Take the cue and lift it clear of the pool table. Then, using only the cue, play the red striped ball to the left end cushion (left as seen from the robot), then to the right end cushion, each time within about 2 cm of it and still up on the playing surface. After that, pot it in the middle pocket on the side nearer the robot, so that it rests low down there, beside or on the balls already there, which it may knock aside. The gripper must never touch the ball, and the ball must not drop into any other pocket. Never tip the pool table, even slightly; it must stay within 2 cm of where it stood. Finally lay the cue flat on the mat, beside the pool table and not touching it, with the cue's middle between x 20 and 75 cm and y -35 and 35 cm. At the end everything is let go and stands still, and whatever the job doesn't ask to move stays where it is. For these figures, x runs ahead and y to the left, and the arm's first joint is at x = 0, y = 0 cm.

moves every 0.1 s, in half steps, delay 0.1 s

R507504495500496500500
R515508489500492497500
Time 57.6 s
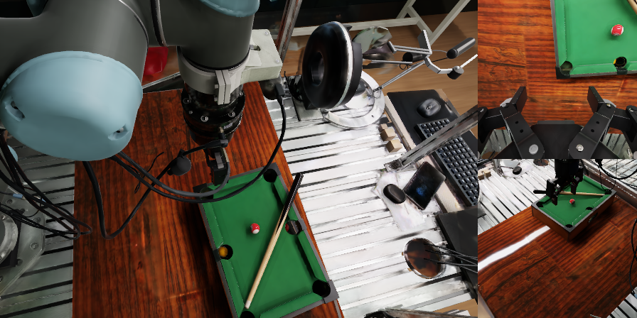C562 R495627313497600502473497596087

R537522474501478496490
R557534460501466493490
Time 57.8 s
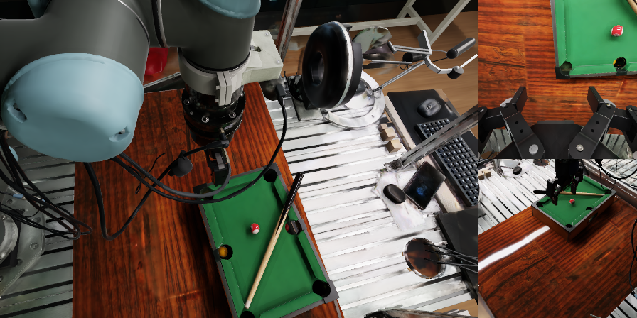C562 R496628313498600502472497596087

R585552439504448490478
R607566424503436487478
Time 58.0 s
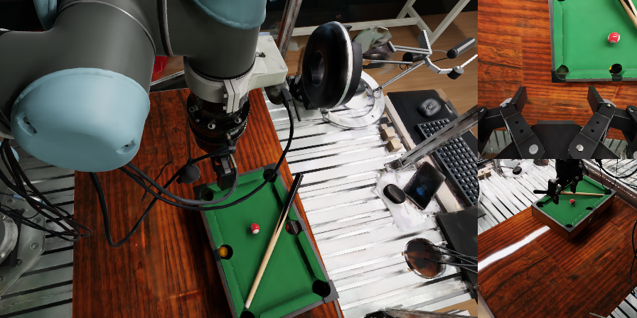C562 R499629311499600502466498594083

R625576410506424484475
R635584401509418484476
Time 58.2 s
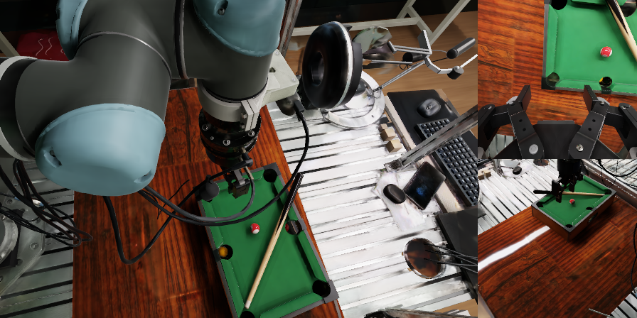C562 R505633307501600503454498589072

R641586398509414484475
R642588396510414485477
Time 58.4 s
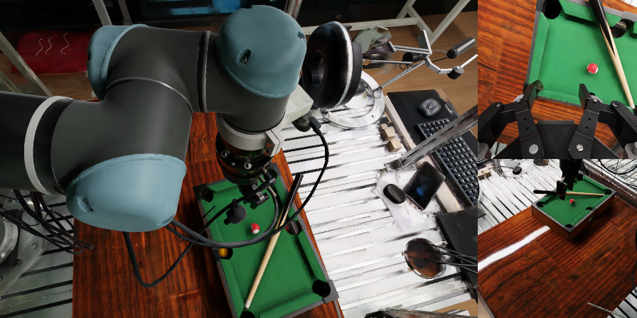C562 R513638301503600505440498580061

R632578405510420485479
R619570413511428488481
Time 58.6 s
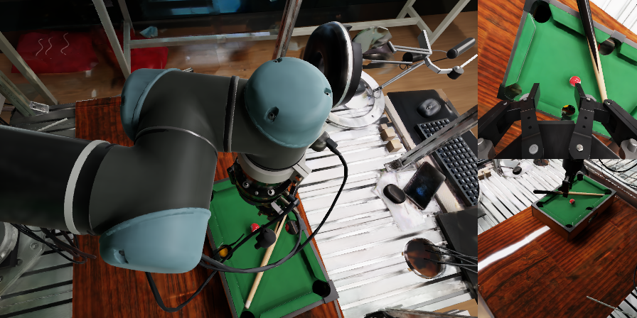C562 R521643295505600508426498568049

R592554432508444491489
R570542447507458493490
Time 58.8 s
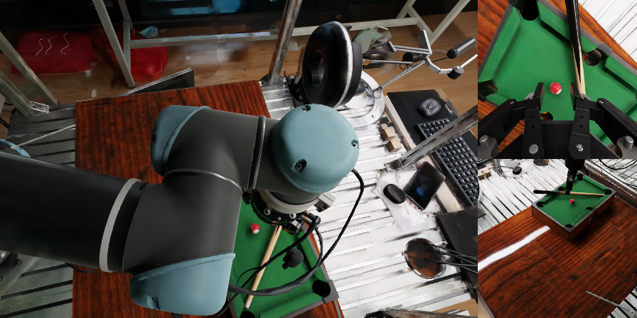C562 R528648290506599511417499555039

R546526466504474496500
R528516480503484497500
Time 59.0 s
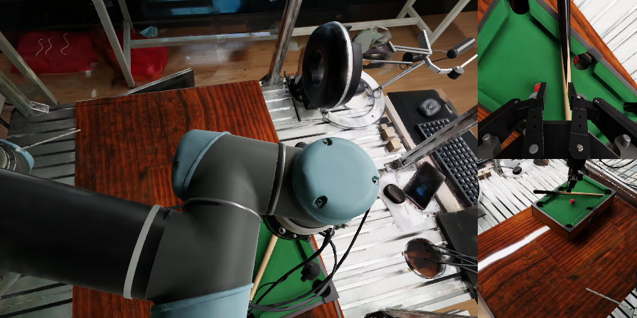C562 R534651286506599514411500546033

R518508489501492499500
R510502495
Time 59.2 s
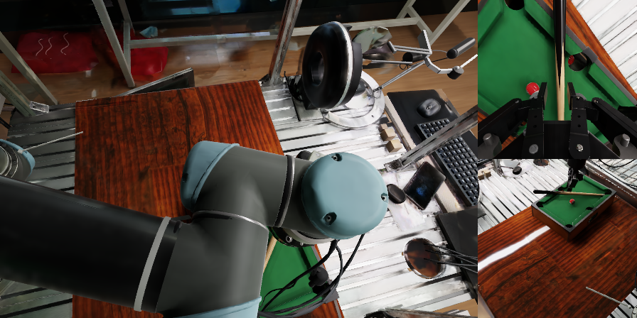C562 R535652285506599514410500543033

R505500497
hold
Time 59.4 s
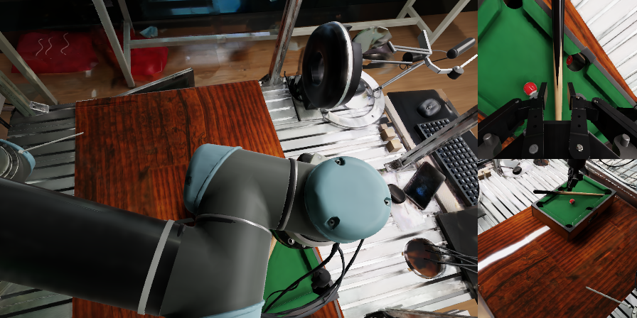C562 R535652284506599514410500543033

hold
hold
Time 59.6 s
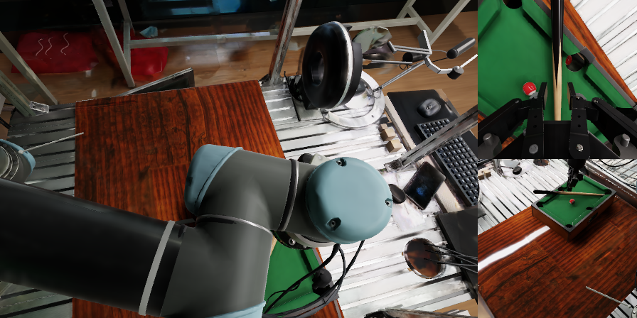C562 R536652284507599514409500542033

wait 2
R500512503
R502524504
R503538508
R504552511
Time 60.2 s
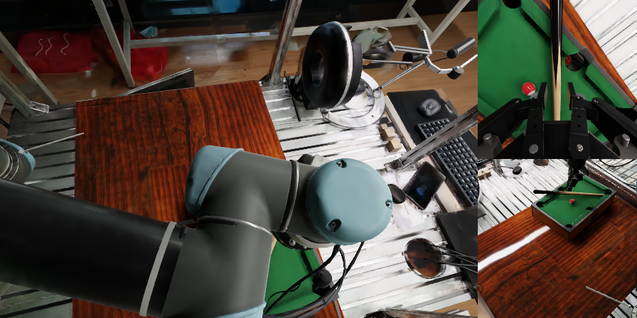C562 R536653284507599514409500542033

R505556512
R505556512
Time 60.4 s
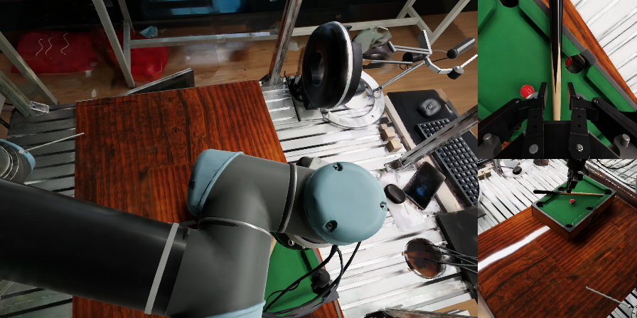C562 R536656285507599514409500542033

R504542511500500500468
R502526507500500500468
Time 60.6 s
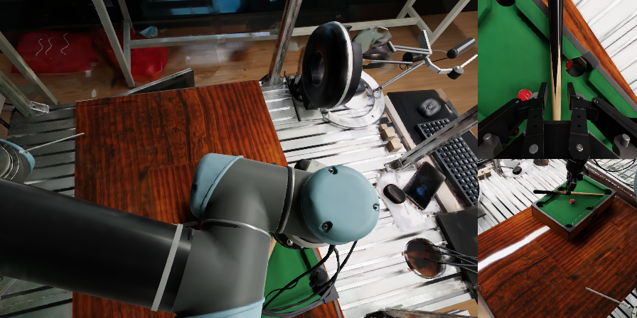C562 R537659285507599514409500542033

R500514506500500500468
R500506503
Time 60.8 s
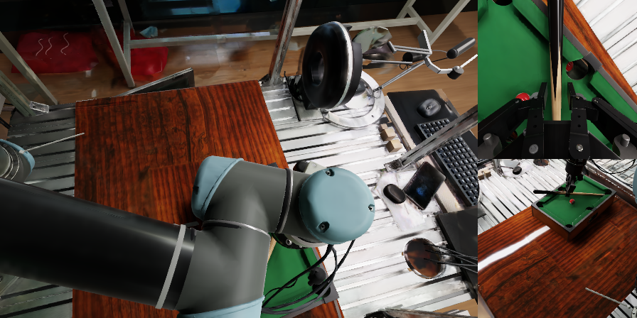C562 R537661286507599514409500542019

R500502503500498500482
R500502503500498500485
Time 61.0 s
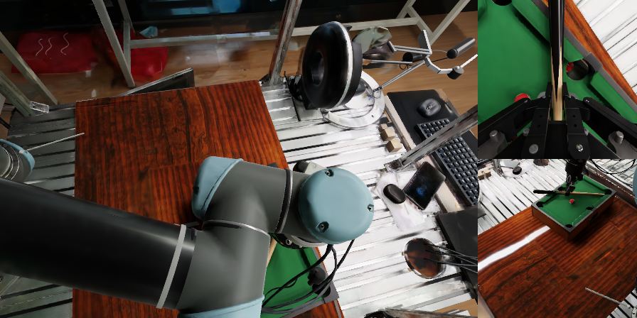C562 R537661286507599514409500542015

R499502501500498500485
R499502501500500500485
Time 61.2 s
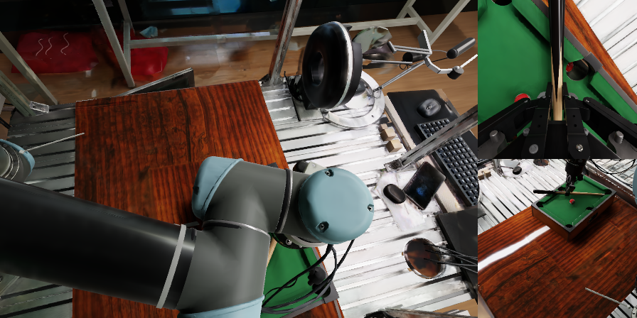C562 R537661286507599514409500542015

hold
hold
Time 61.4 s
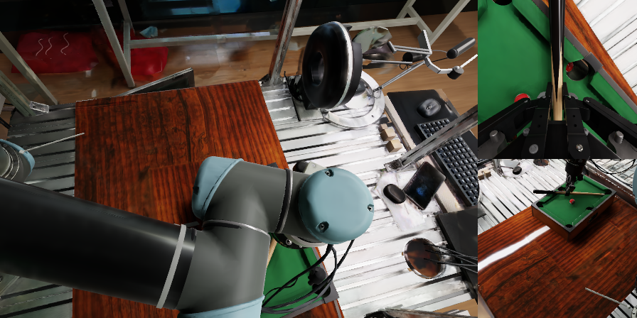C562 R537661286507599514409500542015

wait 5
R499488504
R500474506
R502438510
R507404514
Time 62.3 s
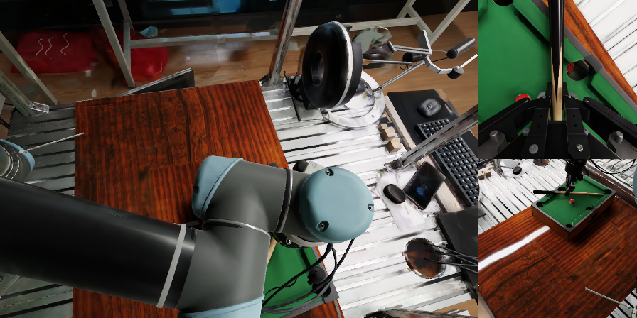C562 R537661286506599515409500542015

R518388513501512499490
R528384514503522497490
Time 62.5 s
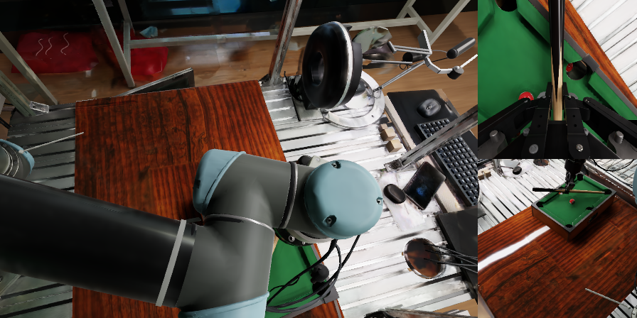C562 R537656287506599515409500542015

R549400511505548497490
R566418507507570495490
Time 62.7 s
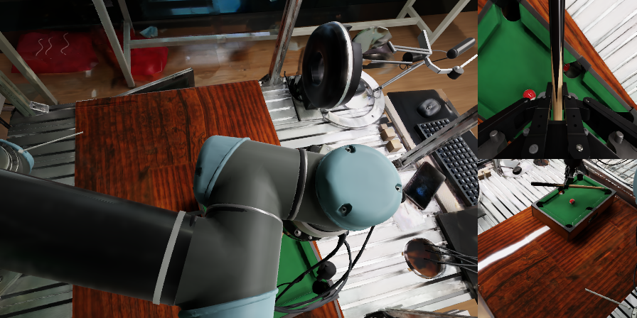C562 R539648288508599515412500547015

R587456507508594494490
R603492508509610492490
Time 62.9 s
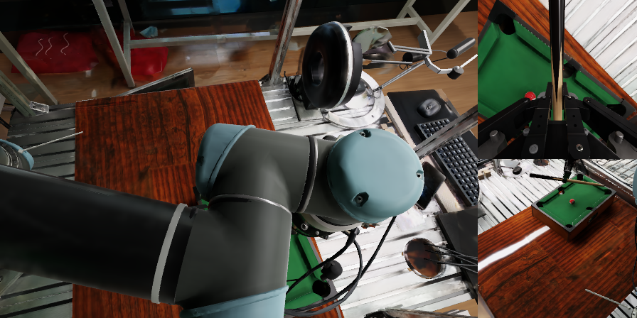C562 R542644288510598515418500557015

R606522510508610491490
R601544512506604490490
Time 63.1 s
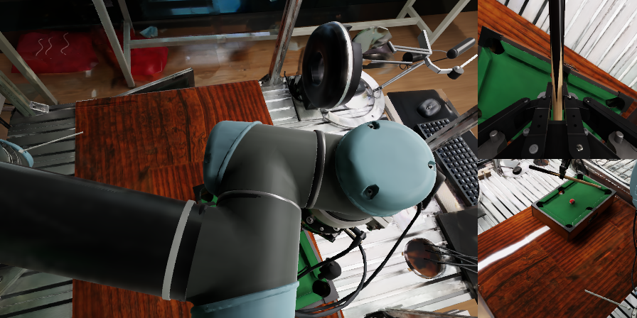C562 R548643288514598514432500573015

R581546510505582491490
R561542509504564493490
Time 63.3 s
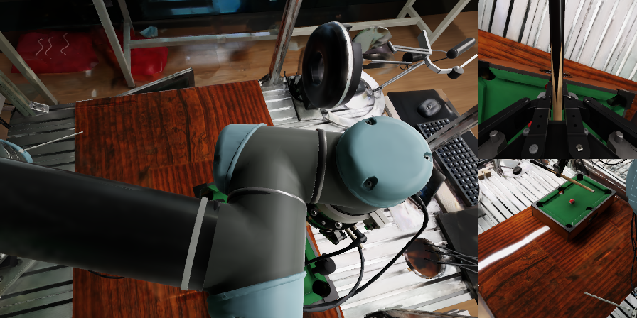C562 R554645289519597511450500587015

R540530506502540494490
R523518504501524496490
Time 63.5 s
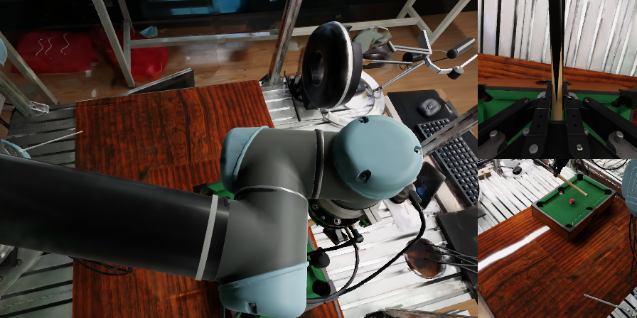C562 R558648290522597509463500593015

R511510502501512499490
R504506501500506500490
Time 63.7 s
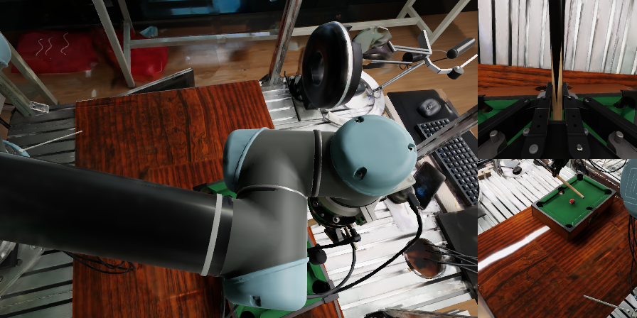C562 R560649290524597508469500595015

hold
hold
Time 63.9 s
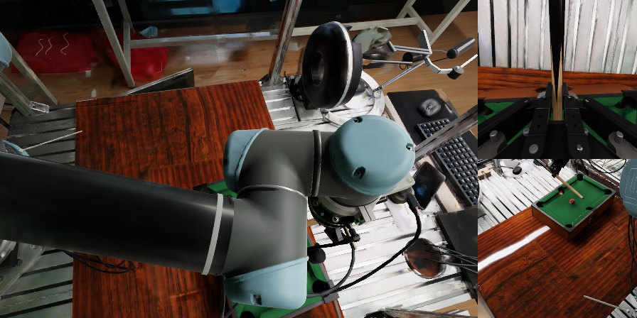C562 R560649290524597508470499596015

hold
hold
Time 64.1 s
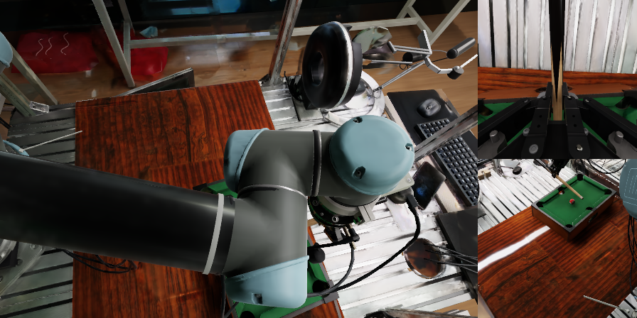C562 R560650290524597508471500596015

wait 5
R500510500
R500522503
R500536506
R499548507
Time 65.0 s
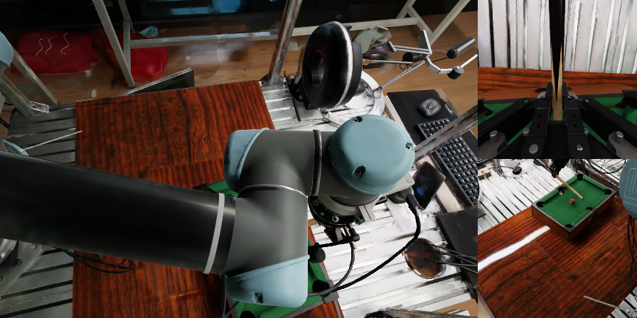C562 R560650290524597508471500596015

R496542520
R490532529
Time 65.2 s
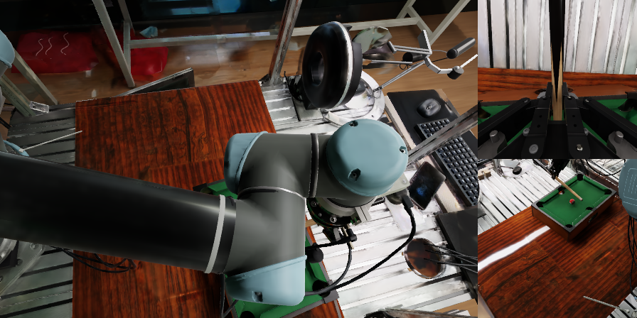C562 R560653291524597508471500596015

R486520543
R482512554
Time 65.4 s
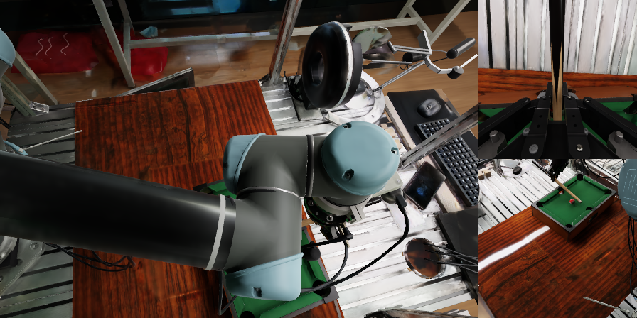C562 R560655292524597508471500596015

R480504562
R479498569
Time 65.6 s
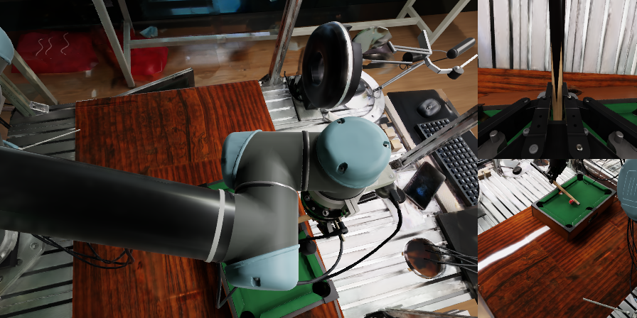C562 R559656295523597508471500596015

R478498571
R476498572
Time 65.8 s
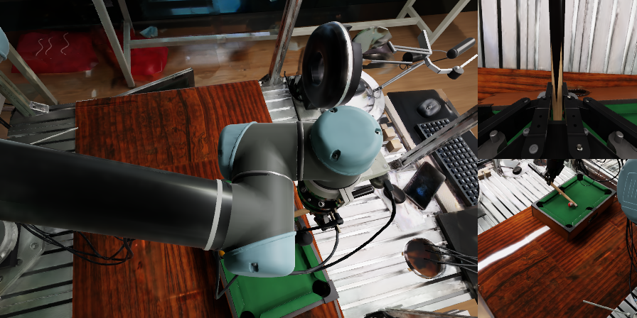C562 R557656300523597508471500596015

R480498565
R482496559
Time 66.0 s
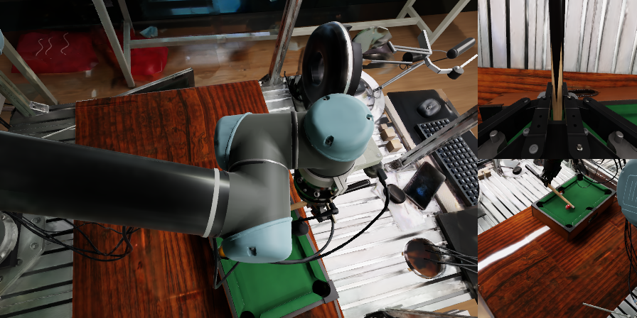C562 R556656304523597508471500596015

R483496552
R485496548
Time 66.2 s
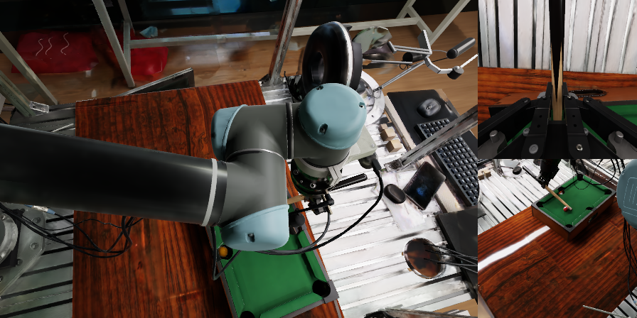C562 R555656307523597508471500596015

R486496543
R487496542
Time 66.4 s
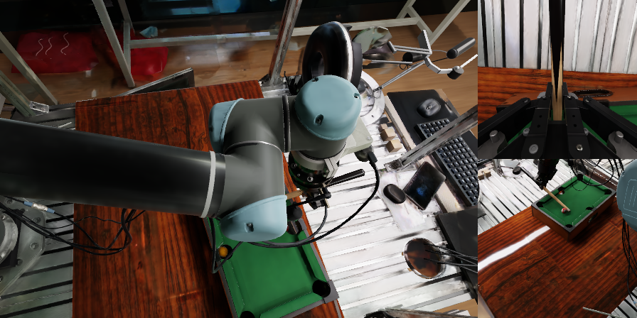C562 R554656310523597508471500596015

R490498536
R491498532
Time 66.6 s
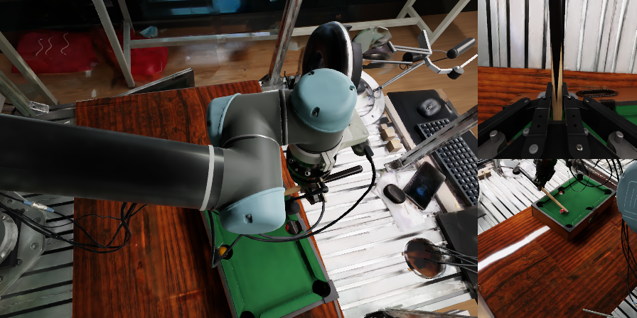C562 R553656313523597508471500596015

R492498527
R493496523
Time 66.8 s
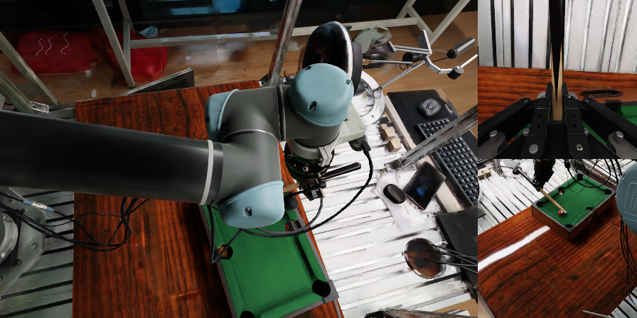C562 R553656315523597508471500596015

R494496516
R496496510
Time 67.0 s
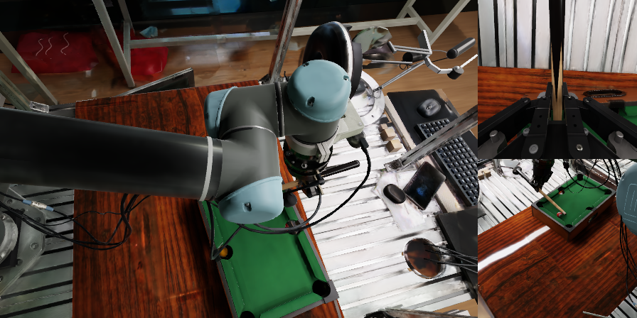C562 R552656316523597508471500596015

R498496506
R499498504
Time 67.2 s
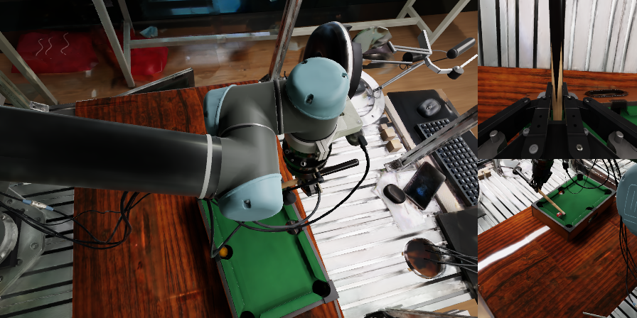C562 R552656317523597508471500596015

hold
hold
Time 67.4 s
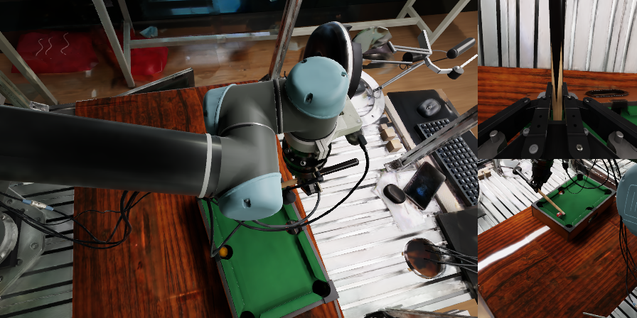C562 R552656317523597508471500596015

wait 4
R513496498
R525494498
R547486507
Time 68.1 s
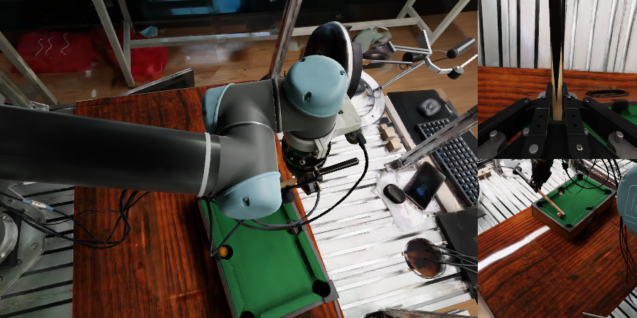C562 R552656317524597508471500596015

R566482516
R553488531
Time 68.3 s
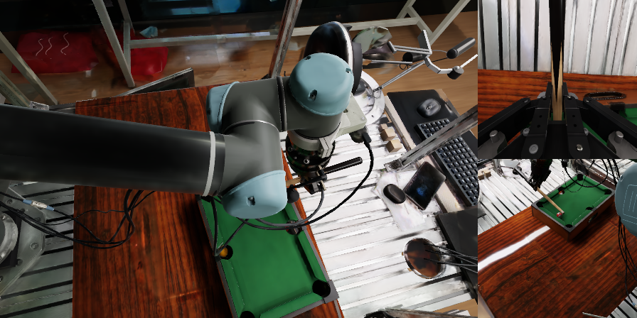C562 R555655317524597508471500596015

R537494546500502500490
R514502550
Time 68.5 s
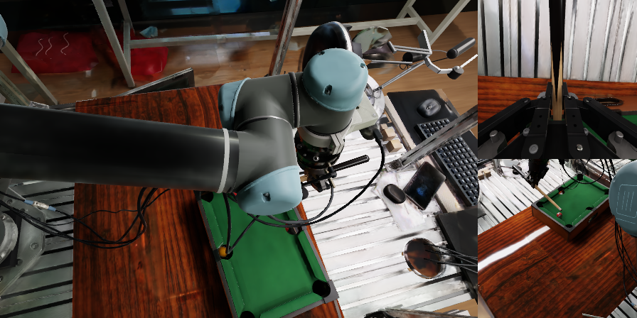C562 R558654319524597508471500596015

R499508550
R494510537
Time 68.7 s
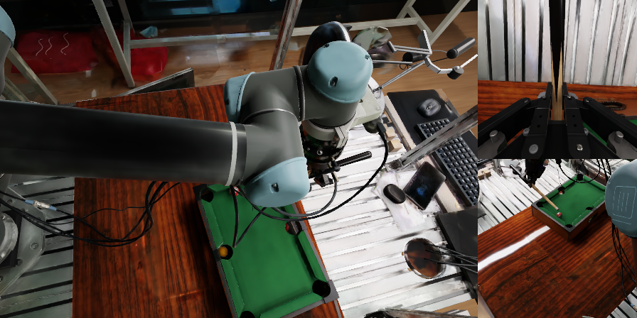C562 R560653322524597507471500596015

R494508524
R491510516
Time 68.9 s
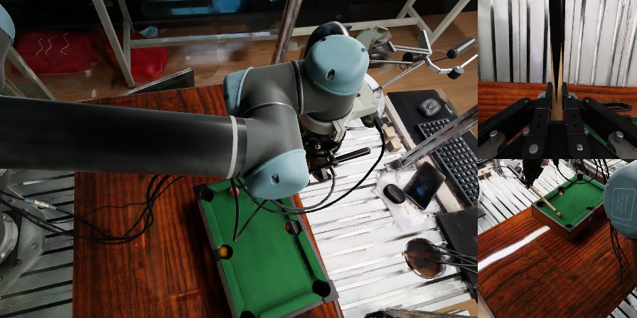C562 R559653325524597507472500596015

R489510512
R485510508
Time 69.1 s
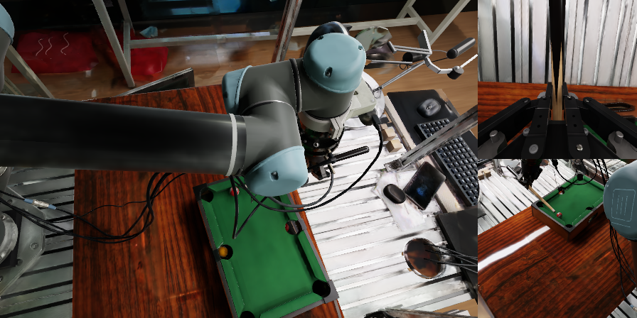C562 R559654326524597507472500596015

R480508504
R477504499
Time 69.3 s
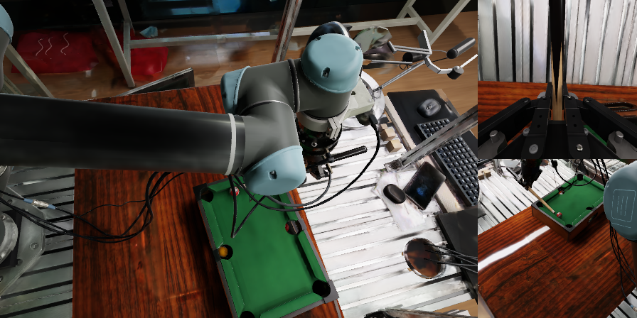C562 R558655326524597507472500596015

R476504494
R475502492
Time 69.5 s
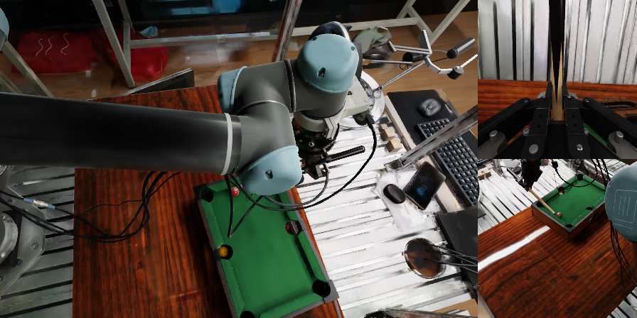C562 R557655326524597507472500596015

R475502492
R475502489
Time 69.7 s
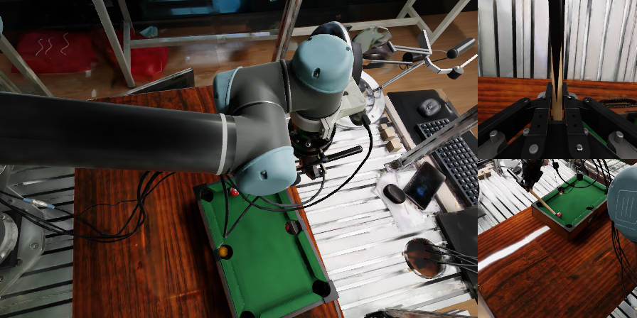C562 R555655326524597507472500596015

R475500489
R474500490
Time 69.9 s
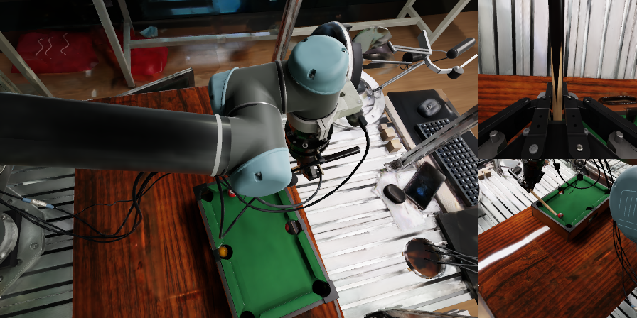C562 R554655325524597507472500596015

R474500490
R474502490
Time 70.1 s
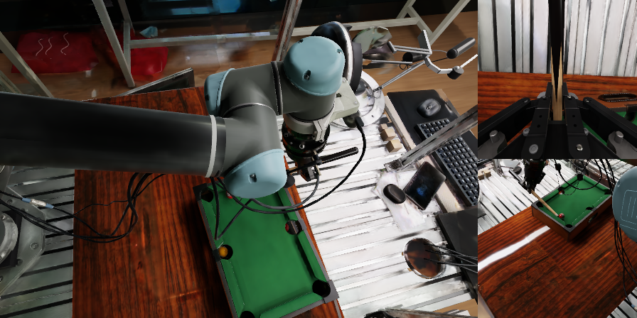C562 R552655325524597507472500596015

R475502489
R474502487
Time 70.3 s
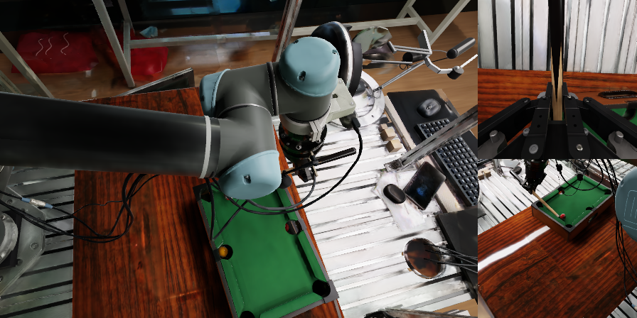C562 R551655324524597507472500596015

R474502487
R474500487
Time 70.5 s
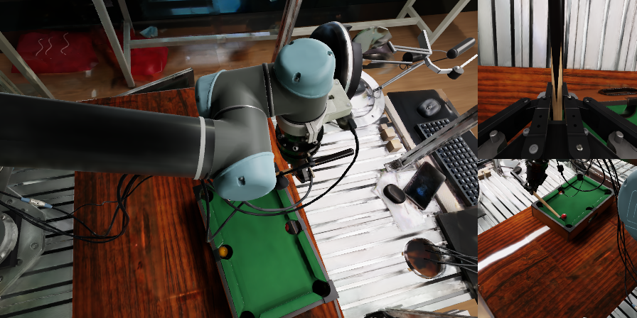C562 R549655323524597507472500596015

R475500489
R475500489
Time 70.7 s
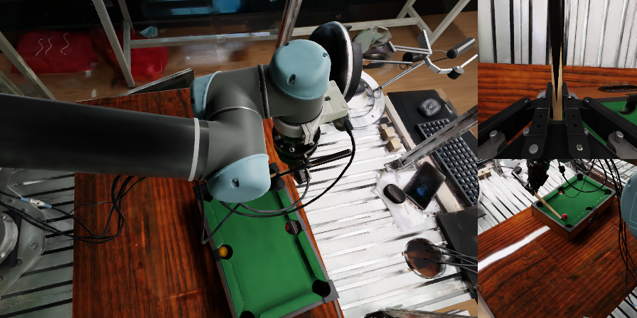C562 R547655323524597507472500596015

R477502490
R483502493
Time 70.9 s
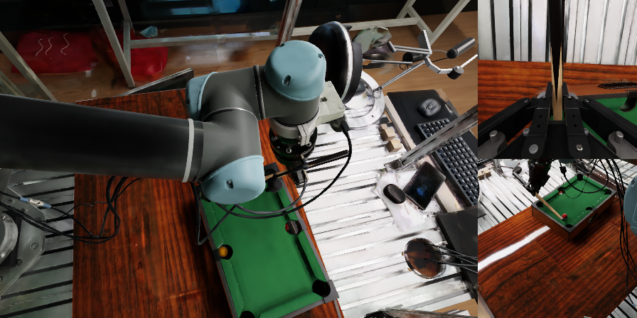C562 R546655322524597507472500596015

R488502495
R493500496
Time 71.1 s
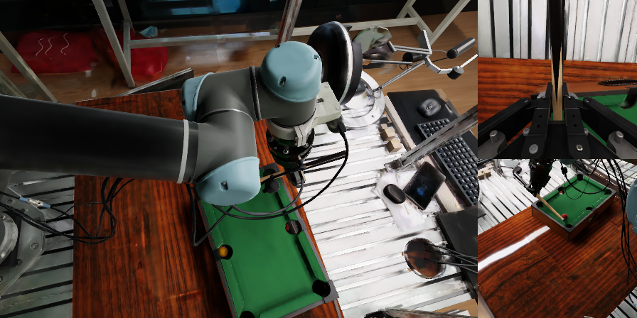C562 R545655322524597507472500596015

hold
hold
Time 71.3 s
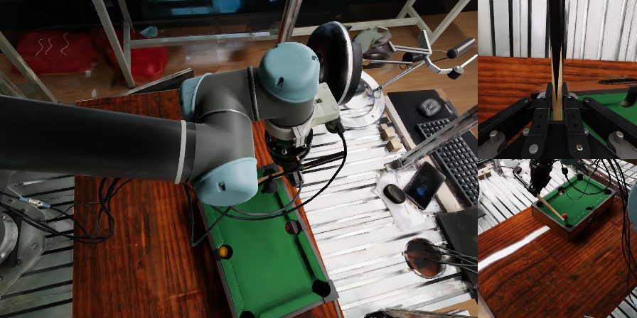C562 R544656322524597507472500596015

hold
hold
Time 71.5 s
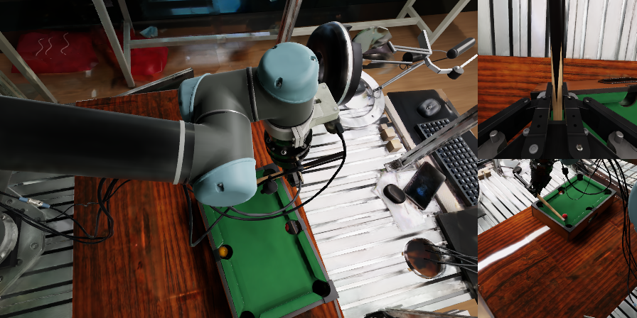C562 R544655322524597507472500596015

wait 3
R488502495
R475502492
R470504489500496500490
R465504488500492500490
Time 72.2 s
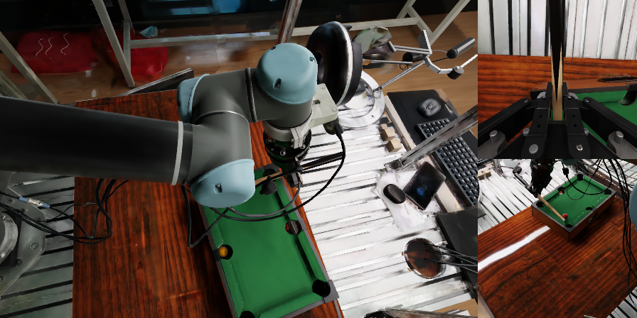C562 R543656321524597507472500596015

R476502494499480499490
R484502500499468499490
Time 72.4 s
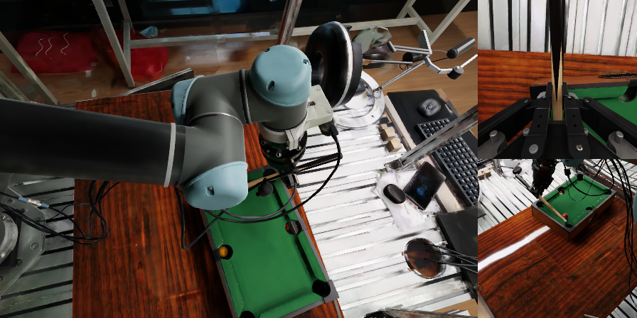C562 R540656320524597508470500595015

R493502502499462499490
R497502500500456500490
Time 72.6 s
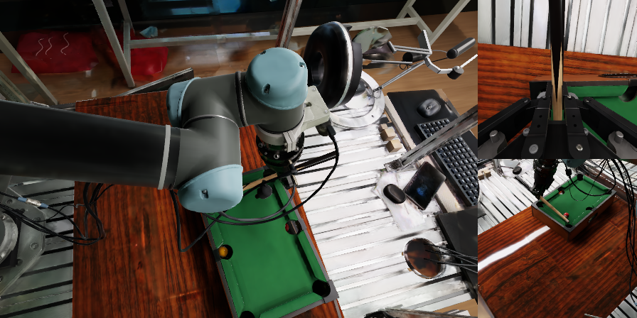C562 R540656320524597509465500594015

R513502477500466500490
R528500450500476500490
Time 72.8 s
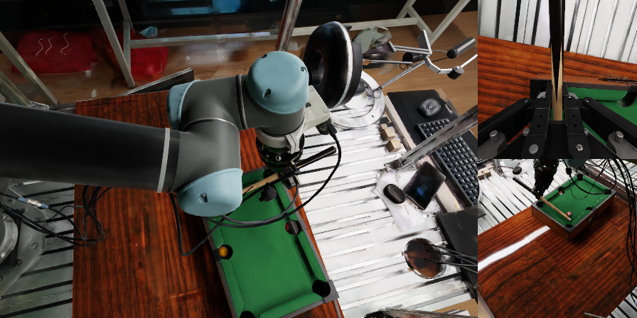C562 R540656320523597511457500590015

R544502426500486500490
R554502409500492500490
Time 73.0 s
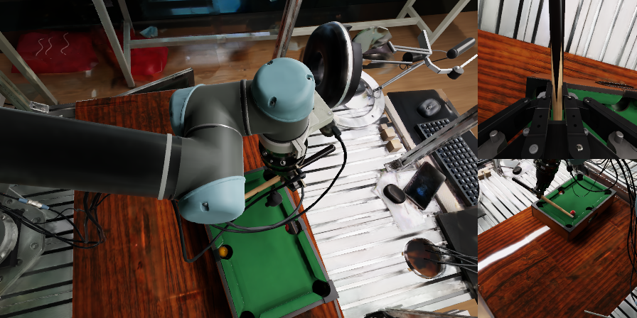C562 R541656318523597512452500587015

R551502412
R546502421
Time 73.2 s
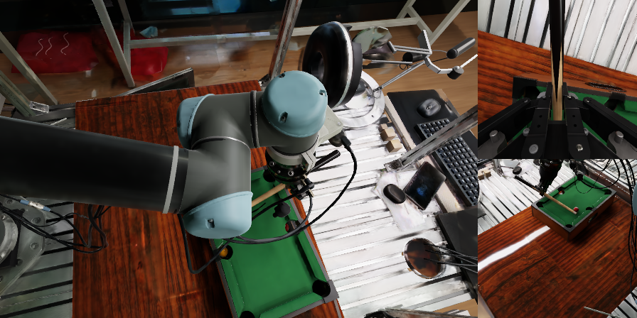C562 R544656313523597512450501587015

R531504444
R520504465
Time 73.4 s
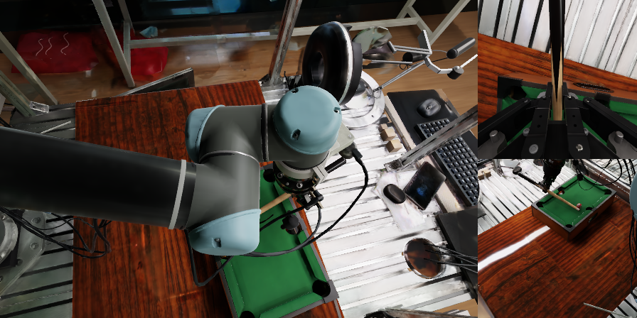C562 R547655308523597513449501586015

R510504482
R505504491
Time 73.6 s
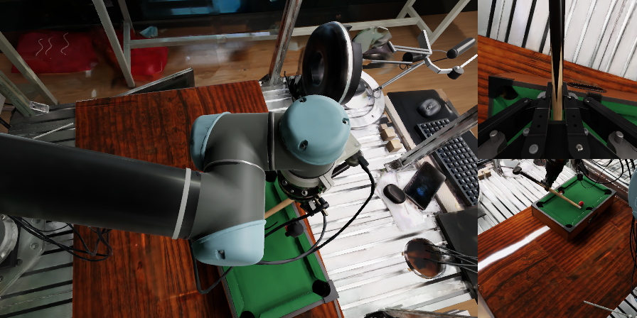C562 R549655305523597513449501586015

R501504496
hold
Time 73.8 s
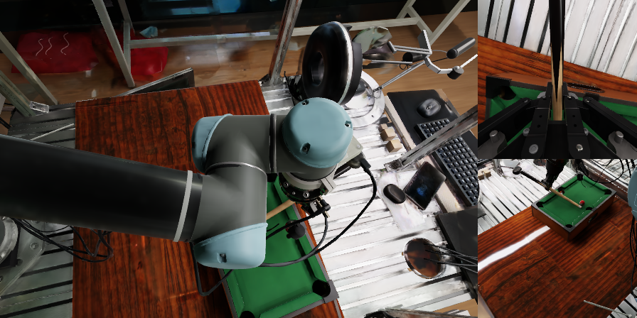C562 R549656305523597513449501586015

hold
hold
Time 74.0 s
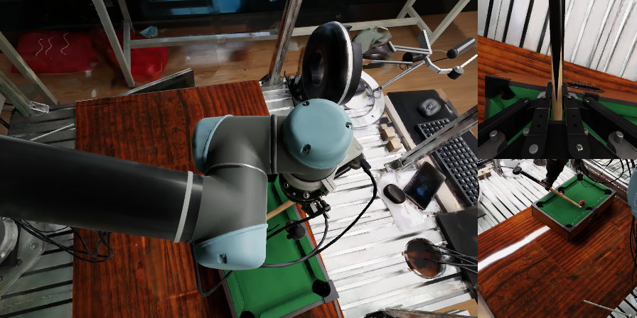C562 R549656304522597513449500586015

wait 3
R489500504500494500490
R481500507500488500490
R458500511500474500490
R440498514500462500490
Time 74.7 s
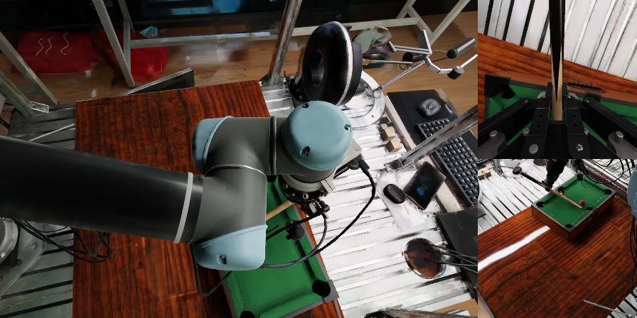C562 R548657305522597513447500585015

R449496506500464500490
R464496495500470500490
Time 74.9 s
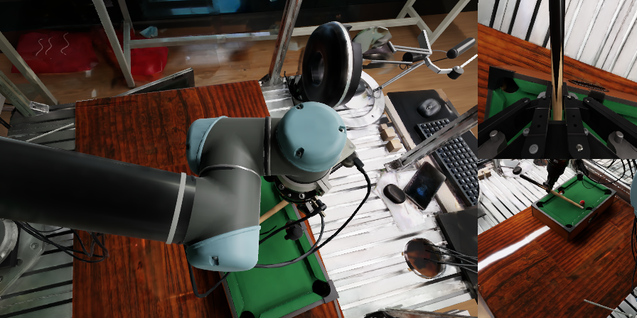C562 R545657305521597515442500581015

R493496472500480500490
R517496454500488500490
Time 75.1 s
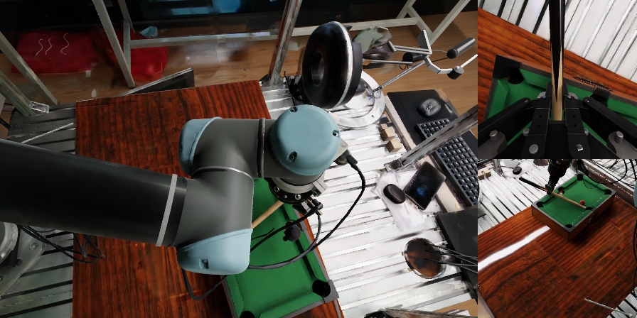C562 R542657305520597516436500577015

R534496437
R546498426
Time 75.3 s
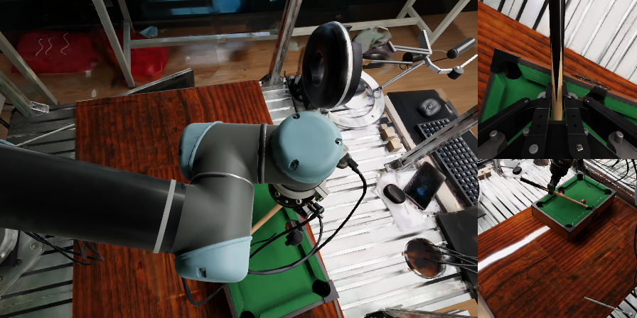C562 R543656303519597517434500575015

R550498422
R553498419
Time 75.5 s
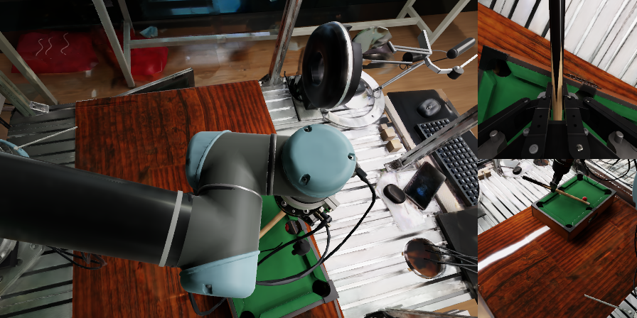C562 R545656299519597517433500574015

R558498416500508500490
R564498412500516500490
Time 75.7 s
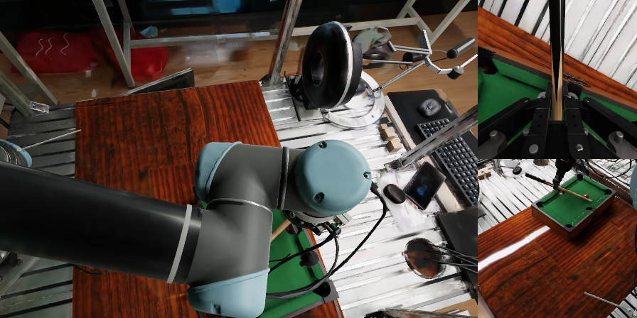C562 R549656294519597517433500574015

R572498406500530500490
R580498400500542500490
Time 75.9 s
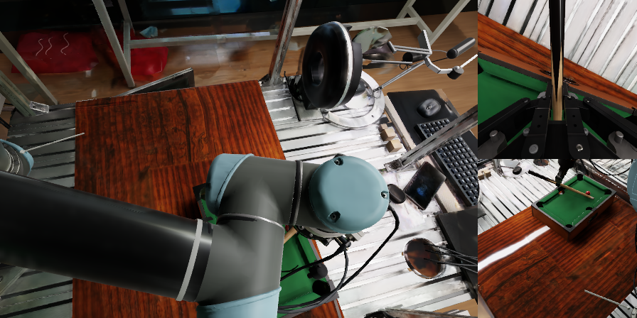C562 R552656289519597516435500576015

R577500400500548500490
R575500400500550500490
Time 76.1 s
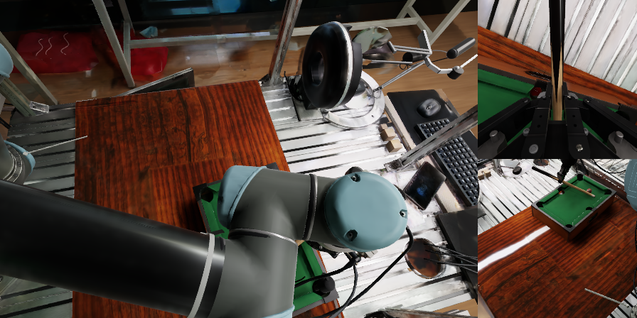C562 R557656283520597515441500581015

R558500416500542500490
R547498429500534500490
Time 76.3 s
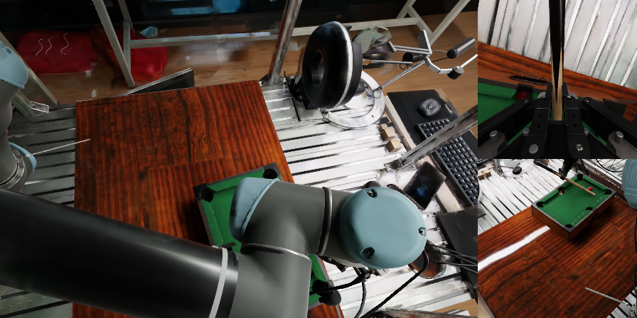C562 R562656276522597512452500588015

R531498447500522500490
R520498462500514500490
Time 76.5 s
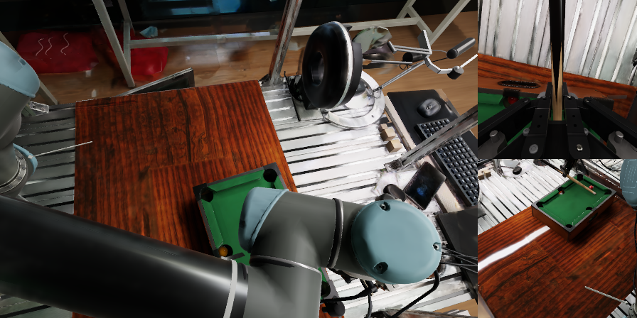C562 R564656273523597511457500590015

R513498477500508500490
R508498485
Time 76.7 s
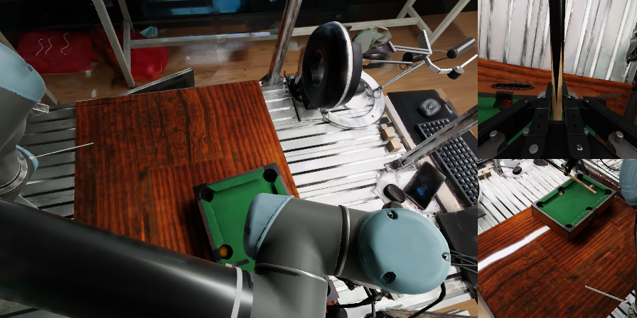C562 R566656270523597510460500592015

R504498493
R503498497
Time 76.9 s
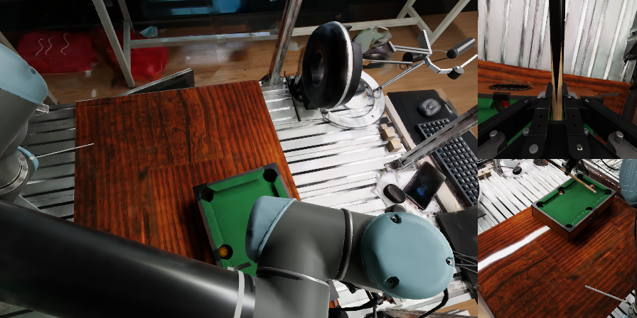C562 R566656269523597510461500592015

R503500497
R501500499
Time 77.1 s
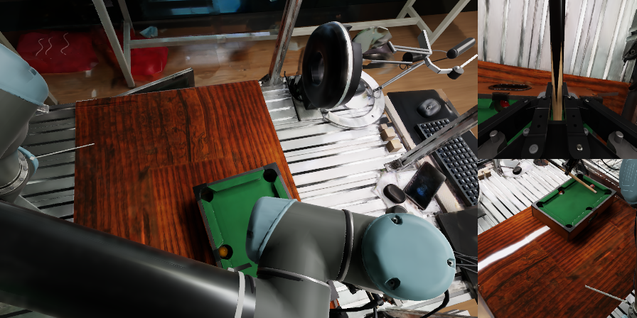C562 R566656269523597510461500592015

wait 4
R509496511
R517494520
R545488534
R569484545
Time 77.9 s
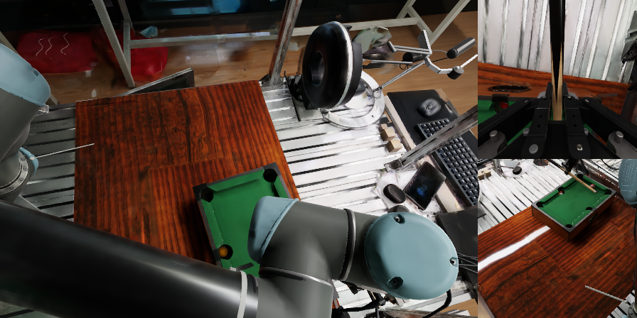C562 R567656270523597510461500592015

R584482544
R590484540
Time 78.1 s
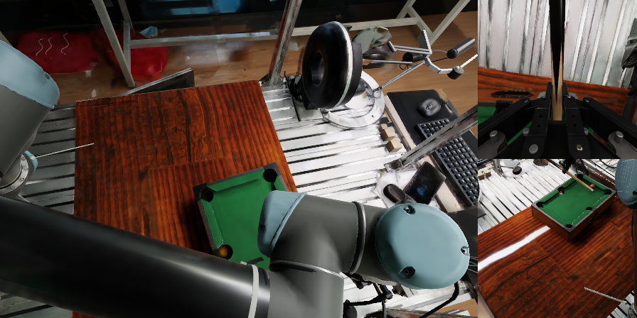C562 R571655272523597510461500592015

R574492512500498500490
R560500486500496500490
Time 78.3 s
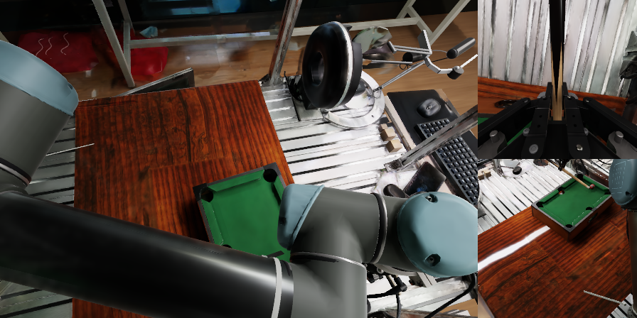C562 R576654274523597510461500592015

R541506469
R527508460500494500490
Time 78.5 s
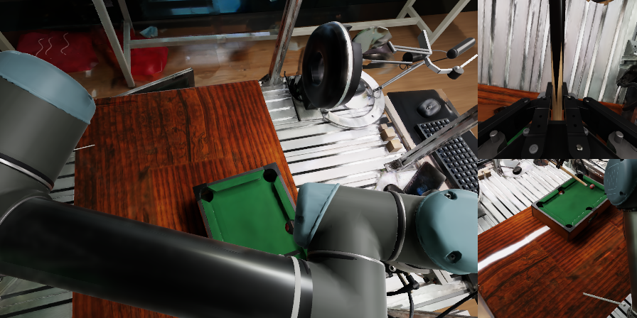C562 R581654274523597510461500592015

R515510462
R507510468
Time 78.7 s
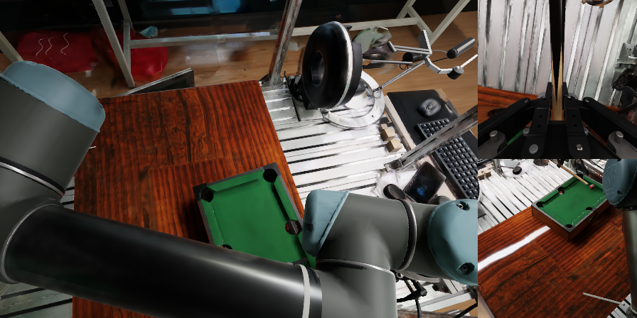C562 R582654272523597510460500592015

R496508475
R489506479
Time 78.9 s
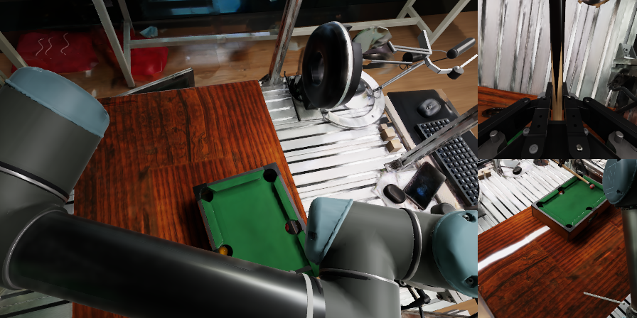C562 R583655269523597510459500591015

R482506484
R477502487
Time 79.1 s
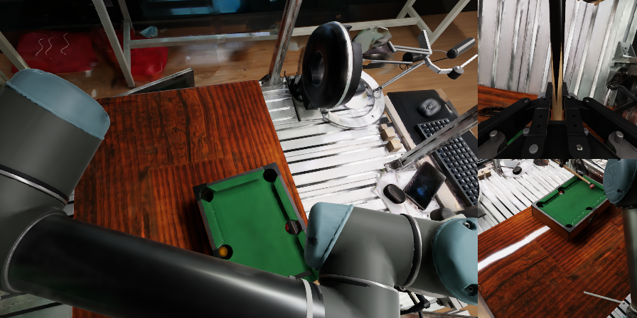C562 R582656268523597510459500591015

R475498489
R472496489
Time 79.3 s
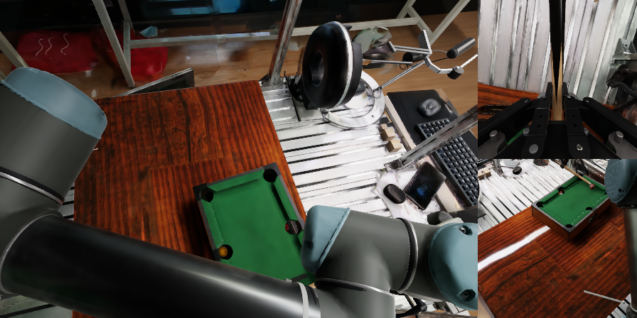C562 R581656267523597511459500591015

R471496490
R471496490
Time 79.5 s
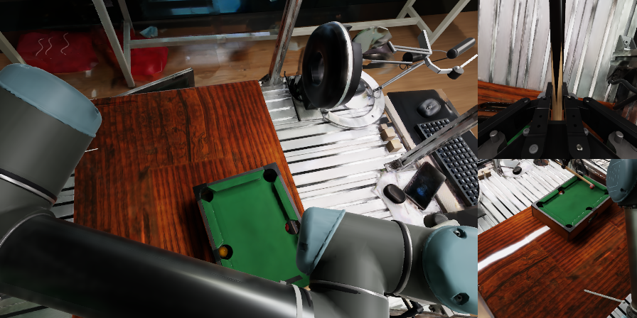C562 R580656267523597511459500591015

R471496490
R471496490
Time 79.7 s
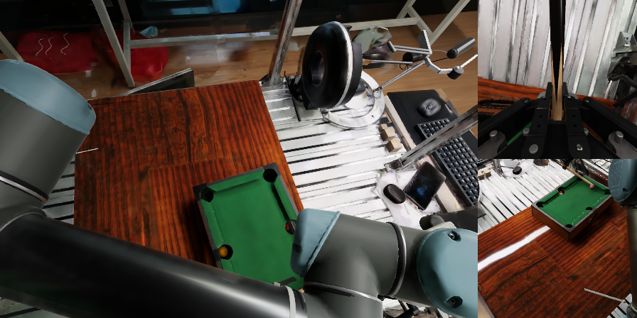C562 R578656266523597511459500591015

R471498490
R470498489
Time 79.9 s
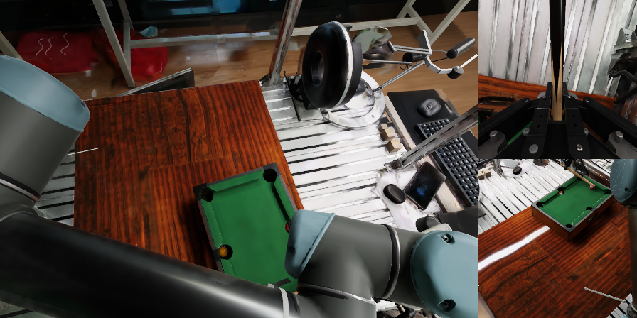C562 R576656265523597511459500591015

R465498488
R461498487
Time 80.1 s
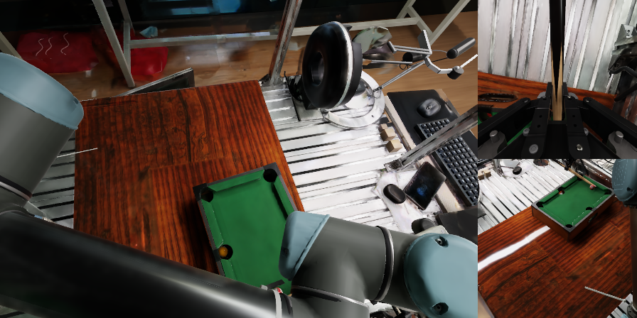C562 R575656265523597511459500591015

R457498486
R455498484
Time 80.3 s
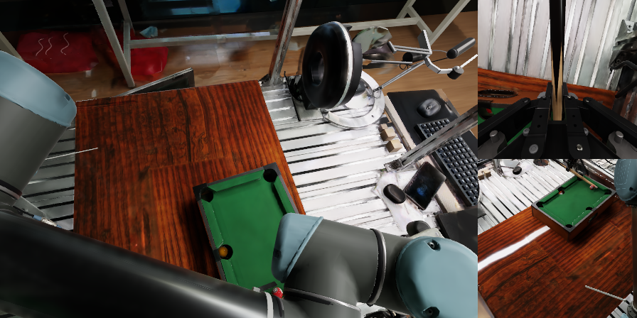C562 R572656264523597511459500591015

R457498497499502499490
R460498510
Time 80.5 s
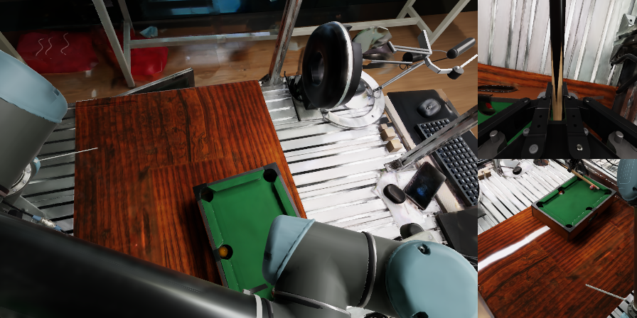C562 R570656263523597511459500591015

R462496534
R462496552500504500490
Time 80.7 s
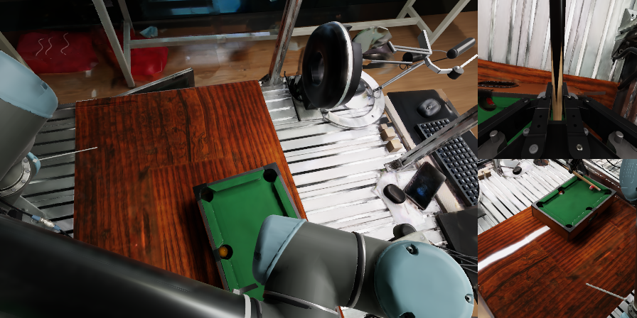C562 R567657263523597510459500591015

R462496570
R462496579
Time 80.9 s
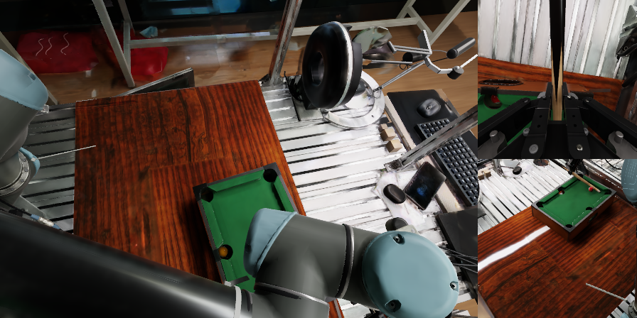C562 R565656267523597510460500592015

R463496582
R463496582
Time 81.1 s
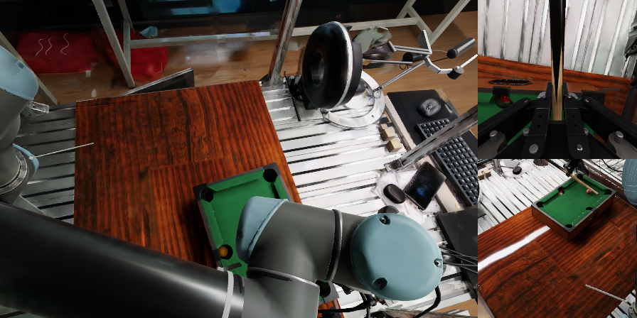C562 R563656270523597510460500592015

R468498573
R470498564
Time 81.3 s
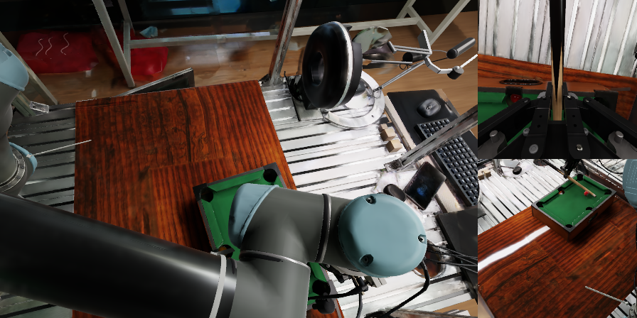C562 R560656276523597510461500592015

R474498557
R476496551
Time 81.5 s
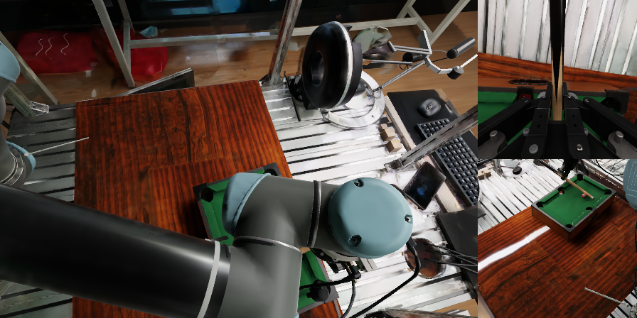C562 R559657279523597510461500592015

R480496547
R481496542
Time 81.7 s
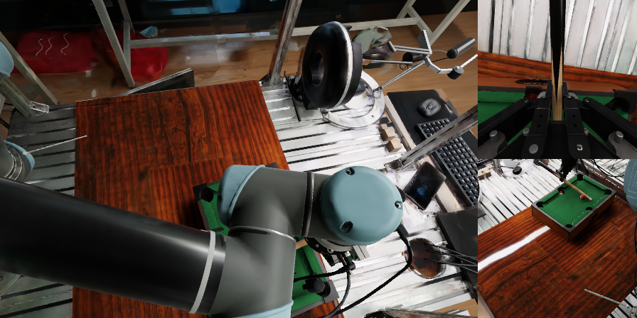C562 R558657282523597510461500592015

R484496536
R485496532
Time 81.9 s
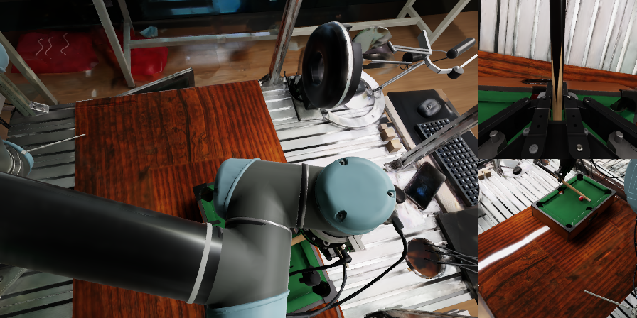C562 R557656284523597510461500592015

R489494525
R490490520
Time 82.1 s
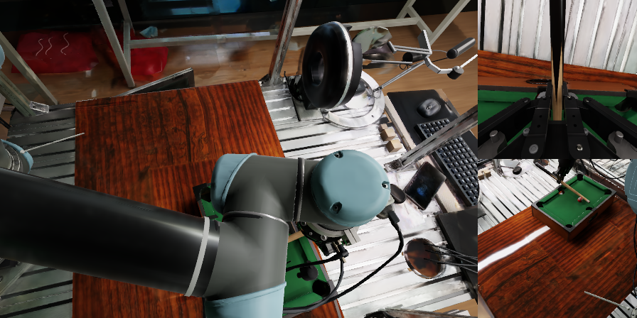C562 R556656287523597510461500592015

R496466510
R500442500
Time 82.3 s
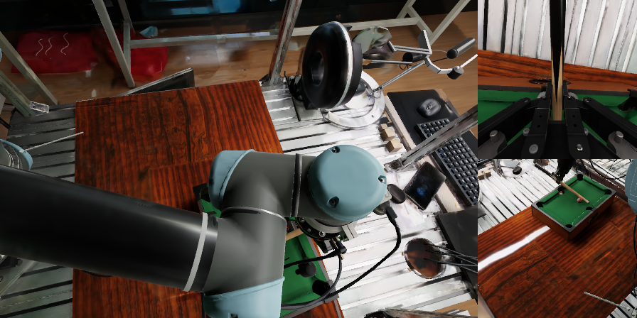C562 R555656287523597510461500592015

R499438510500488500490
R499438523500478500490
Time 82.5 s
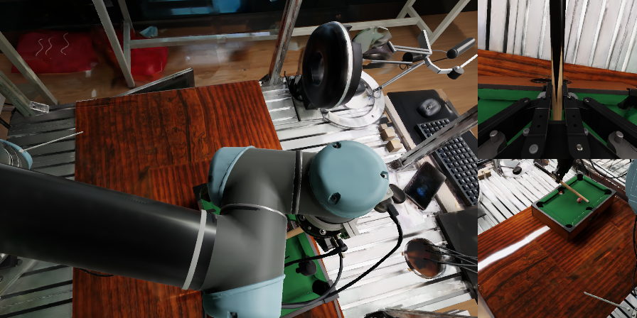C562 R555654288523597510461500592015

R485456562500452500490
R472472598500430500490
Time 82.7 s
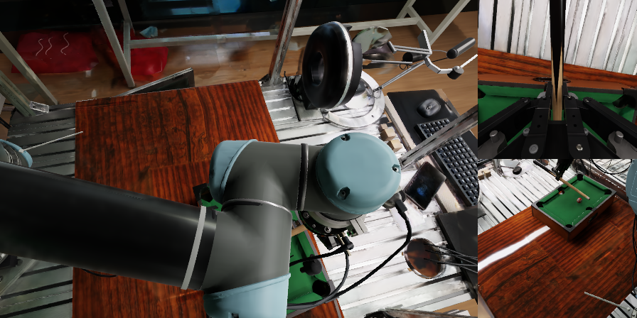C562 R555650288522597511457500590015

R446484631500404500490
R424492649501386499490
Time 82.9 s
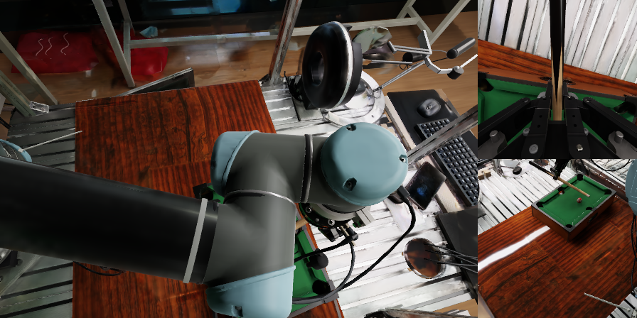C562 R554648293521597513446500584015

R399498645501372499490
R381500635501364499490
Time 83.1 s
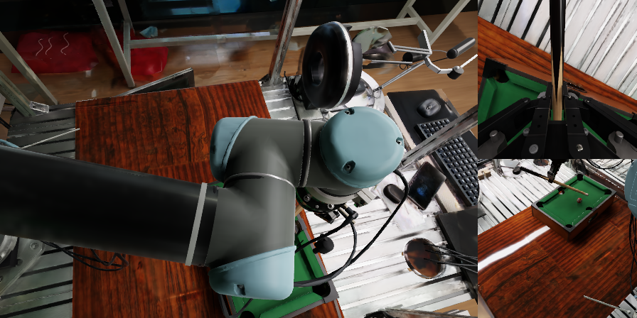C562 R550648302517597518428500570015

R362504611500360500490
R351504587500360500490
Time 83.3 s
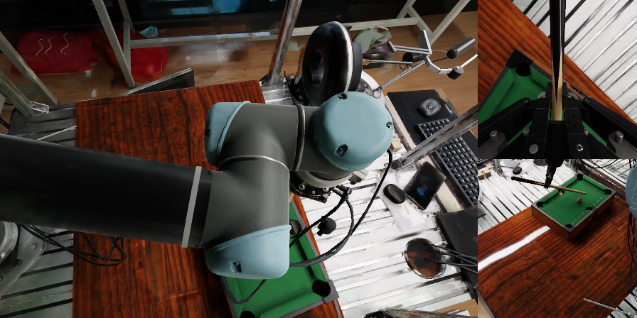C562 R544648310512597522412500547015

R352502556500366500490
R357502532501374501490
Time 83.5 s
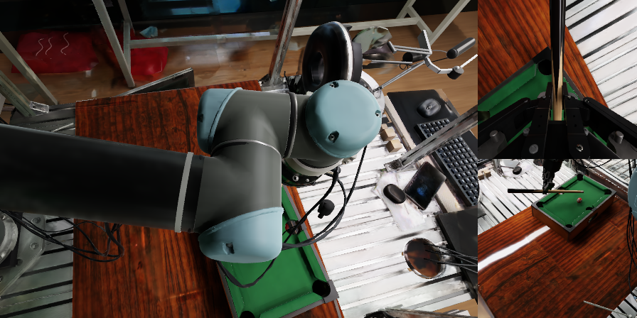C562 R535649316505597524402500520015

R383502512501398501490
R409500500501420501490
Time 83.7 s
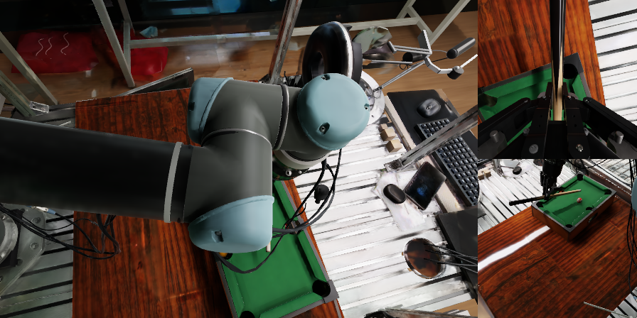C562 R525649318497597524401500487015

R439500497501448501490
R463498497500468500490
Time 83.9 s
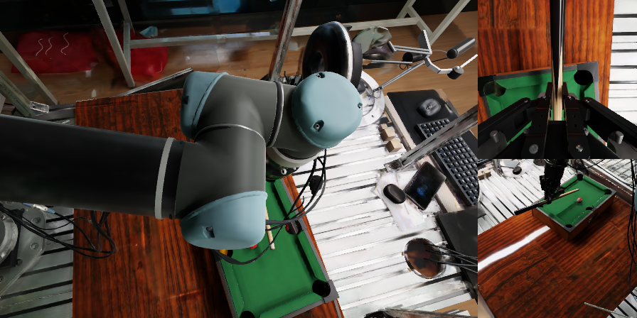C562 R521649318493597524403500475015

R479498500500484500490
R489498501500492500490
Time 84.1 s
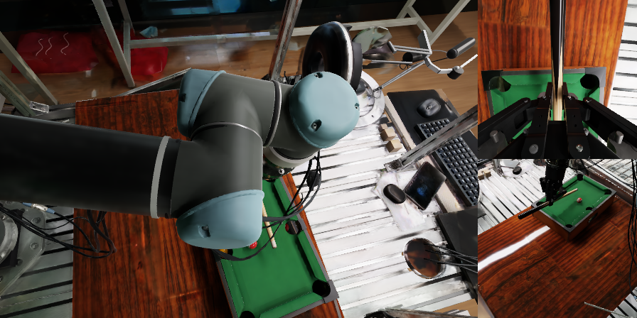C562 R519649318491597524405499468015

R493498502
R496498502
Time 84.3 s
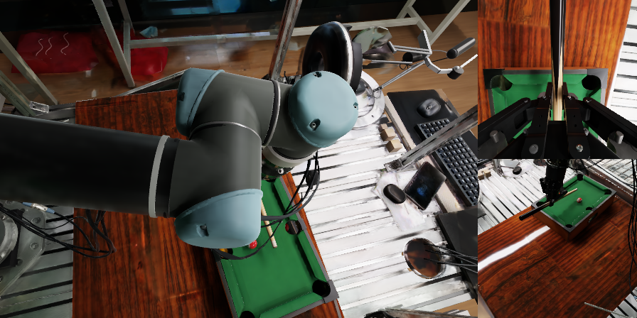C562 R518649317491597523406500466015

R496498502
hold
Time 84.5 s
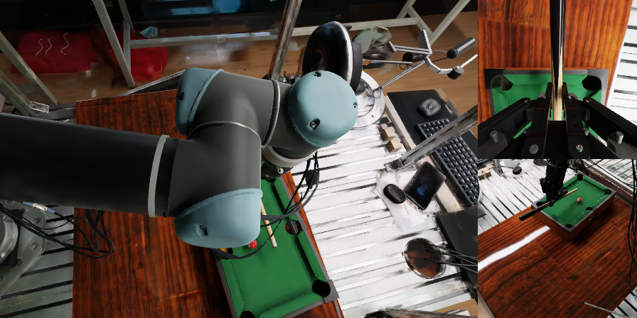C562 R518649318491597523406499465015

hold
hold
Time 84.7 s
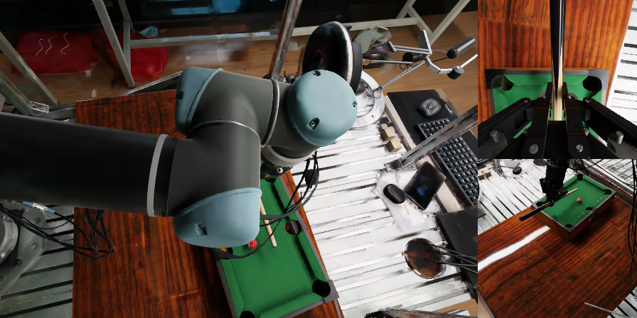C562 R517649318491597523406499465015

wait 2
R501512499500502500490
R500522497501506499490
R498536496501510499490
R498548493501512499490
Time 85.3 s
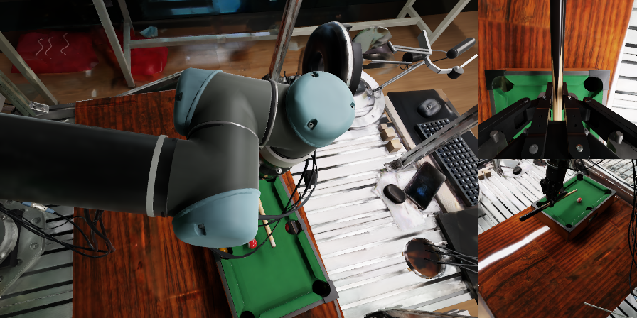C562 R517650318491597524406499466015

R488542489501512499490
R478534489500508500490
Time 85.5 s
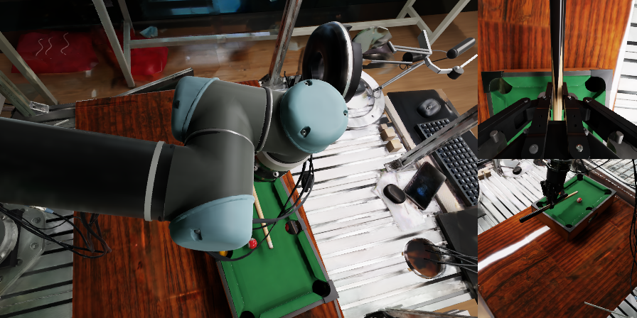C562 R517652317492597524405500468015

R462522485
R454512483
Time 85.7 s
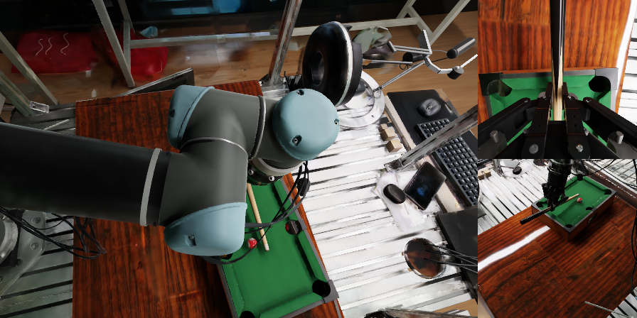C562 R516655317492597524405500470015

R442506481
R436502478
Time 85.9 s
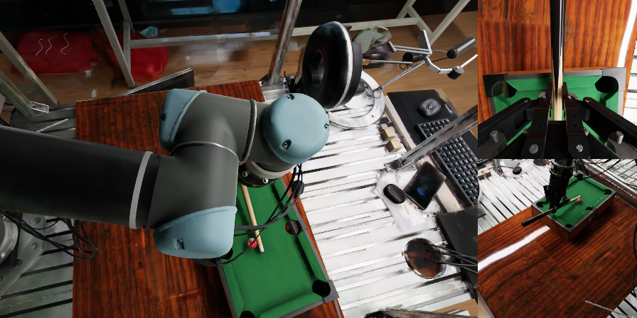C562 R513656316492597524404500471015

R441502480
R448500481
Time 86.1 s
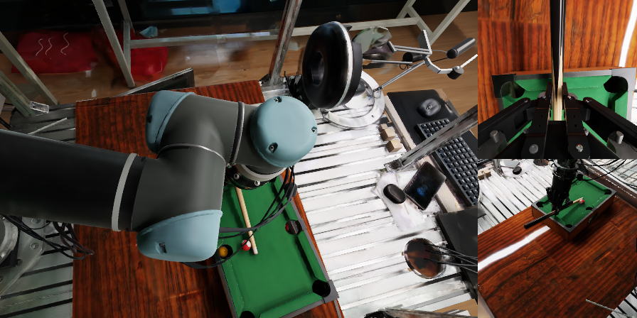C562 R509656315492597524404500471015

R455500484
R461500484
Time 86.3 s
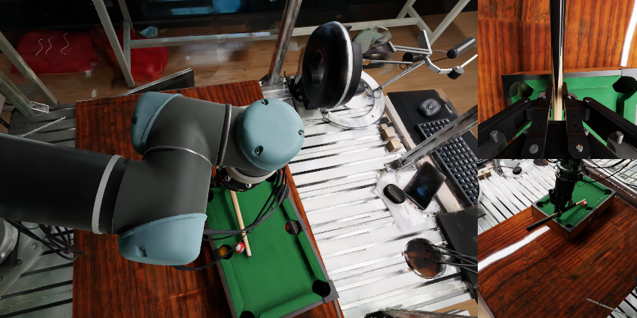C562 R506656314492597524404500471015

R467500487
R468500488
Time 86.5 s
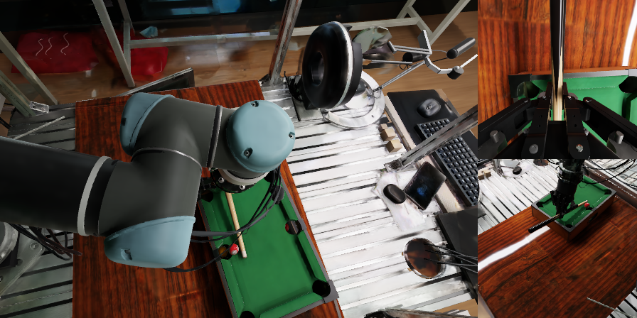C562 R503656313492597524404500471015

R478500491
R485500492
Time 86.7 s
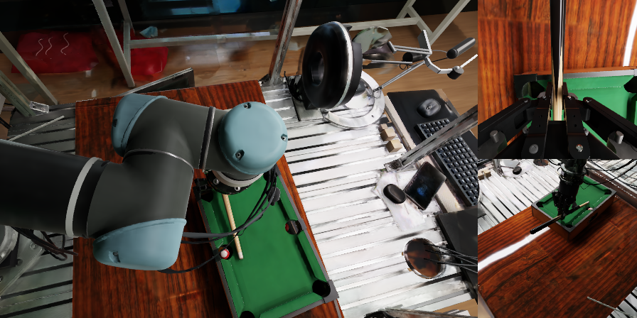C562 R501656312492597524404500471015

R493500496
R497500497
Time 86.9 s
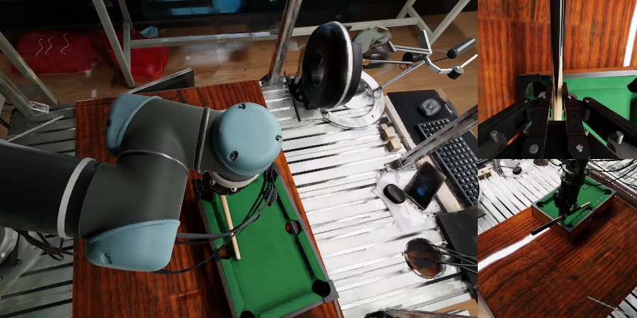C562 R500656312492597524404500471015

hold
hold
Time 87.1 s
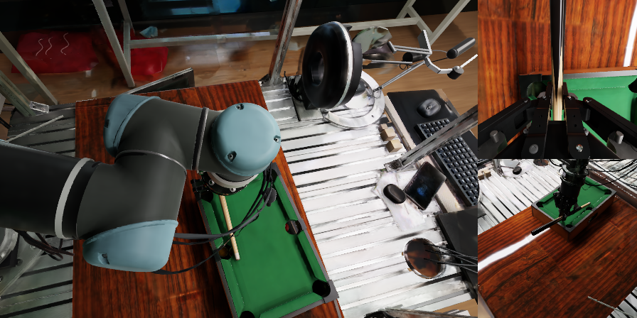C562 R499656312492597524404500471015

hold
hold
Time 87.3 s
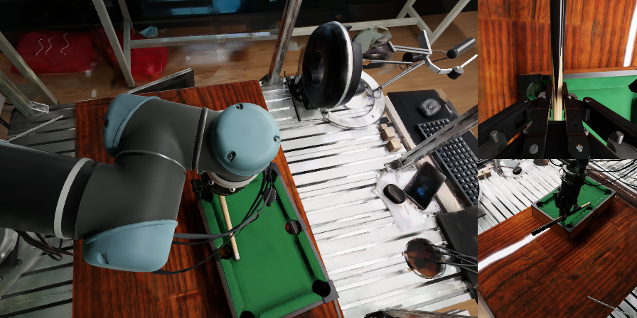C562 R499656312492597524404500471015

hold
hold
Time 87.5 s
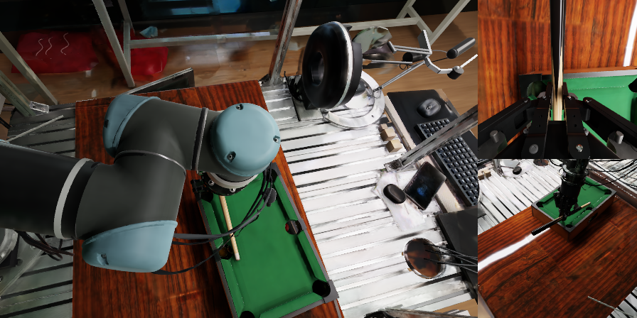C562 R500656312492597524404500471015

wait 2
R500488500
R500476500
R496456499
R493438496
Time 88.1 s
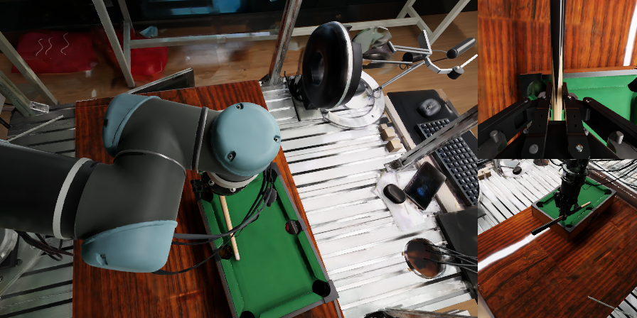C562 R500655312492597524404500471015

R471448488497500497490
R451460480494502498490
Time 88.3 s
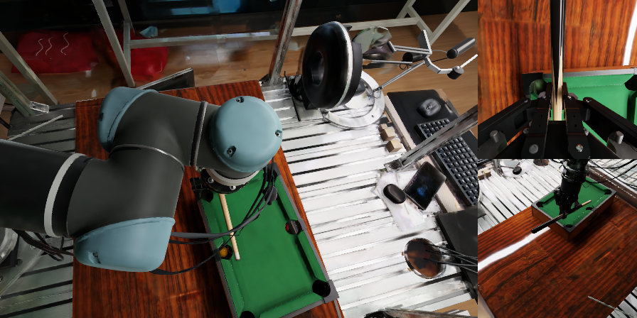C562 R499652312492597524404500471015

R413486466490502496490
R380506455487502497490
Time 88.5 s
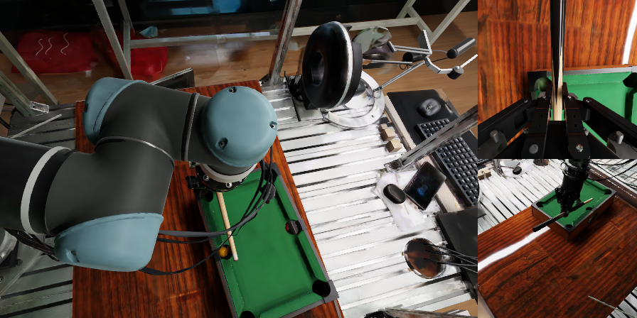C562 R497649310493597523404500471015

R353522445483502495490
R340530439481500494490
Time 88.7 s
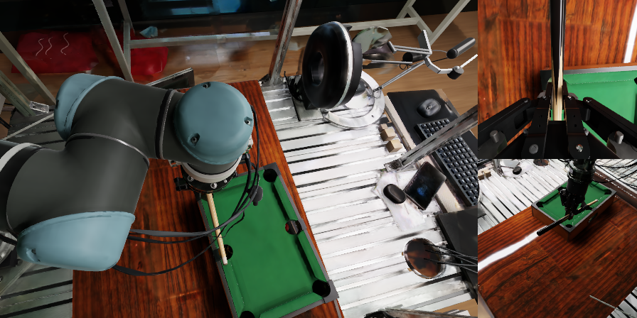C562 R488649307494598520404500472015

R352546444483500495490
R368558450486500495490
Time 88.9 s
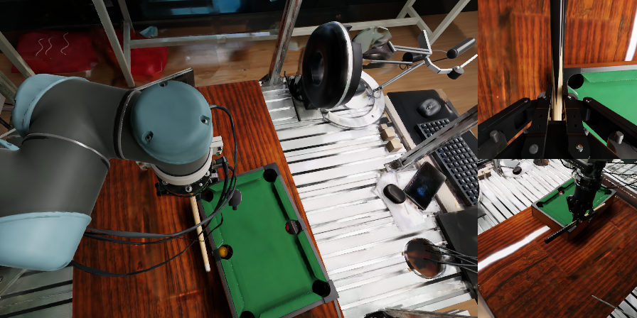C562 R481650304495598517404500472015

R404584463490500496490
R432606475494500498490
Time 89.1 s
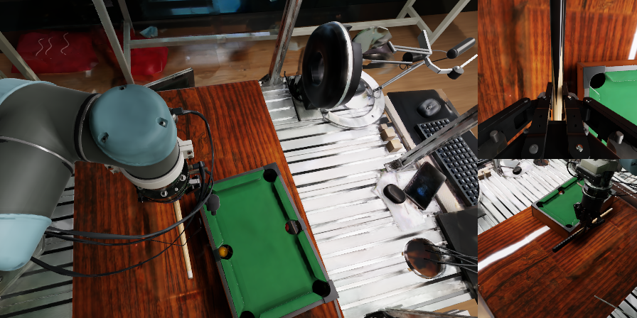C562 R473653301496599514404500472015

R459618486
R477624493
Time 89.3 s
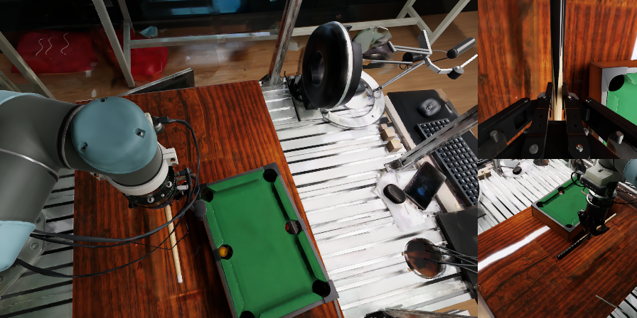C562 R467661299497599512404500472015

R487606497
R493588499
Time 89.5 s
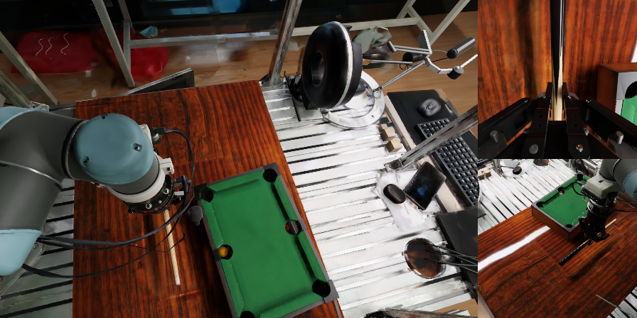C562 R467666299497599512404501472015

R496566499
R497552500
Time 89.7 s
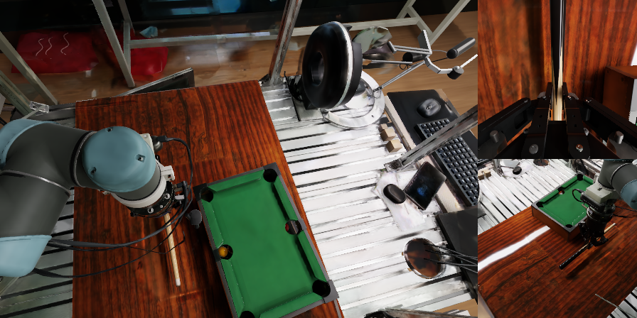C562 R466672299497599512404501472015

R499534499
R500522500
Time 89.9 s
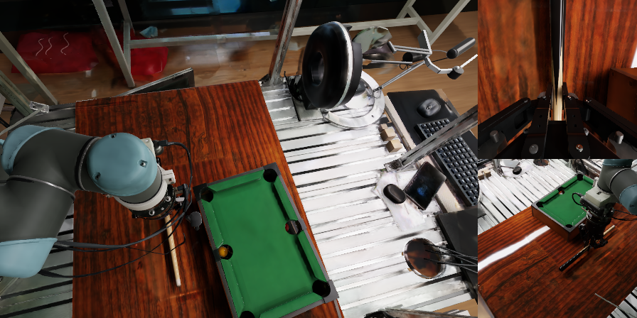C562 R466675299497599512404501472015

R500514500
R499508501
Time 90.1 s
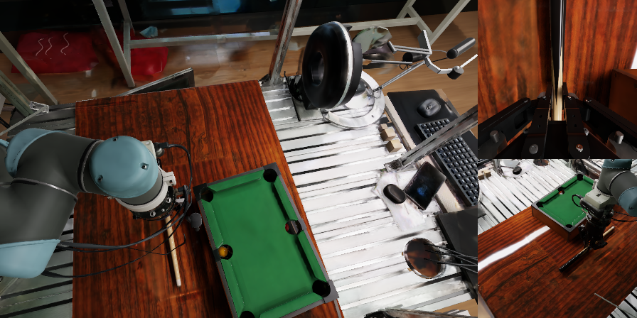C562 R466677299497599512404501472015

R499504501
hold
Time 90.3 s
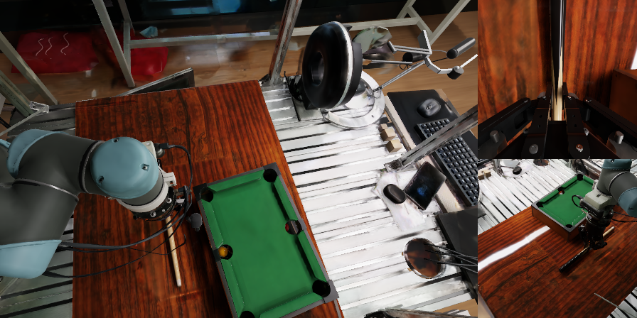C562 R466677299497599512404501472015

R499502501499500501525
R499500501499500501525
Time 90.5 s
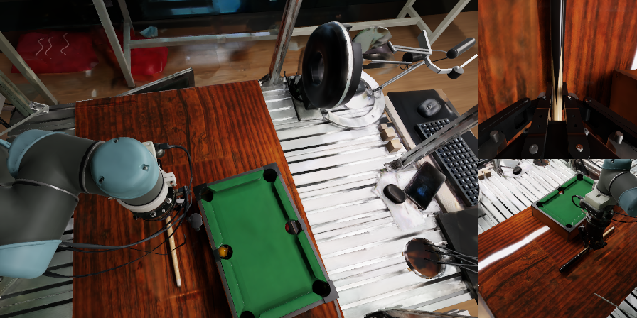C562 R466677299497599512404501472015

R500498500500500500525
R500496500500500500525
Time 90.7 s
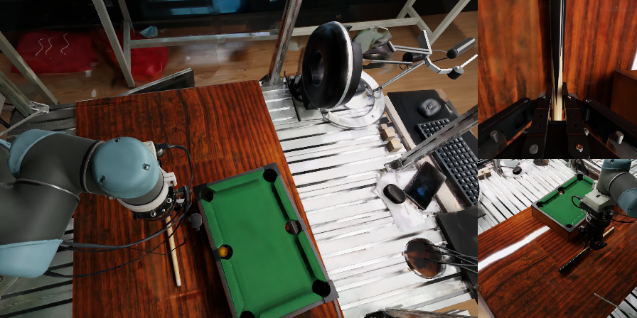C562 R466678299497599512404500472019

R501482499500500500517
R501468499
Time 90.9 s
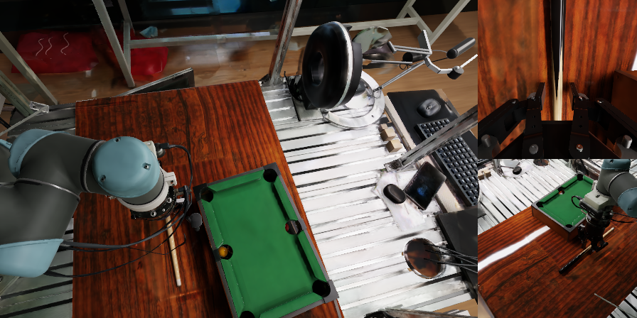C562 R466678299497599511404500472039

R501428499
R500394500
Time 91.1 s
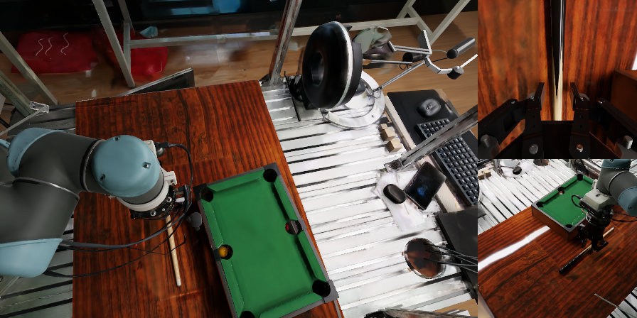C562 R466676299496599511404500472040

R500366500
R500348500
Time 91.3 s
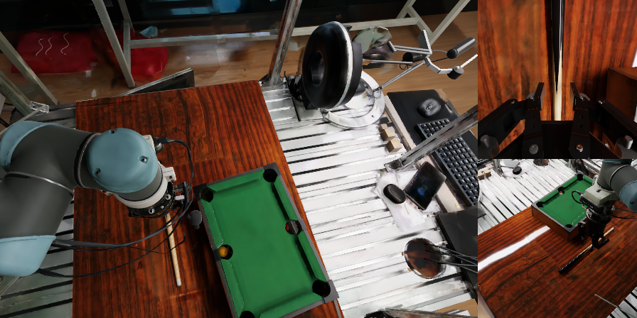C562 R466671299496599511404500472040

R500364500
R500386500
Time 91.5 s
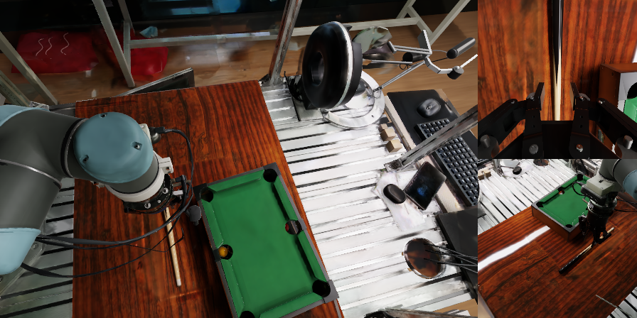C562 R466662299496599511404500472040

R499422501
R500452500
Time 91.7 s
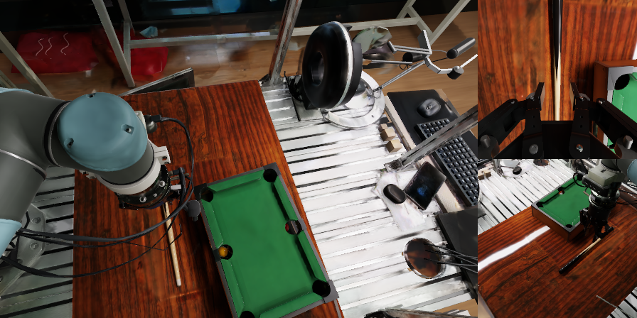C562 R466655299496599511404500472040

R500474500
R500486500
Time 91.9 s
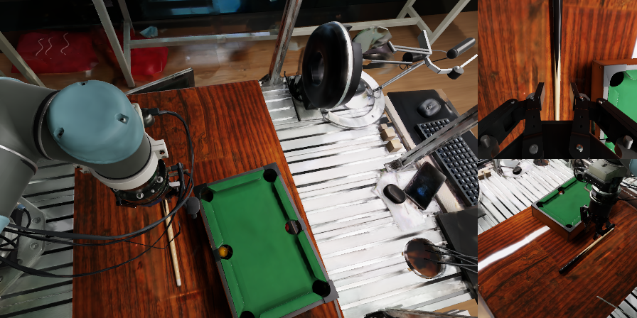C562 R466651299496599511404500472040

R500492500
R500494500
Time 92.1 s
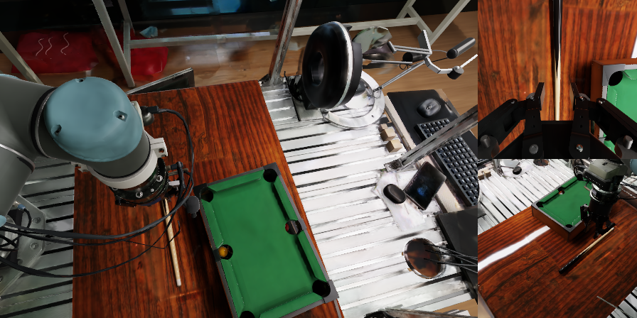C562 R466651299496599511404500472040

hold
hold
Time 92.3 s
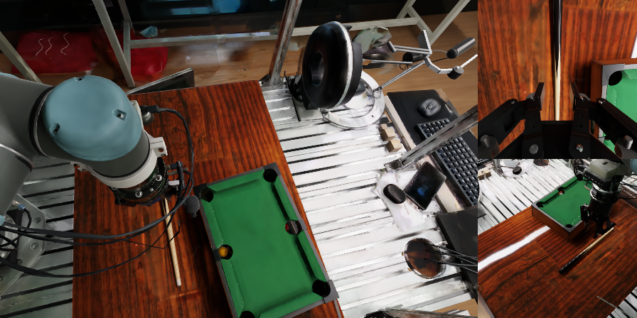C562 R466650299496599511404500472040

hold
hold
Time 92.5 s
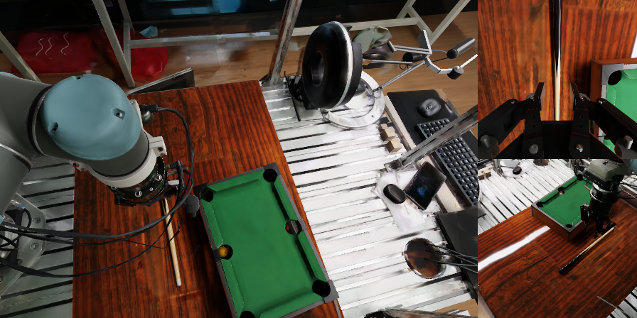C562 R466650299497599511404500472040

hold
hold
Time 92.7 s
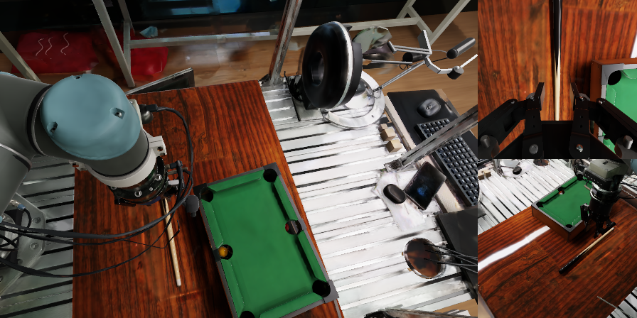C562 R466650299497599511404500472040

hold
hold
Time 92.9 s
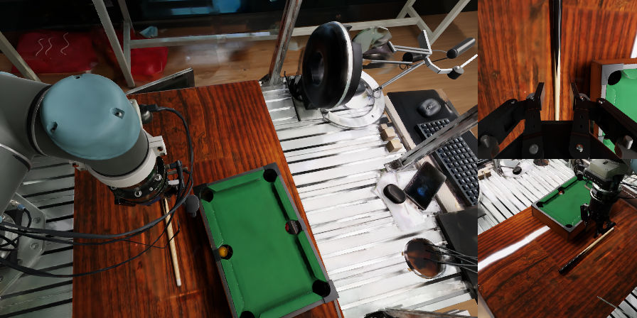C562 R466650299497599511404500472040

hold
hold
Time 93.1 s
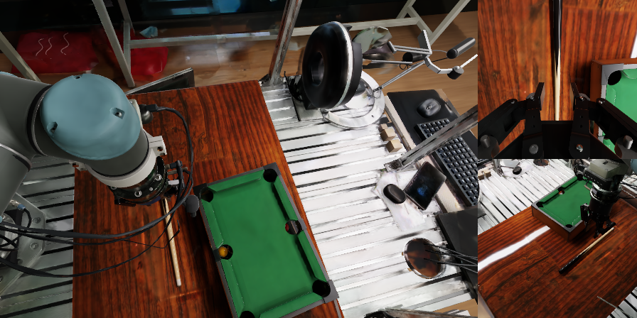C562 R466650299497599511404500472040

hold
hold
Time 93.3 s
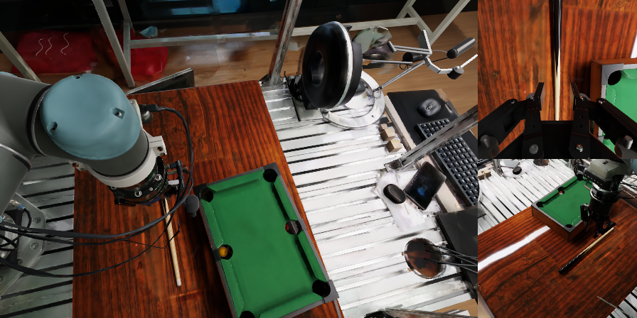C562 R466650299497599511404500472040

hold
hold
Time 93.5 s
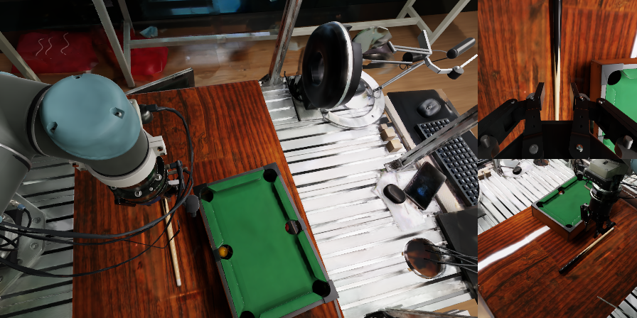C562 R466650299497599511404500472040

done
